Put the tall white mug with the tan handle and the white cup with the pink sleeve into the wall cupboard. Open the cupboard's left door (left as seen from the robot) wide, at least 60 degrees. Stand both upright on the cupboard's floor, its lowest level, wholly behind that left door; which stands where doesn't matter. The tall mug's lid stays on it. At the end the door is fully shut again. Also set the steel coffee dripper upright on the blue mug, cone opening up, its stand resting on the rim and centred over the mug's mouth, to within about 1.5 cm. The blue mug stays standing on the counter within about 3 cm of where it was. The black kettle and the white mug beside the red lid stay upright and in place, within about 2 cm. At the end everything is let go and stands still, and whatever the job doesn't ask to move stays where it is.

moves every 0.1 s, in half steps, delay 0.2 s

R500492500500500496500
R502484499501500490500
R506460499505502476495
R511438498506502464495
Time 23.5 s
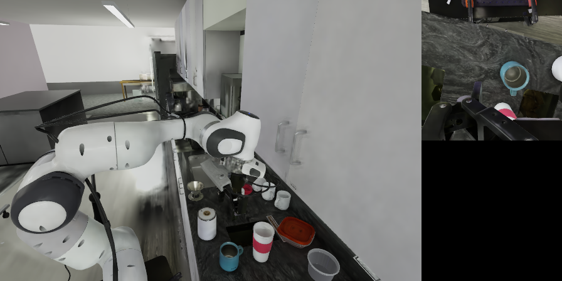C523 R515626393484599497457496590088e417565346

R514406496512504446488
R515384494514506434493
R518370492521506425487
R520366491523508421493
R527368491528508421484
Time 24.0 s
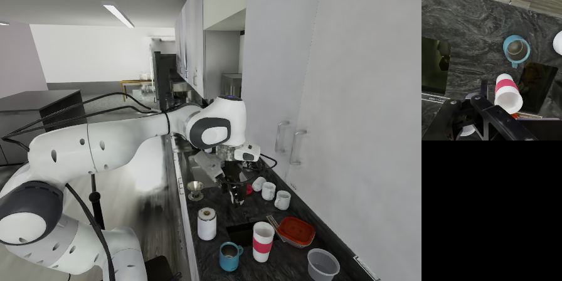C523 R519612394508600504457500590075e408569342

R534370491530508422489
R547372493532506425472
R555374495532506428480
R563386497530504436481
R566396498527504444491
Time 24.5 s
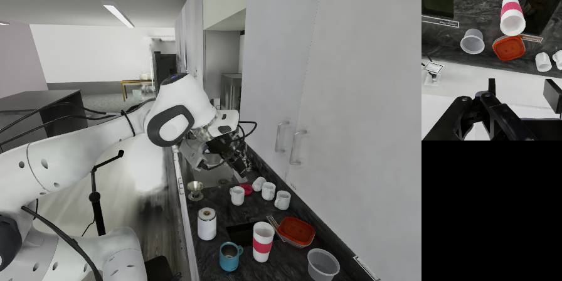C523 R526584395554581523459501591054e392580335

R562418498520502456500
R556434500515502463500
R544454500510502473500
R535470500505502481500
R524484497500502488500
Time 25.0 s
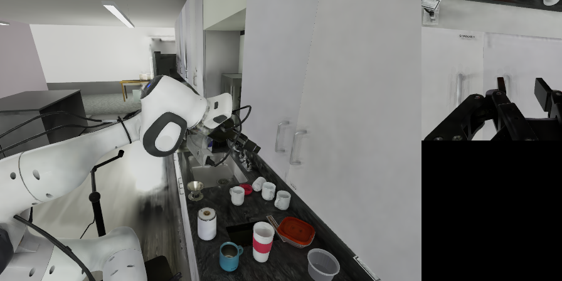C523 R536565397576556534460498592040e389583333

R518494494499502491500
R514498492
R511500491
R509502492
R509502492
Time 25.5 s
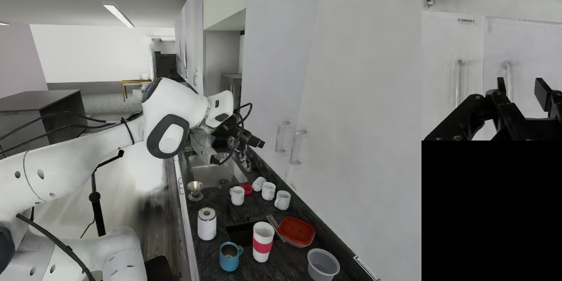C523 R539562397579551535460498592040e390582333

R508502493
R506502494
R504500495
hold
hold
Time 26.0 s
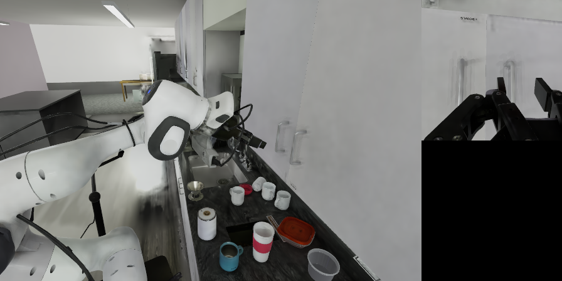C523 R540562397580549534461500592040e390582333

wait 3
R508500505
R515502510
R538504522
R559504533
R575504540
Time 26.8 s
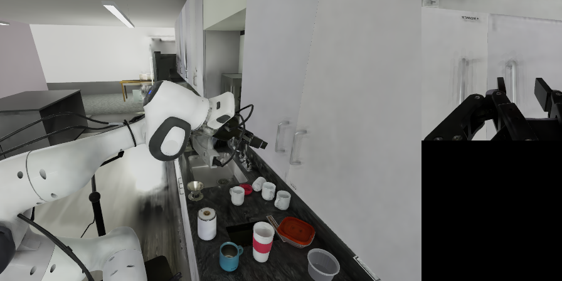C523 R541562397580549534461500592040e391581334

R582500544
R577494540
R568490536
R549486527
R534486522
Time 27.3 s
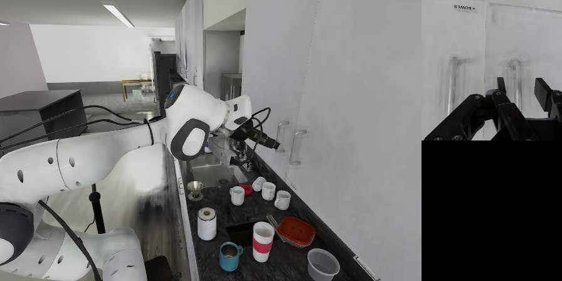C523 R553565402580549533461501592040e398575338

R518486515501498502460
R509486511501498502460
R502488508501498502463
R500488507501498502473
R500490507501498502484
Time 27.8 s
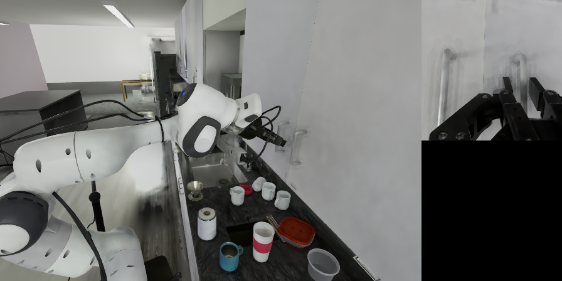C523 R558564404580549533462501592021e404571340

R501490502501500502492
R494490501501500502492
R486490499501500502492
R463490496501502502492
R439490494
R401490494501506502492
R368490492503508501492
R331490498502510499492
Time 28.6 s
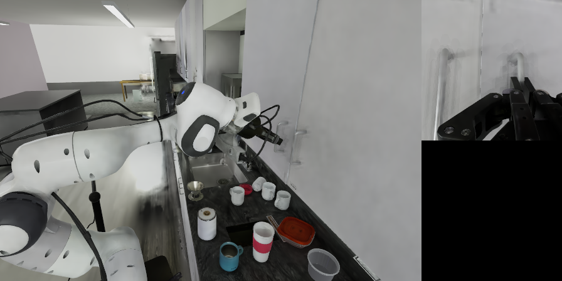C523 R556564405580550533461501592008e402573340

R308490505503512498492
R292490518502512496492
R288490530503512494492
R292490544503510494492
R298490555503510494492
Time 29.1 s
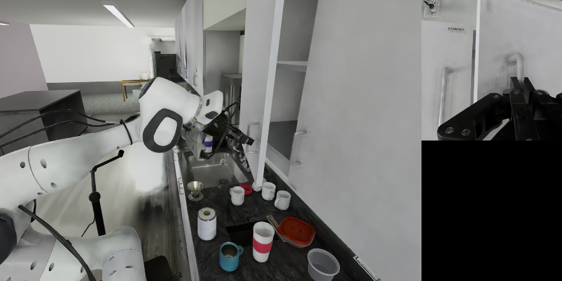C523 R531564404580553528467500594008e385585338

R307492567506510494492
R315492577506510494492
R324492588505508497492
R331494595504508500492
R340494606504508500492
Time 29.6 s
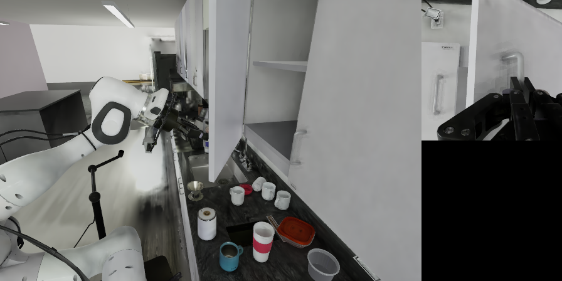C523 R497564414584550521475502597009e370603338

R348494613504510502492
R362494616504512502492
R374496617504512502492
R394496607502512503492
R407496602501512506492
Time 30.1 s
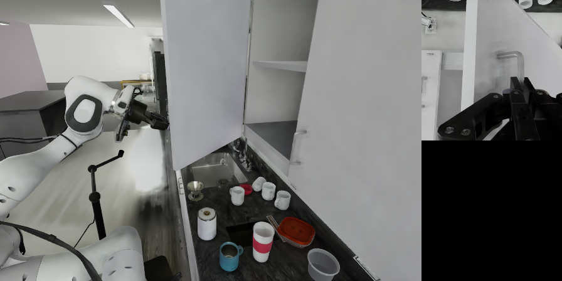C523 R469564434586548518479501598008e365609343

R425496586501510506492
R435498575501508506492
R450498557501504506492
R460498542502502508492
R470498527502500508492
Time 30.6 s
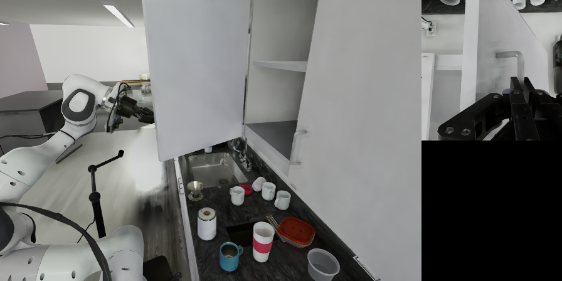C523 R456564450587547512486501599008e364608355

R475498517501500506492
R479498512503500505492
R480498509
R482498508
R482498508
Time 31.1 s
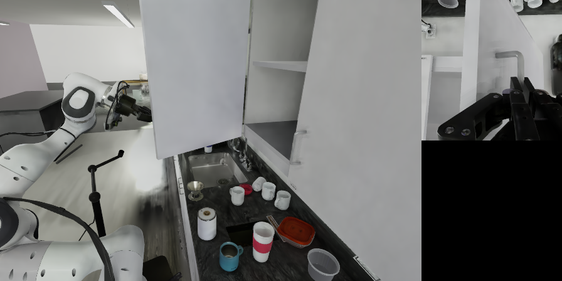C523 R454564454587548511486501599008e365606358

R482498508
R484498505
R487498501
R489498497
R489498497
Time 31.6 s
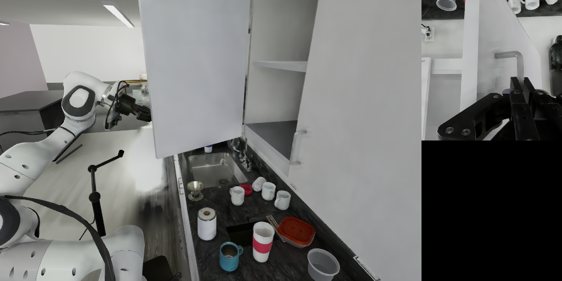C523 R453564455586550512486500599008e365606359

R490498494
R490498494
R490498494
R490498494
R490498494
R490498494
R490498494
R490498494
R490498494500500500518
R490498494500500500518
R490498494500500500518
R500504493500500500508
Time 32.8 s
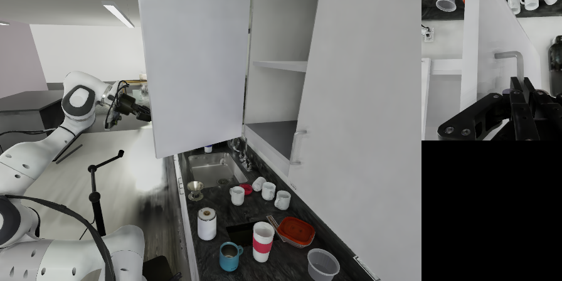C523 R452563455586550512486500599013e365606359

R501510490
R496510489
R466508478499496503500
R437502468499492505500
R414490441496478514500
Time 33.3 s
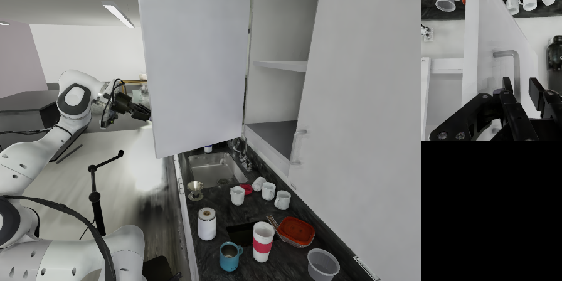C523 R449562455586550513485500599027e365606357

R405480419496466521500
R431478404492454526500
R461482398490448529500
R512504395485442530508
R554528398482438529508
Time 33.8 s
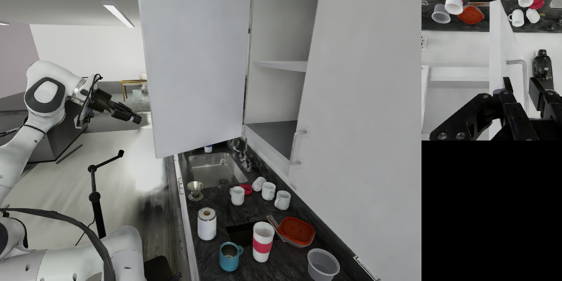C523 R433559442578558524471499596027e367606344

R597556408481438527514
R618578416479440524507
R637598440483448519513
R646608460487454513507
R653618479489464504514
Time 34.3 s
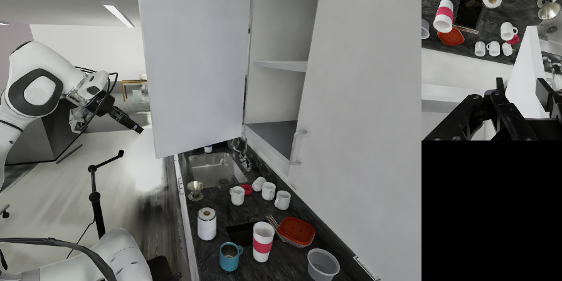C523 R443561420553574542440498580042e378603321

R654626490488472500509
R652630501492478498512
R648634507492482495505
R645634514492486495510
R645636521492488495505
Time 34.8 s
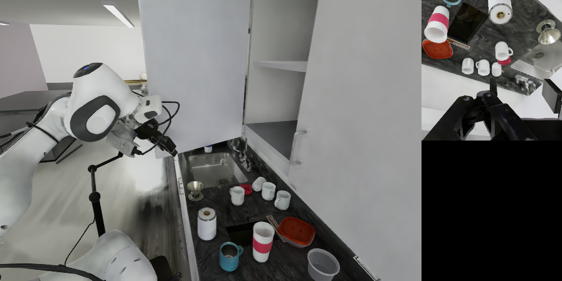C523 R470580414537581546426497567059e388601310

R644636527494488497509
R646636530492488498505
R645638528494488497510
R644640527494488497505
R641642519492484495516
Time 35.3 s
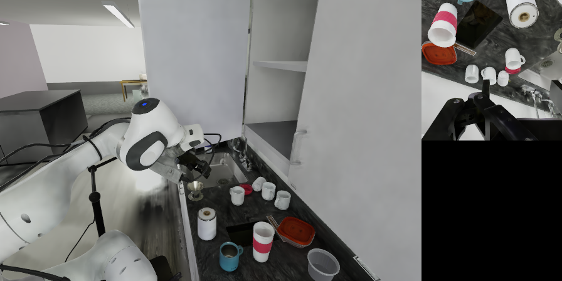C523 R495603416533582546422497563072e393596310

R637644512492482495512
R632646503494476494510
R628648496496474493500
R621650489498468492500
R615650483499466491500
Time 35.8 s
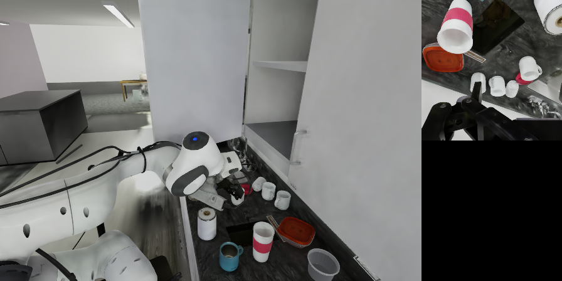C523 R521626415529583547418497557089e406583315

R606648475501462490500
R600646469501460490500
R587628467504460491500
R579610469504462491500
R565588476504466491500
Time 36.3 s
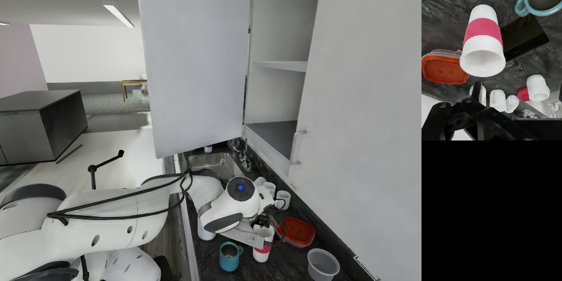C523 R542653407520582553408497540089e427575316

R553570483504470491500
R536550495504476491500
R523536503502480492500
R509520511501486495500
R503512517500490496500
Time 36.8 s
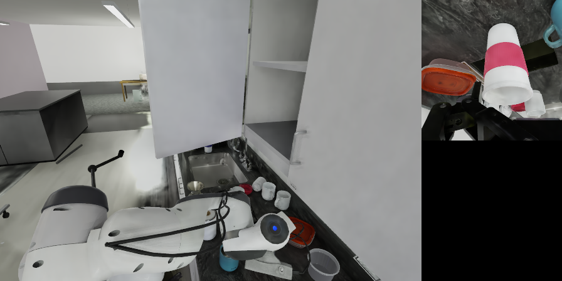C523 R553668399513580559403498525089e443575314

R498508520500492496500
R495508519500492496500
R493508520501492497500
R494508517501492497500
R496508516499494498500
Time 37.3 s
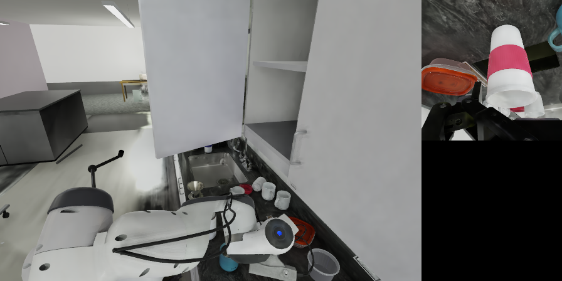C523 R555669398513579559403499522089e446576314

R497506511
R499504505
hold
hold
hold
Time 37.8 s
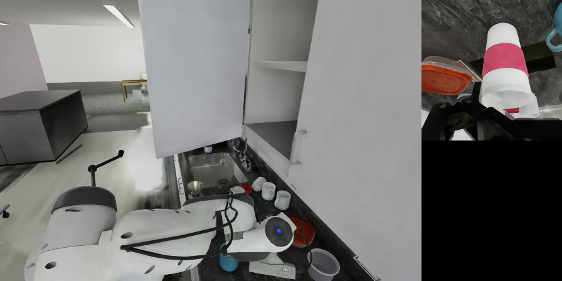C523 R554670401511580559402499519089e447576314

hold
hold
hold
hold
hold
hold
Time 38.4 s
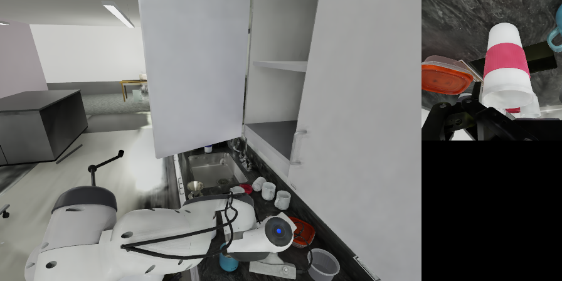C523 R554670400511580559402500519089e448576314

R503510501504494500500
R506518503508490498500
R519544509520474498500
R533562520528460497500
R543582530542446501500
R546596538550436505500
R539598542553440511500
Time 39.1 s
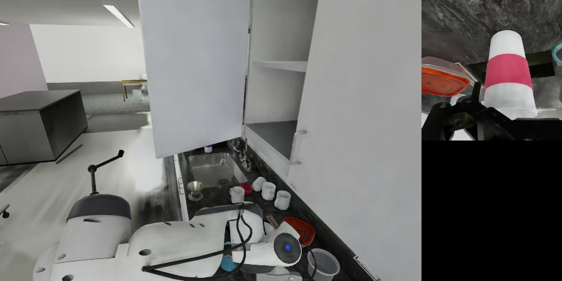C523 R557679400506576564400502507089e456581311

R534600542553446511500
R521586548546458510500
R514572552537468508500
R504544558525478506500
R498524559514486504500
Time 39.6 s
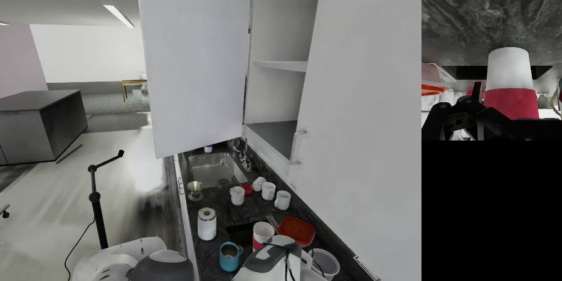C523 R562698406481557580403499477089e481605302

R491508556505490501500
R490504550502492499500
R491504547
R489506548
R490504538
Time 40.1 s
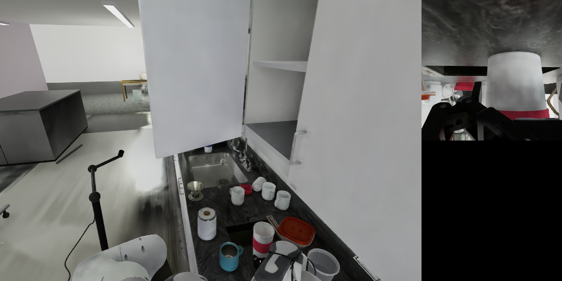C523 R559704417473549583405500470089e489617302

R491504528
R496502516
R501500509
R503500505498500501460
R505500504498500501460
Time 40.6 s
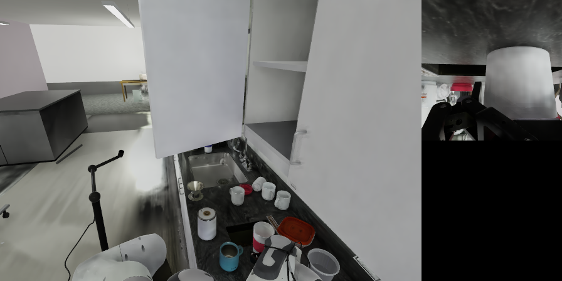C523 R557704423473549583405500468089e492617303

R505500504498500501460
R502498503498500501460
R502492503498500501460
R502484503498500501460
R501464502500500500460
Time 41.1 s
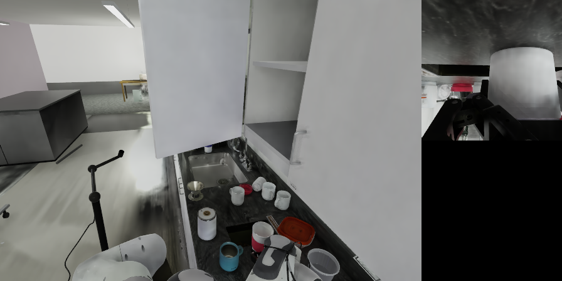C523 R557705423473550582405500469074e491618303

R498442501
R493420500
R485406495
R479416489
R475434485
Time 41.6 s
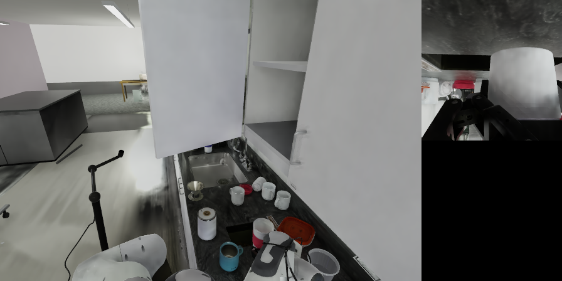C523 R558699425474550583405500470074e491617303

R476456486
R478472490
R482478492
R483480494
R484480493
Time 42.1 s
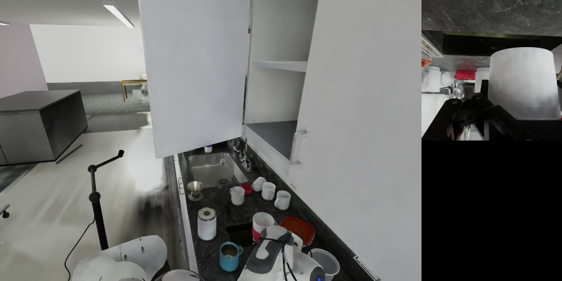C523 R557692424475550583404501470074e487614301

R489482493
R491486493
R495492496
R497496499
hold
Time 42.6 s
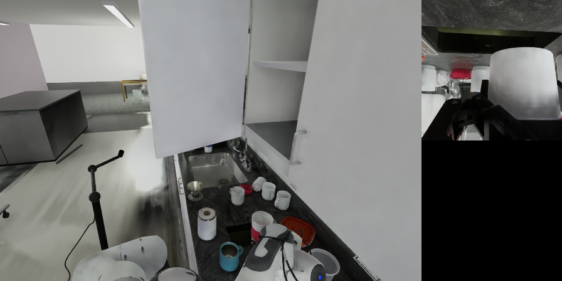C523 R555690423473550582405500469074e486612301

hold
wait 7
R499490503502504499490
R496480505502506499490
R487448510502516499490
R479422515500524500490
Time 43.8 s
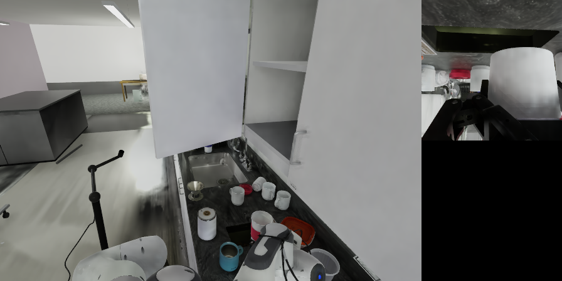C523 R555689423473550582405499469074e484611300

R466384518497536499490
R455362518495544499490
R447350517493548500490
R443350517491550501490
R447352520489552502490
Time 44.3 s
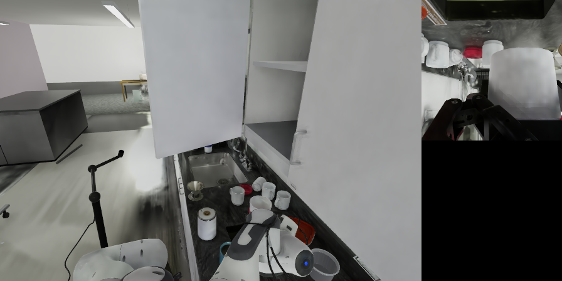C523 R552668428486546588401500485074e474605297

R453352523491552501490
R461352525491552501490
R470350525494550501490
R480346526496550500490
R487340526497548502490
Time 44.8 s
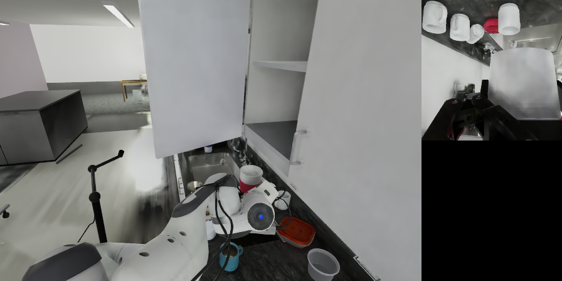C523 R542634433512548587401500514074e450590298

R497336527498546501490
R507332528498546501490
R521324532500544500490
R529322537500542500490
R543324545498538501490
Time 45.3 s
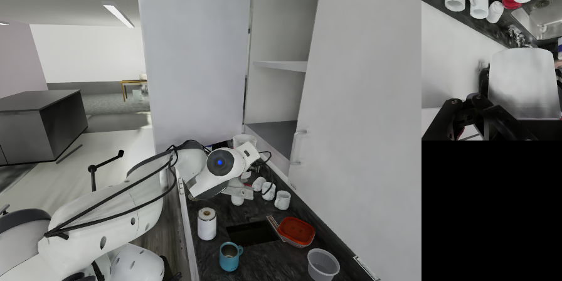C523 R536602439534549580408500539074e430579309

R557328550497538502490
R583348558496534500490
R603366564496532500490
R631410571496526500490
R649444575496520500490
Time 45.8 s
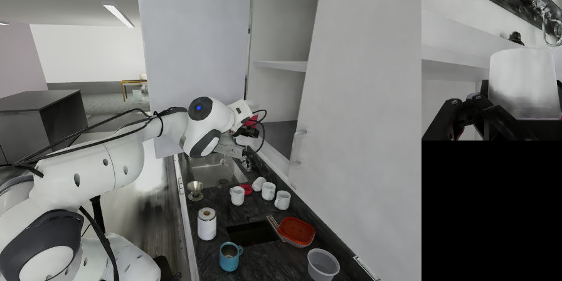C523 R539571447550548572418499557074e422570327

R663482575496514500490
R669508574496510500490
R656528568497506499490
R641538565
R608542552500502493490
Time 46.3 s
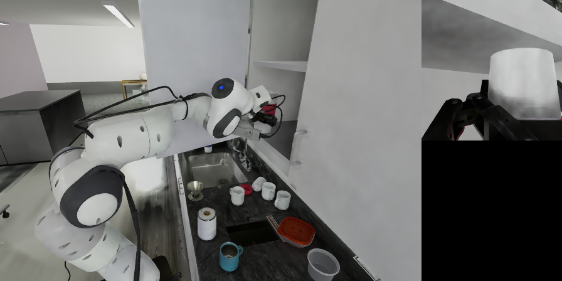C523 R561567460555551566424498565074e435563347

R580542541501502490490
R553528527501502490490
R534514515501502490490
R521500504502500492490
R518500499501500495490
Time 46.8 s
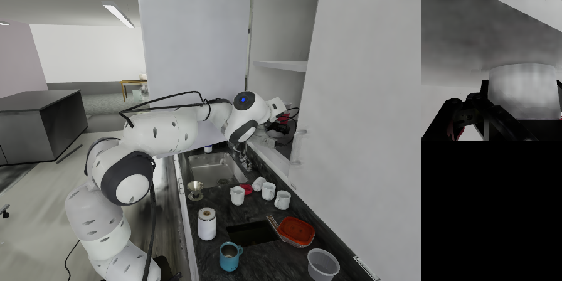C523 R576578468555552565424498565074e446562360

R517500497
R517500497499502494490
R515500498499502494490
R515500498499502494490
R515500498
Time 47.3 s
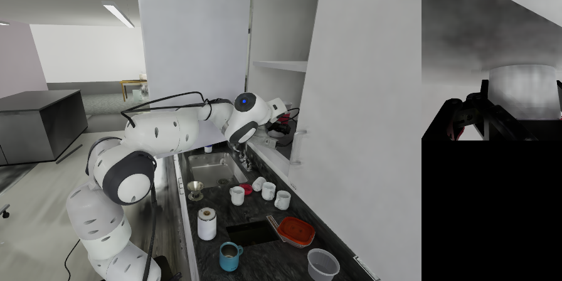C523 R577578469555551566424498565074e447562361

R511500498
R507500500
hold
hold
hold
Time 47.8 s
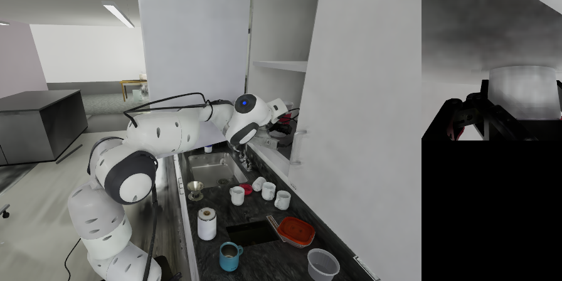C523 R579578468557550566424500565074e448562362

hold
R502500499500500500515
R500500500500500500515
R500500500501500502515
R499502498501500502508
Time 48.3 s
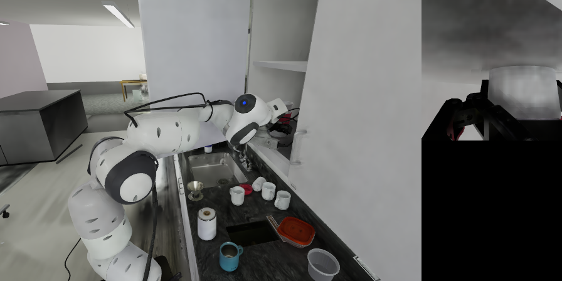C523 R579578468557550565424500565077e448562362

R490500492
R482498485
R458490460
R436484435
R400476401
R368474376500502504500
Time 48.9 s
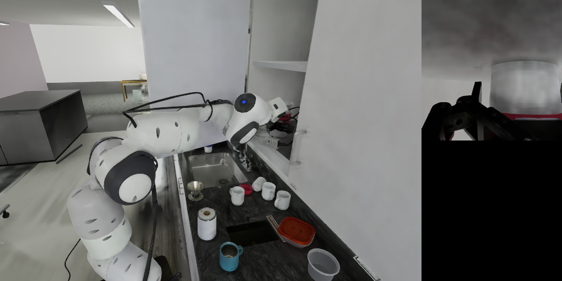C523 R579576467558549565425501566089e446562360

R344478369500502507500
R330484373500502507500
R334498392497502506500
R344512409497504506500
R356554425497494506500
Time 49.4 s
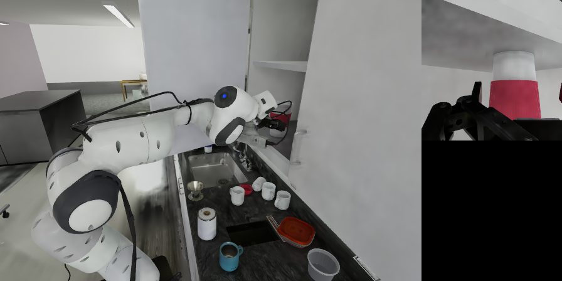C523 R562567449559548565426501567089e431564342

R366588435496484505500
R378636440496468505500
R382666446496454505500
R387686455500440504500
R389692466502434503500
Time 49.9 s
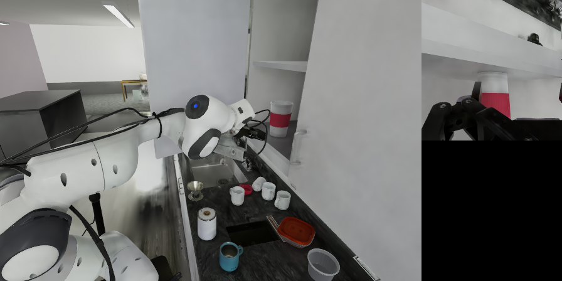C523 R542575437554550568421502562089e417573325

R392692475504430502500
R394688482506428503500
R399682486506426503500
R403674490508424502500
R413670494505422501500
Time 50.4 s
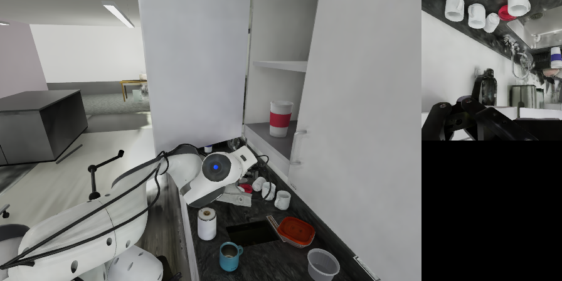C523 R530612430525553581404501529089e425586302

R424668496504420500500
R441666502500418500500
R458664508496416498500
R480646517492414495500
R496632525487414494500
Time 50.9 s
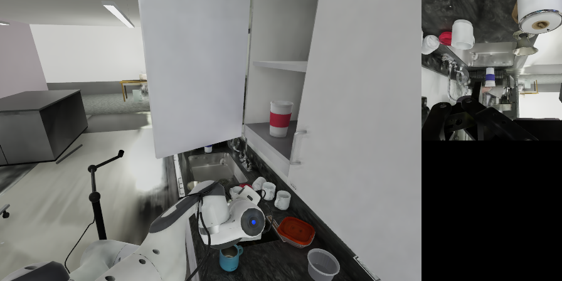C523 R518648427485554583402499482089e443596293

R503604533485414490500
R504582537483414487500
R501554537486420488500
R499534533488426488500
R497518523492438491500
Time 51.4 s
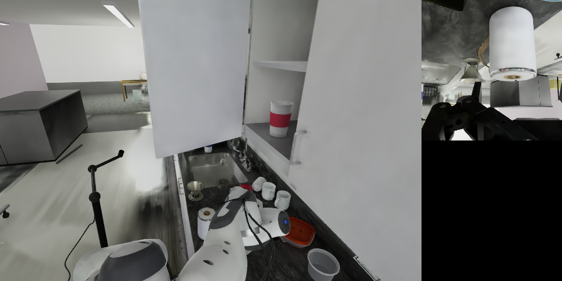C523 R516672433448560561424500435089e475597304

R498508515493448492500
R499500505498464497500
R497496499499474498500
R496494493501484502500
R496494489501488502500
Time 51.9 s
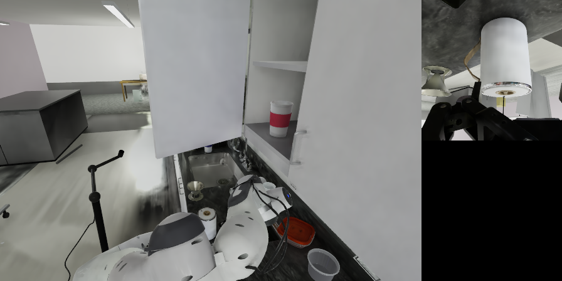C523 R516677440436568537449500414089e492596320

R494494490502492503500
R493494492502492503500
R491492493502494503500
R494492497502496503500
R496494500
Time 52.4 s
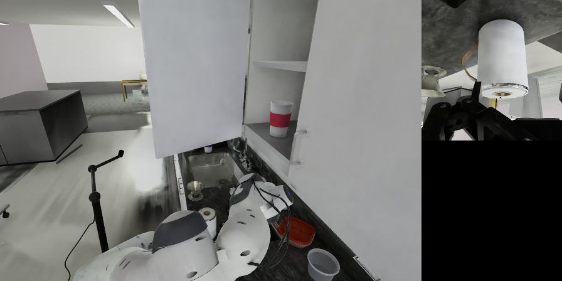C523 R516677439435568534453500412089e493597322

R497494502
R496496505
R496496505
R498496504
R498496504
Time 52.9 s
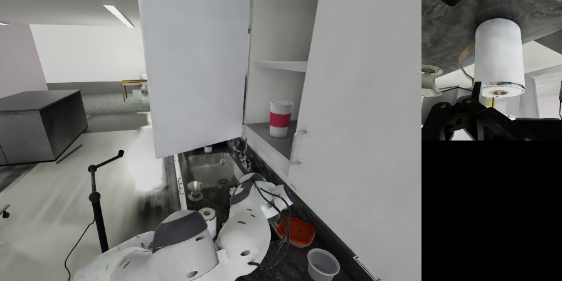C523 R516677438434568533455500411089e493597322

R499496503
hold
hold
hold
hold
hold
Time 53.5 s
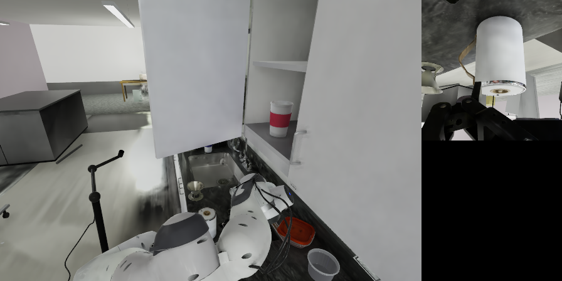C523 R516677439434567534455500411089e494598322

hold
R497504506499496498500
R496508514498490497500
R496524537495476491500
R498540555494464485500
R500558579492450479500
R501568592492440475500
R504570597495430473500
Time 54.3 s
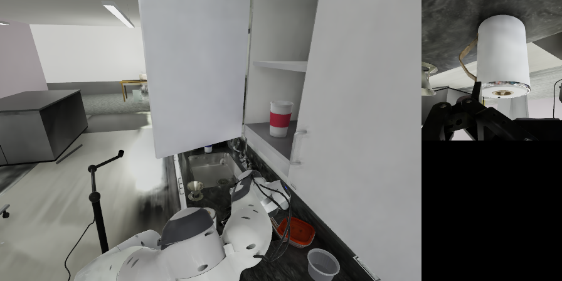C523 R514679444433569526464500407089e498599329

R510568599498426473500
R516558590500422477500
R523550582502420480500
R526534564505422488500
R528522551505424492500
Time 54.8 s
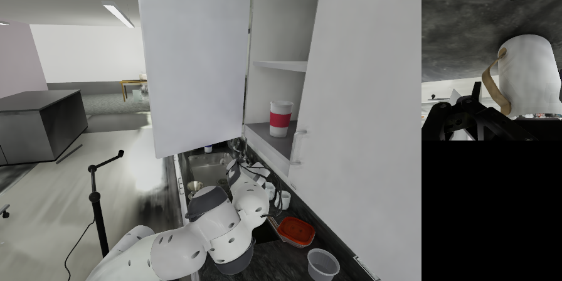C523 R511690461440580494509499400089e509604356

R524514532505434497500
R518512522505442497500
R503512501503462498500
R489514486503476498500e508514493
R484512472503488498500e511506468
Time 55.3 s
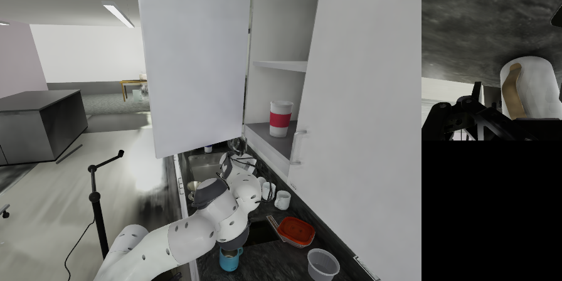C523 R510695469451582471550499413089e511612377

R478510467505492497500
R480504470505496497500
R484502477507498496500
R498498480506500494460
R509498483508502493460
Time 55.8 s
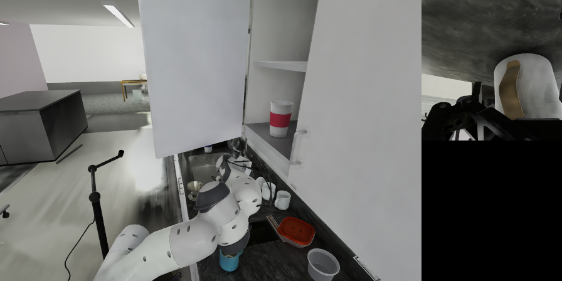C523 R506698464452581466557499418089e512614375

R517498481508502493460
R520498479508502493460
R523500477508500493466e503494459
R522500475508500493476e503494459
R518500483508498493460
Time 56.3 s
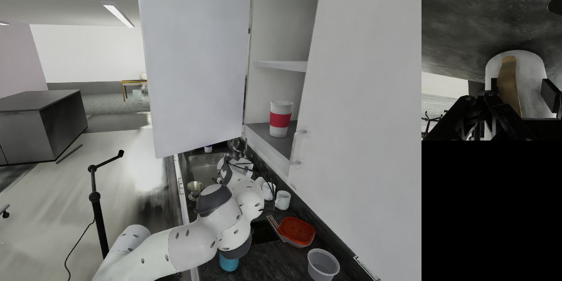C523 R507698459451581466556499417049e512613371

R510500489506498494467
R505500497506496494470
R501500502506496494477
R502500503506496494481
R502500503507496496481
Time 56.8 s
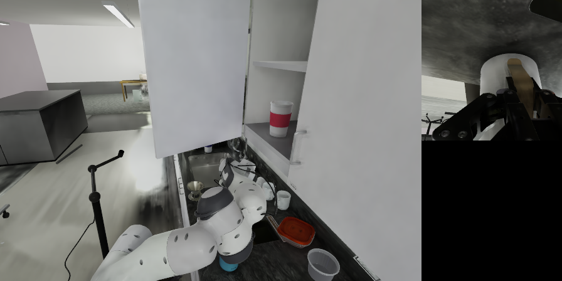C523 R509698456452581467555499417020e513613367

R504500502507498496481
R504502502505500497490
R504492500
R504482500503504498490
R500468493502516499490
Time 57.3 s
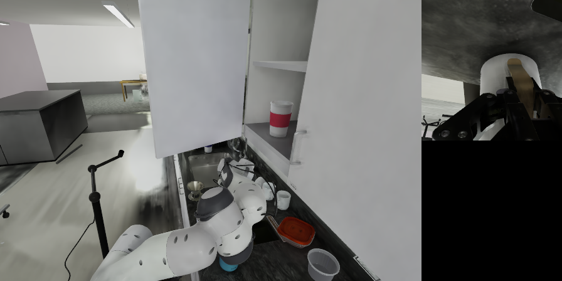C523 R509698456454582468557500418020e513613366

R494454485499528498490
R491454480497532499490
R485458479497530502490
R484468484497522502490
R483476491495514503490
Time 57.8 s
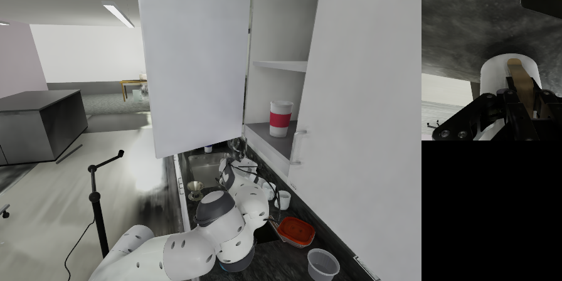C523 R510695455452584475548501412020e513612360

R483480499494508501490
R483482503494506501490
R486480504494506501490
R488480503495506503490
R492482502
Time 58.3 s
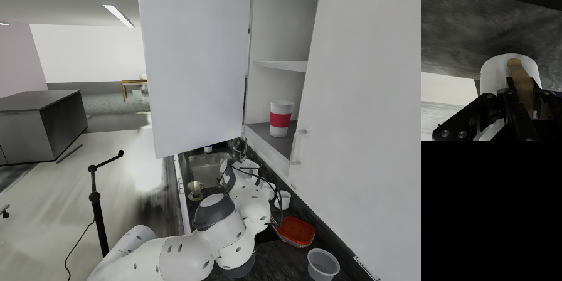C523 R509693453450584478543501410020e512611356

R497488502
R501496502
hold
R503504501
R503506498
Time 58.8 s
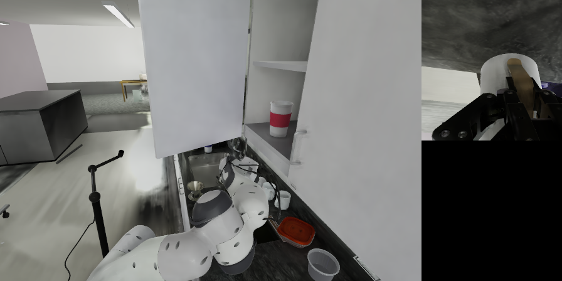C523 R508690453450583477541500409020e511608357

R504504500
hold
hold
hold
hold
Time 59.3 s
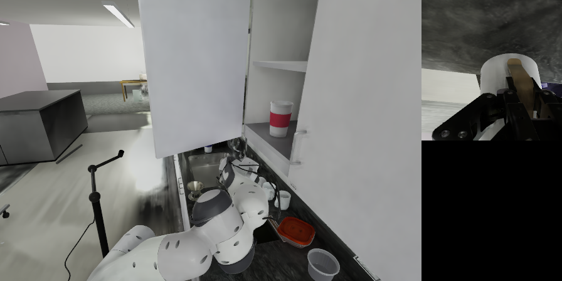C523 R508691453449583477541499409020e511608357

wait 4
R498500497500502500490
R495500496500508500490
R490498492500522500490
R488496488500536500490
R484494484502554499490
R479490480503568498490
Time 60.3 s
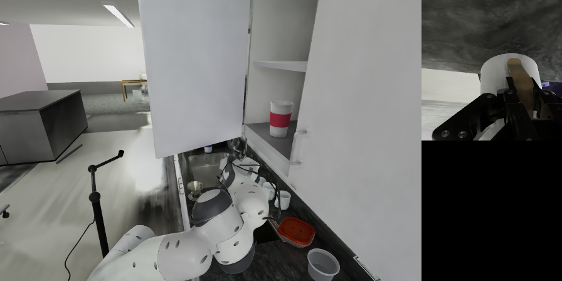C523 R508691453448583478537499407020e511608355

R474482476502578496490
R471476471501582495490
R470470469499584494490
R470466469497586495490
R470462469497586495490e408452376
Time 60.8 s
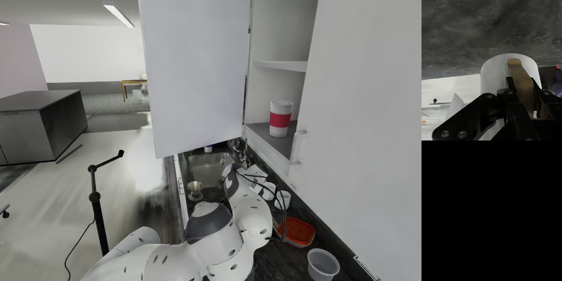C523 R507688451442581503496501400020e507606339

R473458470497586495490e397452382
R475450470497586495490
R478444471498586497490
R483436471498586497490
R484430470498586497490
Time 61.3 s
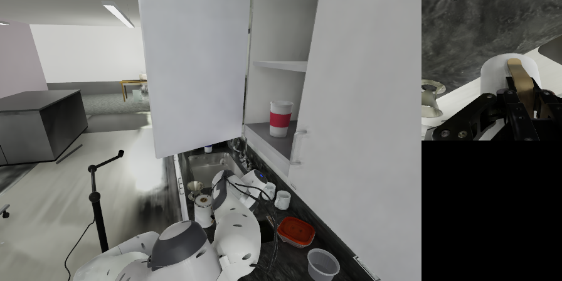C523 R506678446451582531446499416020e492600318

R490420471498586497490
R494412471499586498490
R502396471499586498490
R508384470501586497490
R515366470503584498490
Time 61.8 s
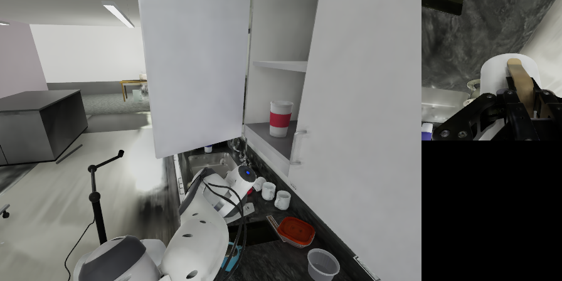C523 R507660441473583549411498454020e469593303

R519354470505584497490
R524344470506578499490
R528340469506574499490
R534338468503568501490e407472520
R539338468500564500490e421462535
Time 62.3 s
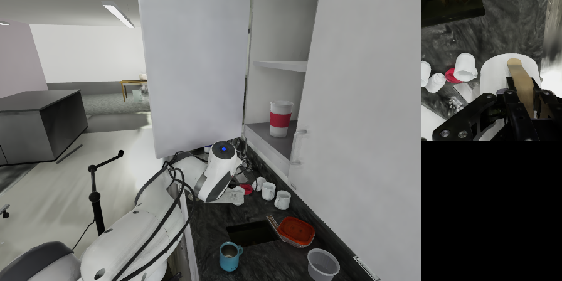C523 R511632435501583556400499504020e445589299

R545338471498562501490
R555342475497562499490
R562346479496564500490
R571348483494564501490
R581348487494568501490
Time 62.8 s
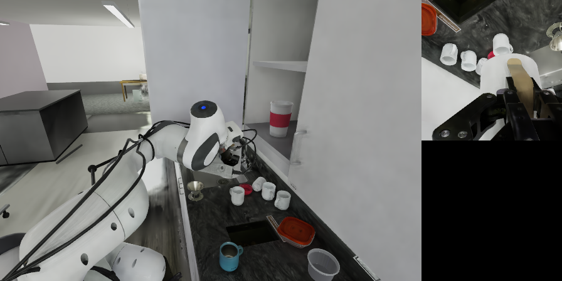C523 R517598429522580555409497541020e432584303

R589348489493570500490
R604354494493574500490
R616360496490576499490
R634384502490576499490e527420675
R647404508489576497490e547430681
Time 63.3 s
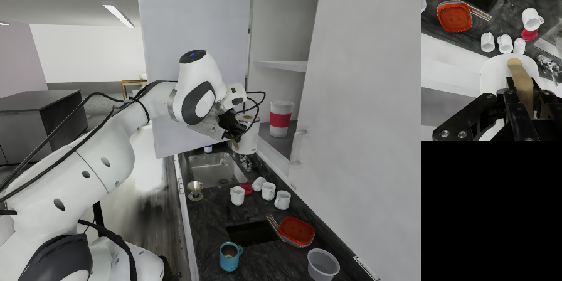C523 R526568424540580545431494572020e428574318

R656446517489570497490
R660480524489564497490
R666516530489560497490
R670540527489558497490
R658558523491550496490
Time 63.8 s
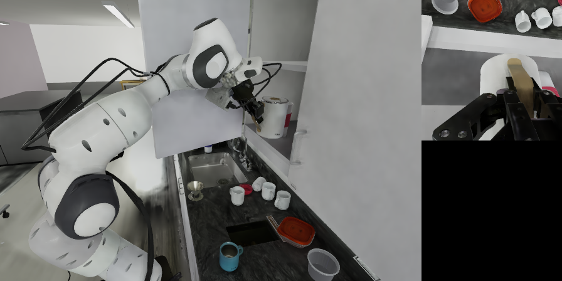C523 R546553427552581527463494593020e434564342

R646568518492544495490
R617570510493534492490
R594568502495526491490
R568552497497516490490
R550540491497512490490
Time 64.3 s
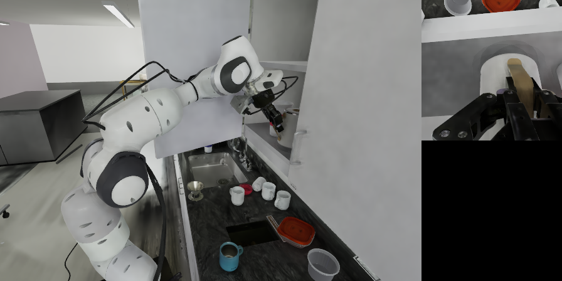C523 R567565432554584511487496599020e445562359

R539528487497508490490
R533522485497506490490
R530518484497506490490
R529516485497506490490
R529516485497506490490
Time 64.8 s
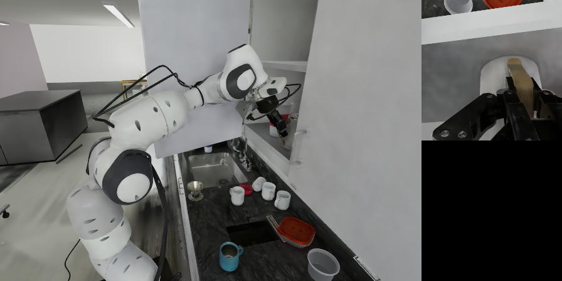C523 R571569433554584509491496599020e447562361

R529516485497506490490
R523516488496504493490
R514510492
R505504497
hold
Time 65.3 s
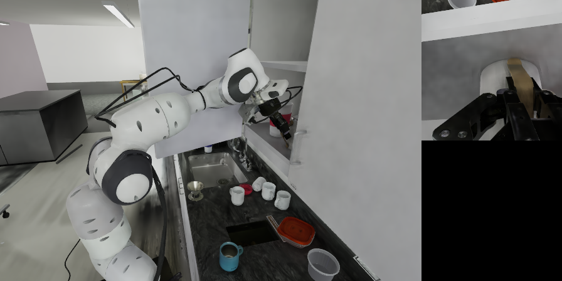C523 R574571432557582506493498600020e447562361

hold
R496498500
R496498500
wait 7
R499502498500500500523
R499502498500500500523
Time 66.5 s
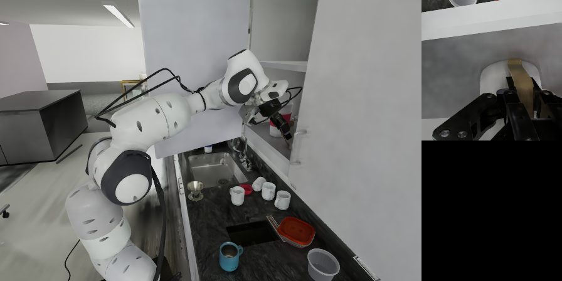C523 R574571432558581506493498600020e447562361

R500502500500500500523
R500504500500500500514
R491506501
R481504500
R449498496
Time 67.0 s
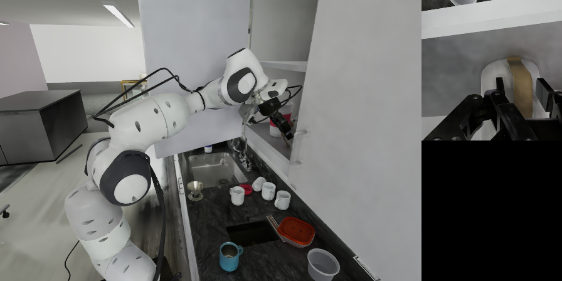C523 R574570431559581506493498600042e446562360

R419492490
R376492478500496500500
R342496465500494500500
R317506455499490498500
R304518448498488497500
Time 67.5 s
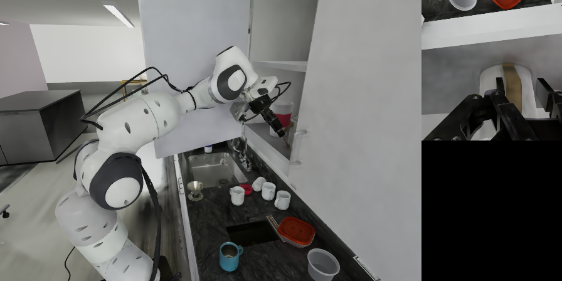C523 R564567432560579507492498600042e440562354

R302532440500486496495
R306542438499486494495
R312552434500484493494
R316556432499482491500e394598360
R318558436501484490495e402608370
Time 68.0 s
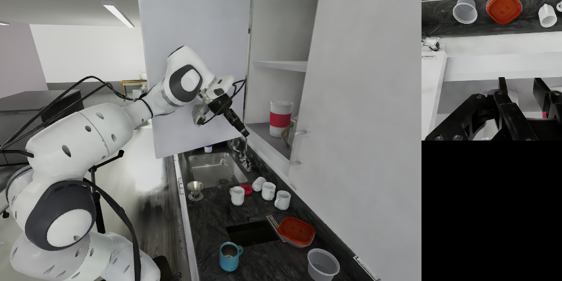C523 R530566425564576511484499599037e421568333

R318558440502484492500
R317558450503486494493
R316556460504486495500
R317554473505488497491
R318552482505490497495
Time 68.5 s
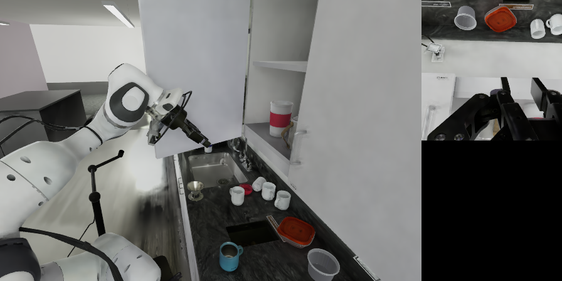C523 R496572416570569517475501597030e404586312

R320548498503494498489e461576462
R321544511503498501493e460558484
R326540528503504501479
R331536544501508502485
R350530565501512502487
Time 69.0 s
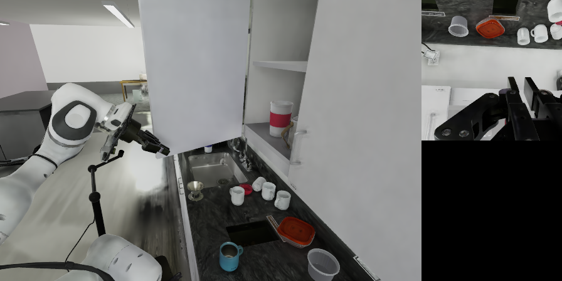C523 R461580416575563522472501596014e395602303

R369524585499516503500
R410520607500522504500
R442518625499524505500
R490516641498528508500
R523512649498528508500
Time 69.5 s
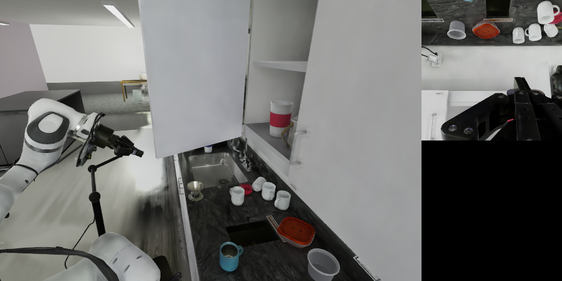C523 R437588429581556516481500598000e385603312

R556506634499522510500e481424653
R577500615502516511500e499434631
R576492578503508510500
R566488549503502510500
R541482527504496507500
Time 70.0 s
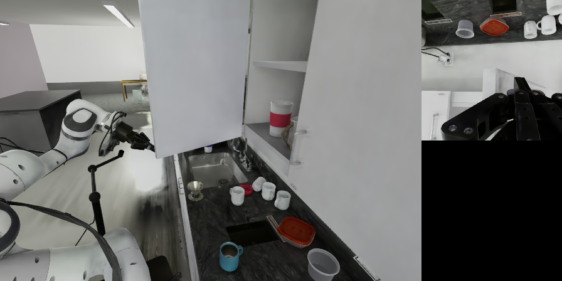C523 R447593451584554500499502600000e377593337

R524482516504494507500
R508482509504494507500
R502482508504494507500
R498484508504494507500
R498484508504494507500
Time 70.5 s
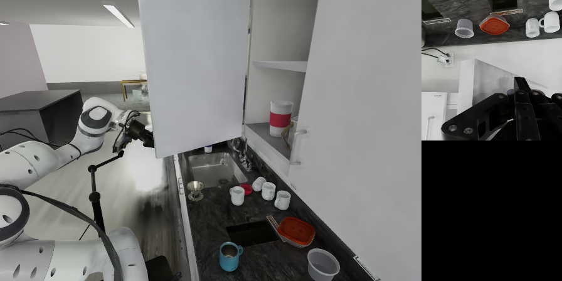C523 R456593455583555498501502600000e378590343

R498484508504494507500
R498484508504494507500
R495488508503494505500
R492492507501494506500
R491496505
R493498504
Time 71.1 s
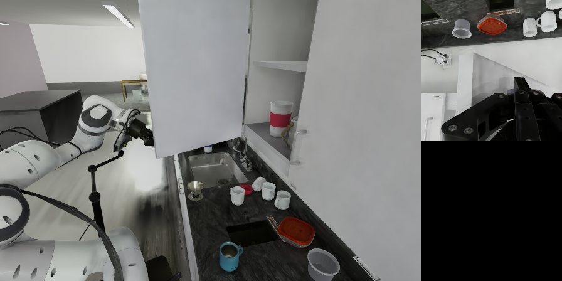C523 R456592455583556500500500600000e379589343

hold
hold
hold
hold
hold
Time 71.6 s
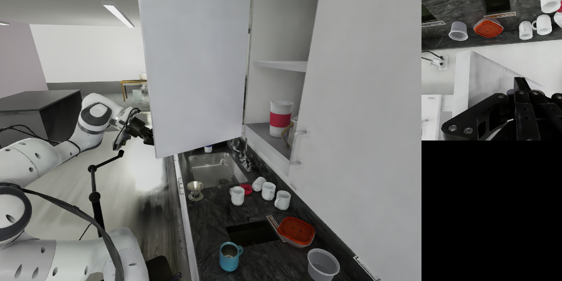C523 R455591456582558502498499600000e380588342

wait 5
R504500491
R508500486
R516498472
R526498457499500498500
R541500436499496498500
R551502421501492497500
R569502404501488497500
R584502395501486495500
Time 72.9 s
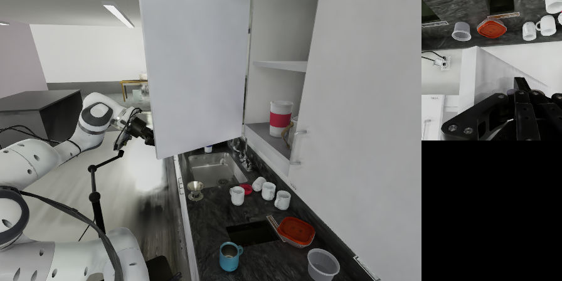C523 R458591452581559501498501600000e380589339

R606502384503482494500
R620504380502480492500
R636508380502480492500
R643510385500480493500
R651514397500480493500
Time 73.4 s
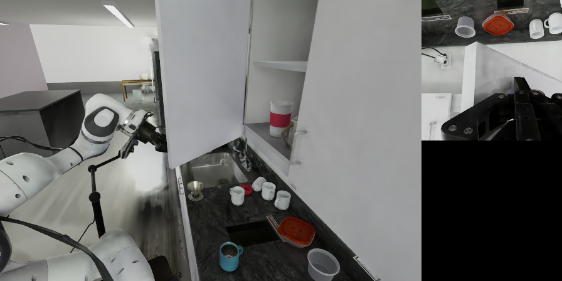C523 R474589433580560507491500600000e382594324

R652516408500480493500
R657516423500478493500
R658518437500478496500
R661518454500478496500e537462499
R663518466498480497500e548440514
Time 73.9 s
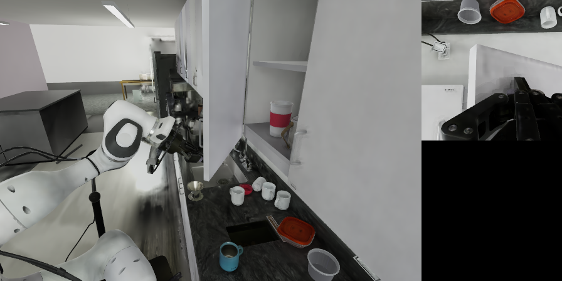C523 R502588413579559516481499598000e386598314

R663516480495482496500
R660518491495484496500
R649516505495486499500
R639512515495486499500
R625508523495488499500
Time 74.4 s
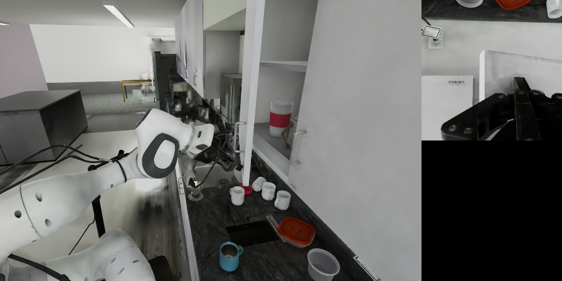C523 R530588403578557526470498596000e393591315

R613508531495488499500
R596510536495488499500
R582510540497488499500
R566512540497488499500
R551512539497490499500
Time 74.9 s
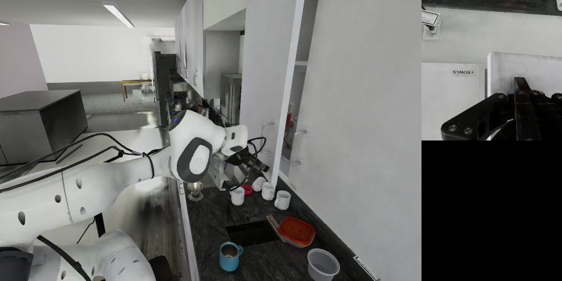C523 R550588401577557528466499594000e405579320

R539512538497490499500
R531512537499490498500
R529514537499490498500
R526516536499492498500
R524516537499492498500
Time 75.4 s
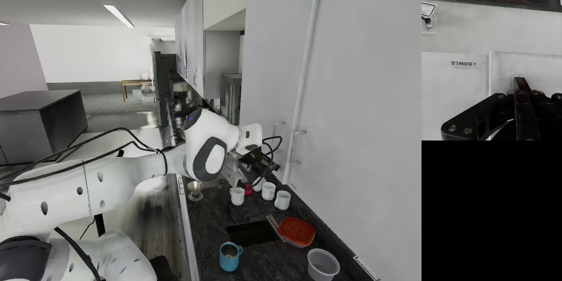C523 R558587402576558530464499593000e412575322

R525516539499492498500
R522516538497490499500
R522516538497490499500
R513516534500492500500
R506516534500492500500
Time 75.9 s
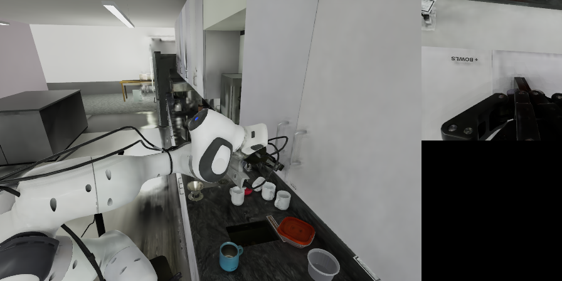C523 R562587403576557530463500593000e414574323

R492518530500492500500
R480518528500492500500
R461522528500492500500
R441526530500492500500
R433534535498492501500
R431540536e463522485
R444542531e470516492
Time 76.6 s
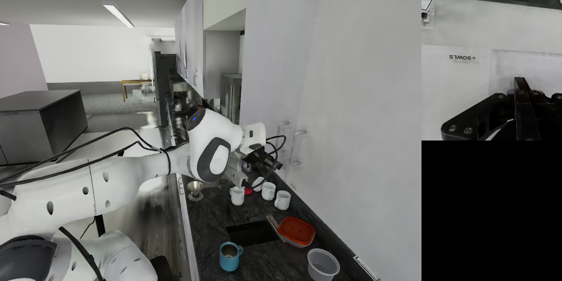C523 R559586404576556532462500592000e413575322

R455540526
R469538523
R477534520
R482532520
R483532519
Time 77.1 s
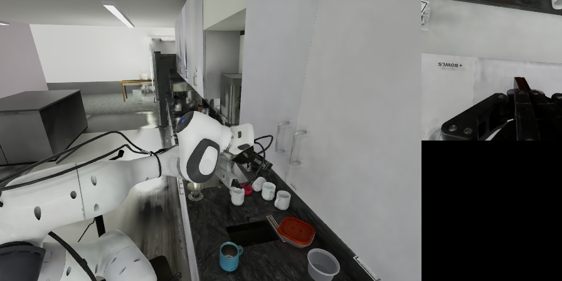C523 R553588406576556533460501592000e409577320

R483532519
R483532519
R487526517
R490516511
R494506506
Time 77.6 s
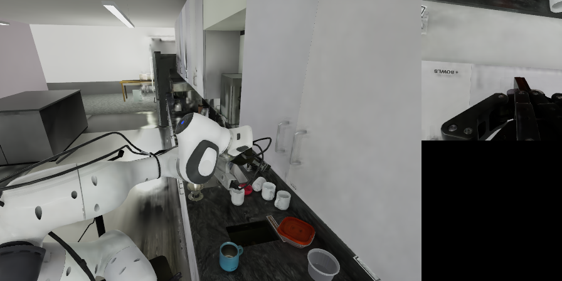C523 R551590407575557533460500592000e409577320

hold
hold
hold
hold
hold
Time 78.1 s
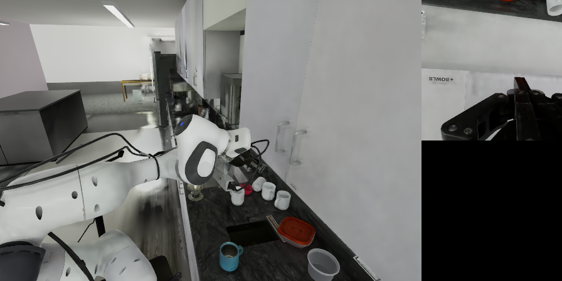C523 R550592408575558533460500592000e408578320

hold
R496504509497498499500
R490510515496496498500
R474526534488488495500
R460542549483480494500
R440562575474468492514
R426574590468460489500
R414584602464454486506
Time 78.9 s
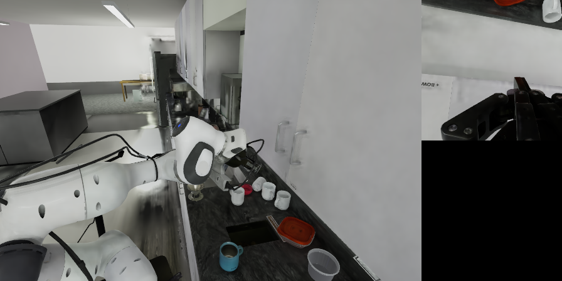C523 R546596413573559533455505589001e409578320

R408588608463450485500
R406592612462446483500
R408592612464444482505
R410594616464444482511
R414594618464444482510
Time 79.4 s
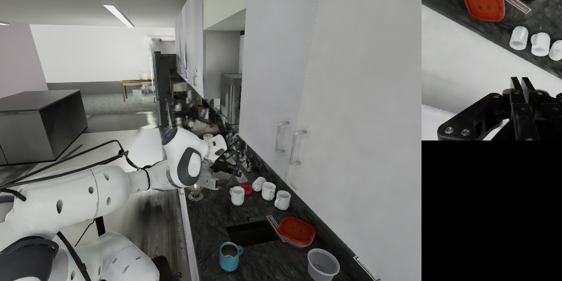C523 R529613433567563539434528569009e412577318

R415596620463444480510
R415596623463444480506
R416596624464442482511
R417598626464442482506
R418600628464442482510
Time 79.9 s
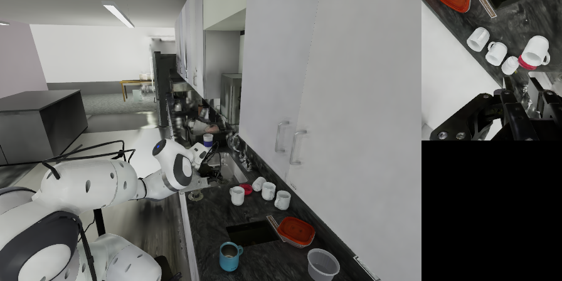C523 R511631453560566545420549535026e419572324

R420598631464442482505
R420598636466440483518
R420598640468440484513
R421602642467440487511
R421604645467442487500
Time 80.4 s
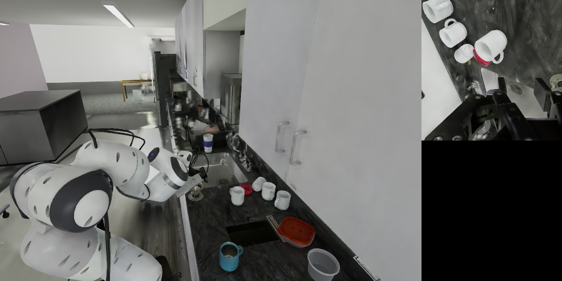C523 R493650473552570548422562494044e427565341

R422606644468442489500
R422608644469442491500
R430602632471448494500
R438596623474452495500
R453580605476460495500
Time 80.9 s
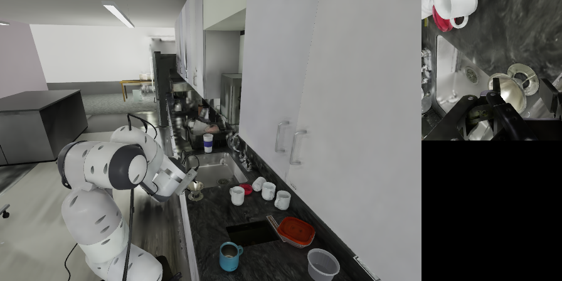C523 R476669493542577548436563455050e437562366

R464568589481468495500
R477548567486478496500
R484534551490484499500
R493518535493490500500
R500510523496494500500
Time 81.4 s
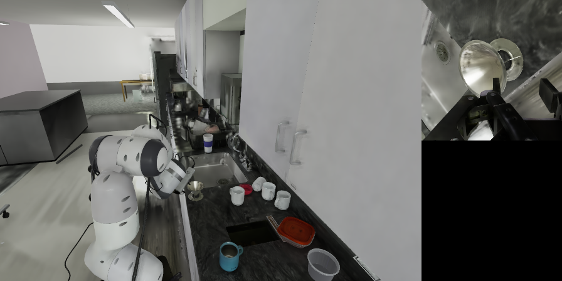C523 R467682507534582546450557435050e444566384

R503504517
R503502512
R502502511
R502504511
R502504511
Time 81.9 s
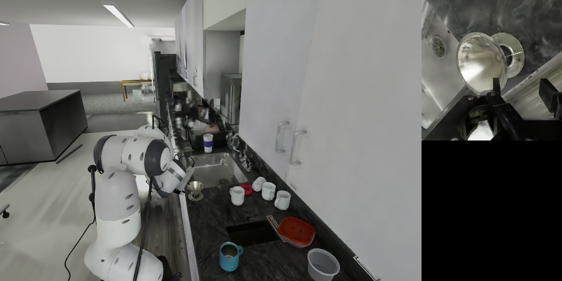C523 R467684510532583546452556433050e446567387

R501504509
R500504504
hold
hold
hold
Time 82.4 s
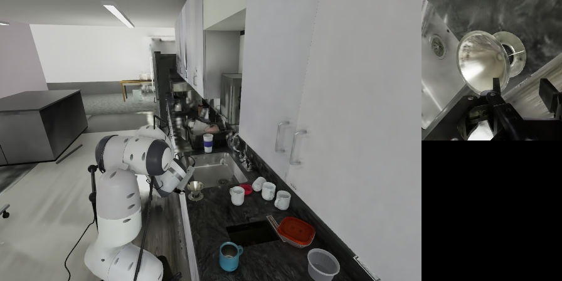C523 R467684511532583546452556432050e446568388

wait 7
R504502502
R506504506
R514518515
R521530524
R530546536
R537560543
R534564545
R529564545
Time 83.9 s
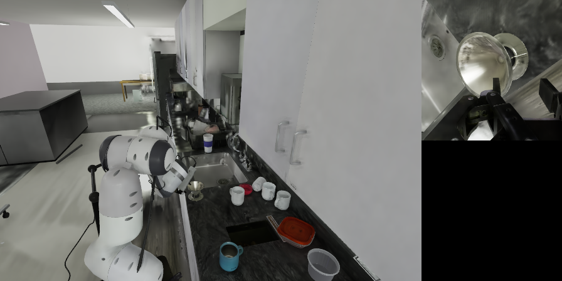C523 R469687513532583545453555431050e448569392

R520554542
R515546537
R508532530
R503524524
R499516517506498503460
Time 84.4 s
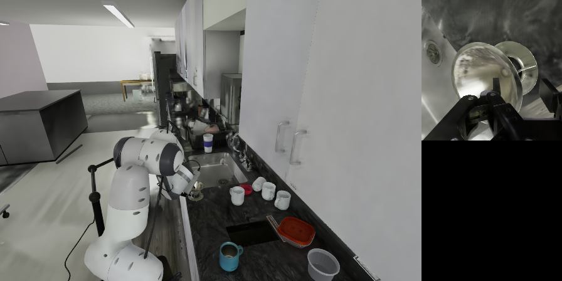C523 R474696518533584544453555431050e453574400

R496512514505498501460
R496510509505498504460
R495508508505498504464
R497508506505498504474
R497508506505498504484
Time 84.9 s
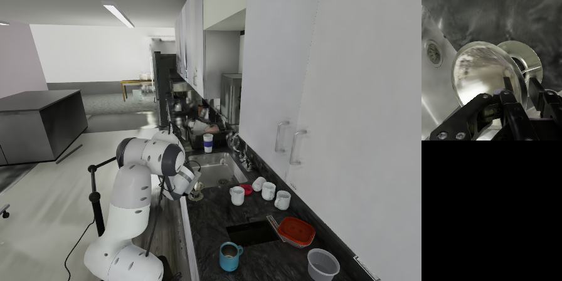C523 R475698520534583544453555431021e453576402

R498510504502500503492
R498510504502500503492
R497500502499500503492
R497490499
R500462493498504501492
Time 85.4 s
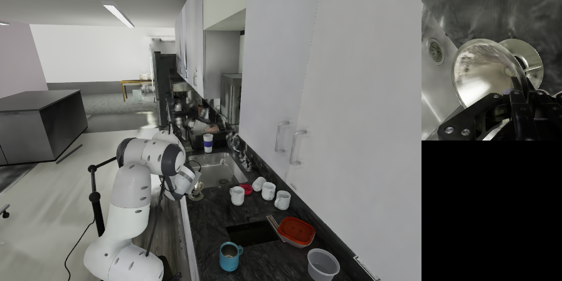C523 R475698521533583546452556432008e453576403

R504436486
R517400458499516498492
R531372426498526497492
R550372373497544495492
R562382331494556494492
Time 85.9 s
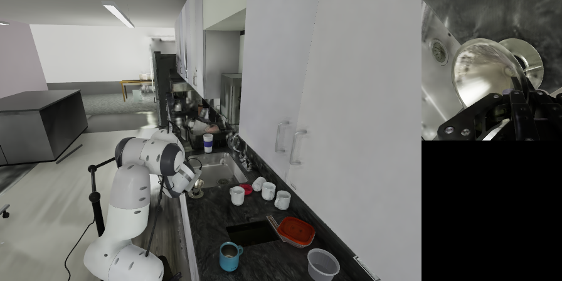C523 R476692522532583545447556436008e452574399

R568408297492566495492
R570430280492574495492
R568448274494578497492
R566458273495578499492
R564462274495578499492
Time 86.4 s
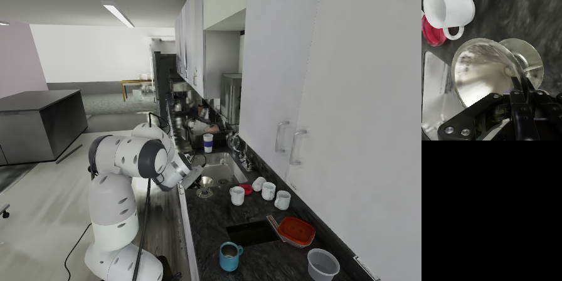C523 R488676499547583530428556459008e444565380

R562464275496578498492
R556466276496578498492
R552468278496578498492
R549470280497578499492
R546472282497576499492
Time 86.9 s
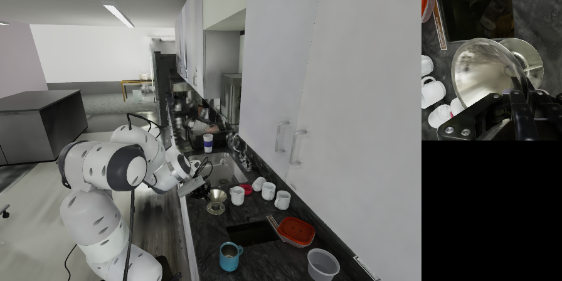C523 R502671464555583503417555497008e436562362

R539474298497570499492
R532476314497564499492e431516431
R520480342497554502492e438516446
R513484365497546502492
R501486395496532500492
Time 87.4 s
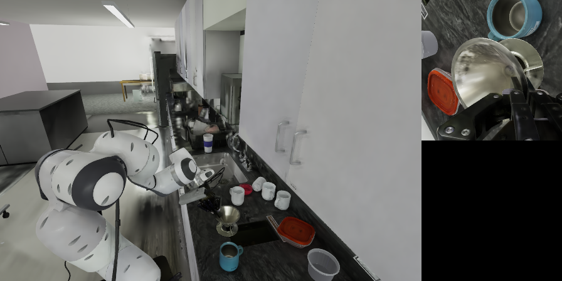C523 R513668432552583479424556534008e429563350

R493490421496524500492
R486492441496514500492
R482492455495510503492
R482492462495506503492
R483492464495506503492
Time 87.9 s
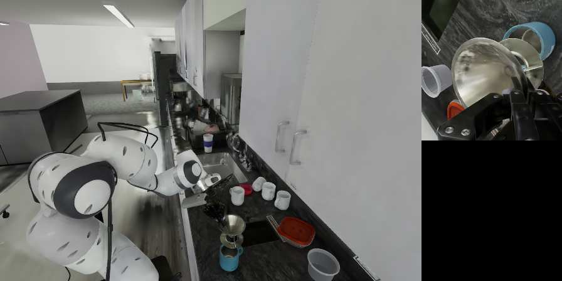C523 R516667420548583472431556546008e425563347

R484490465495504503492
R484490465495504503492
R487490470
R491492480
R494496490
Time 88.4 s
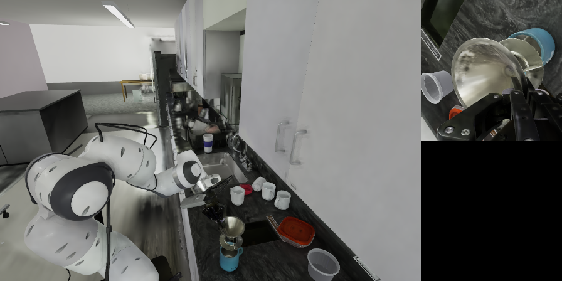C523 R515667417546583469432555548008e424564346

R496498498
hold
hold
R502502503
R502502503
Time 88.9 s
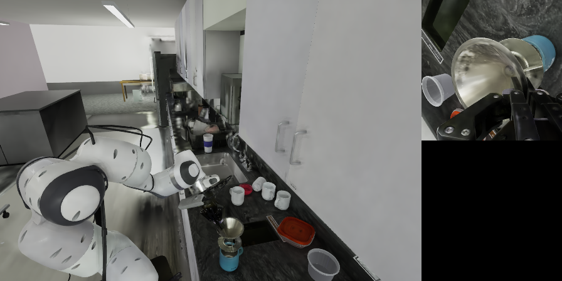C523 R514666415546583469431556547008e421565344

R502502503
R502502503
R502502503
R502502503
R502502503
R502502503
R502500503
R502500503
R503498505
R502498503
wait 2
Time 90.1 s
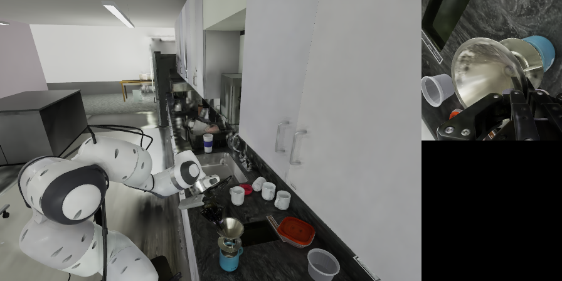C523 R514666415546583468431556546008e422564344

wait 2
R502508499
R501514497
R502530496
R501544495
R502550496
R502552496
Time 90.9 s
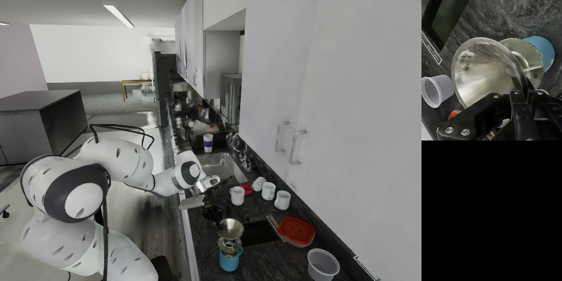C523 R514667415545583468431555546008e423564346

R503546498
R503538498501498495492
R504528500503498494492
R504520500503498494492
R503512501503498494492
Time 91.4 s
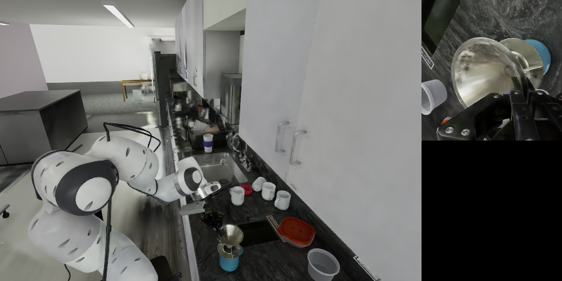C523 R514675415544584467431555547008e426563349

R502508499502498496492
R502508499502498496537
R502508499502498496537
R502508499502496496536
R501508497502498496525
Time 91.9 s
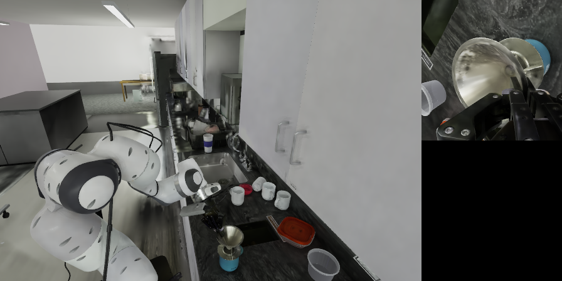C523 R514676415544584467431555547014e426563350

R498506497501498497516
R498504497501500497506
R494492501
R493484504
R483462510
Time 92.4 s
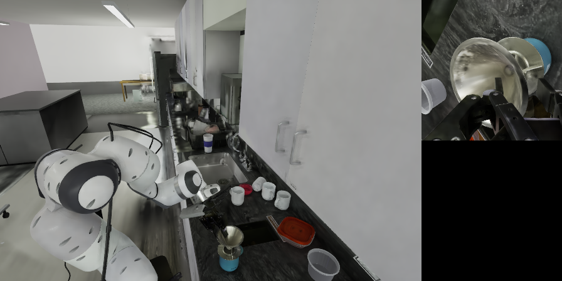C523 R515677415546583468431556547045e426563350

R474444515
R461418521501500502516
R451396524498500504516
R450390522498500504527
R451392520496500505517
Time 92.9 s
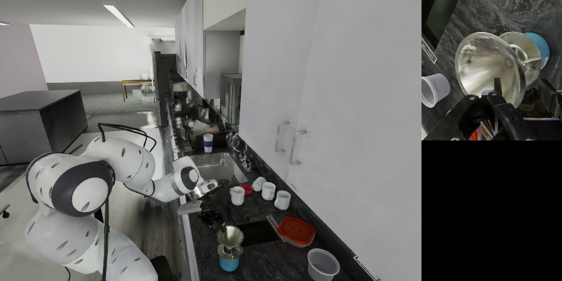C523 R512671418548582470433557548053e423564347

R457410514497500506527
R460426512496500509520
R467446508496500509511
R473460505494500510500
R476476503494498510500
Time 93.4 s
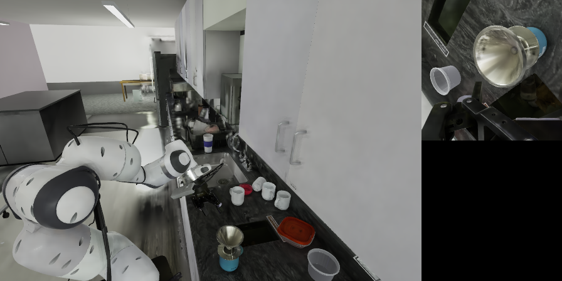C523 R507655421550582470434558548088e418566341

R478486499494498510500
R478490499494500510500
R480492498496500509500
R478492499496500509500
R479492501496500509500
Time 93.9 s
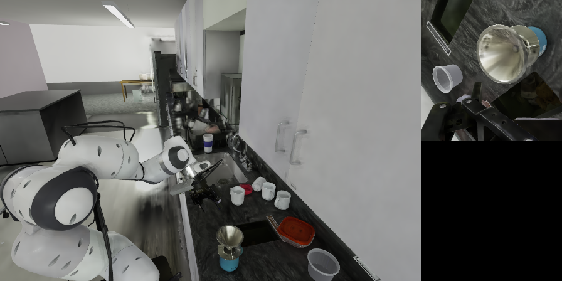C523 R507652422549582470434558548089e418566340

R484490500497500506500
R491492501
R497496499
hold
hold
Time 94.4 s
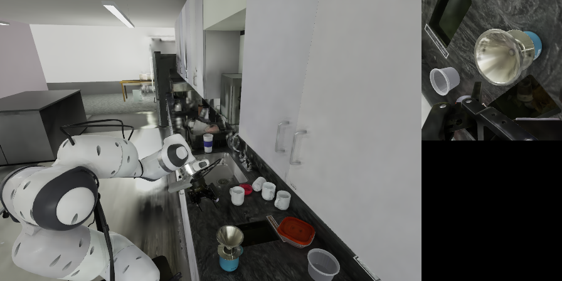C523 R504651422547583469432556547089e418566340

hold
hold
hold
hold
hold
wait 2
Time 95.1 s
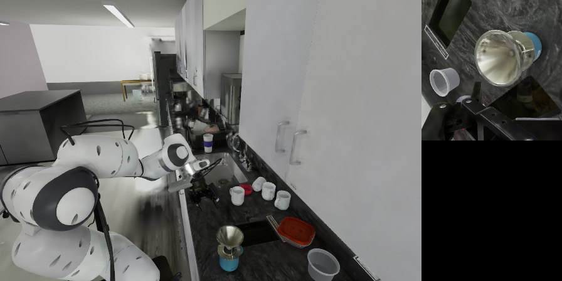C523 R504650422546583468432556547089e418566340

hold
hold
hold
hold
hold
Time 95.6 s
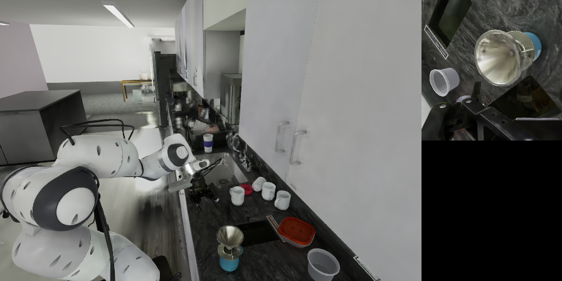C523 R504650422546583468432556547089e418566339

hold
hold
hold
hold
hold
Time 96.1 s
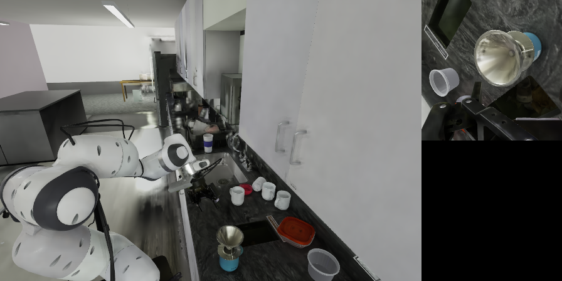C523 R504651422546583468432556547089e418566340

done
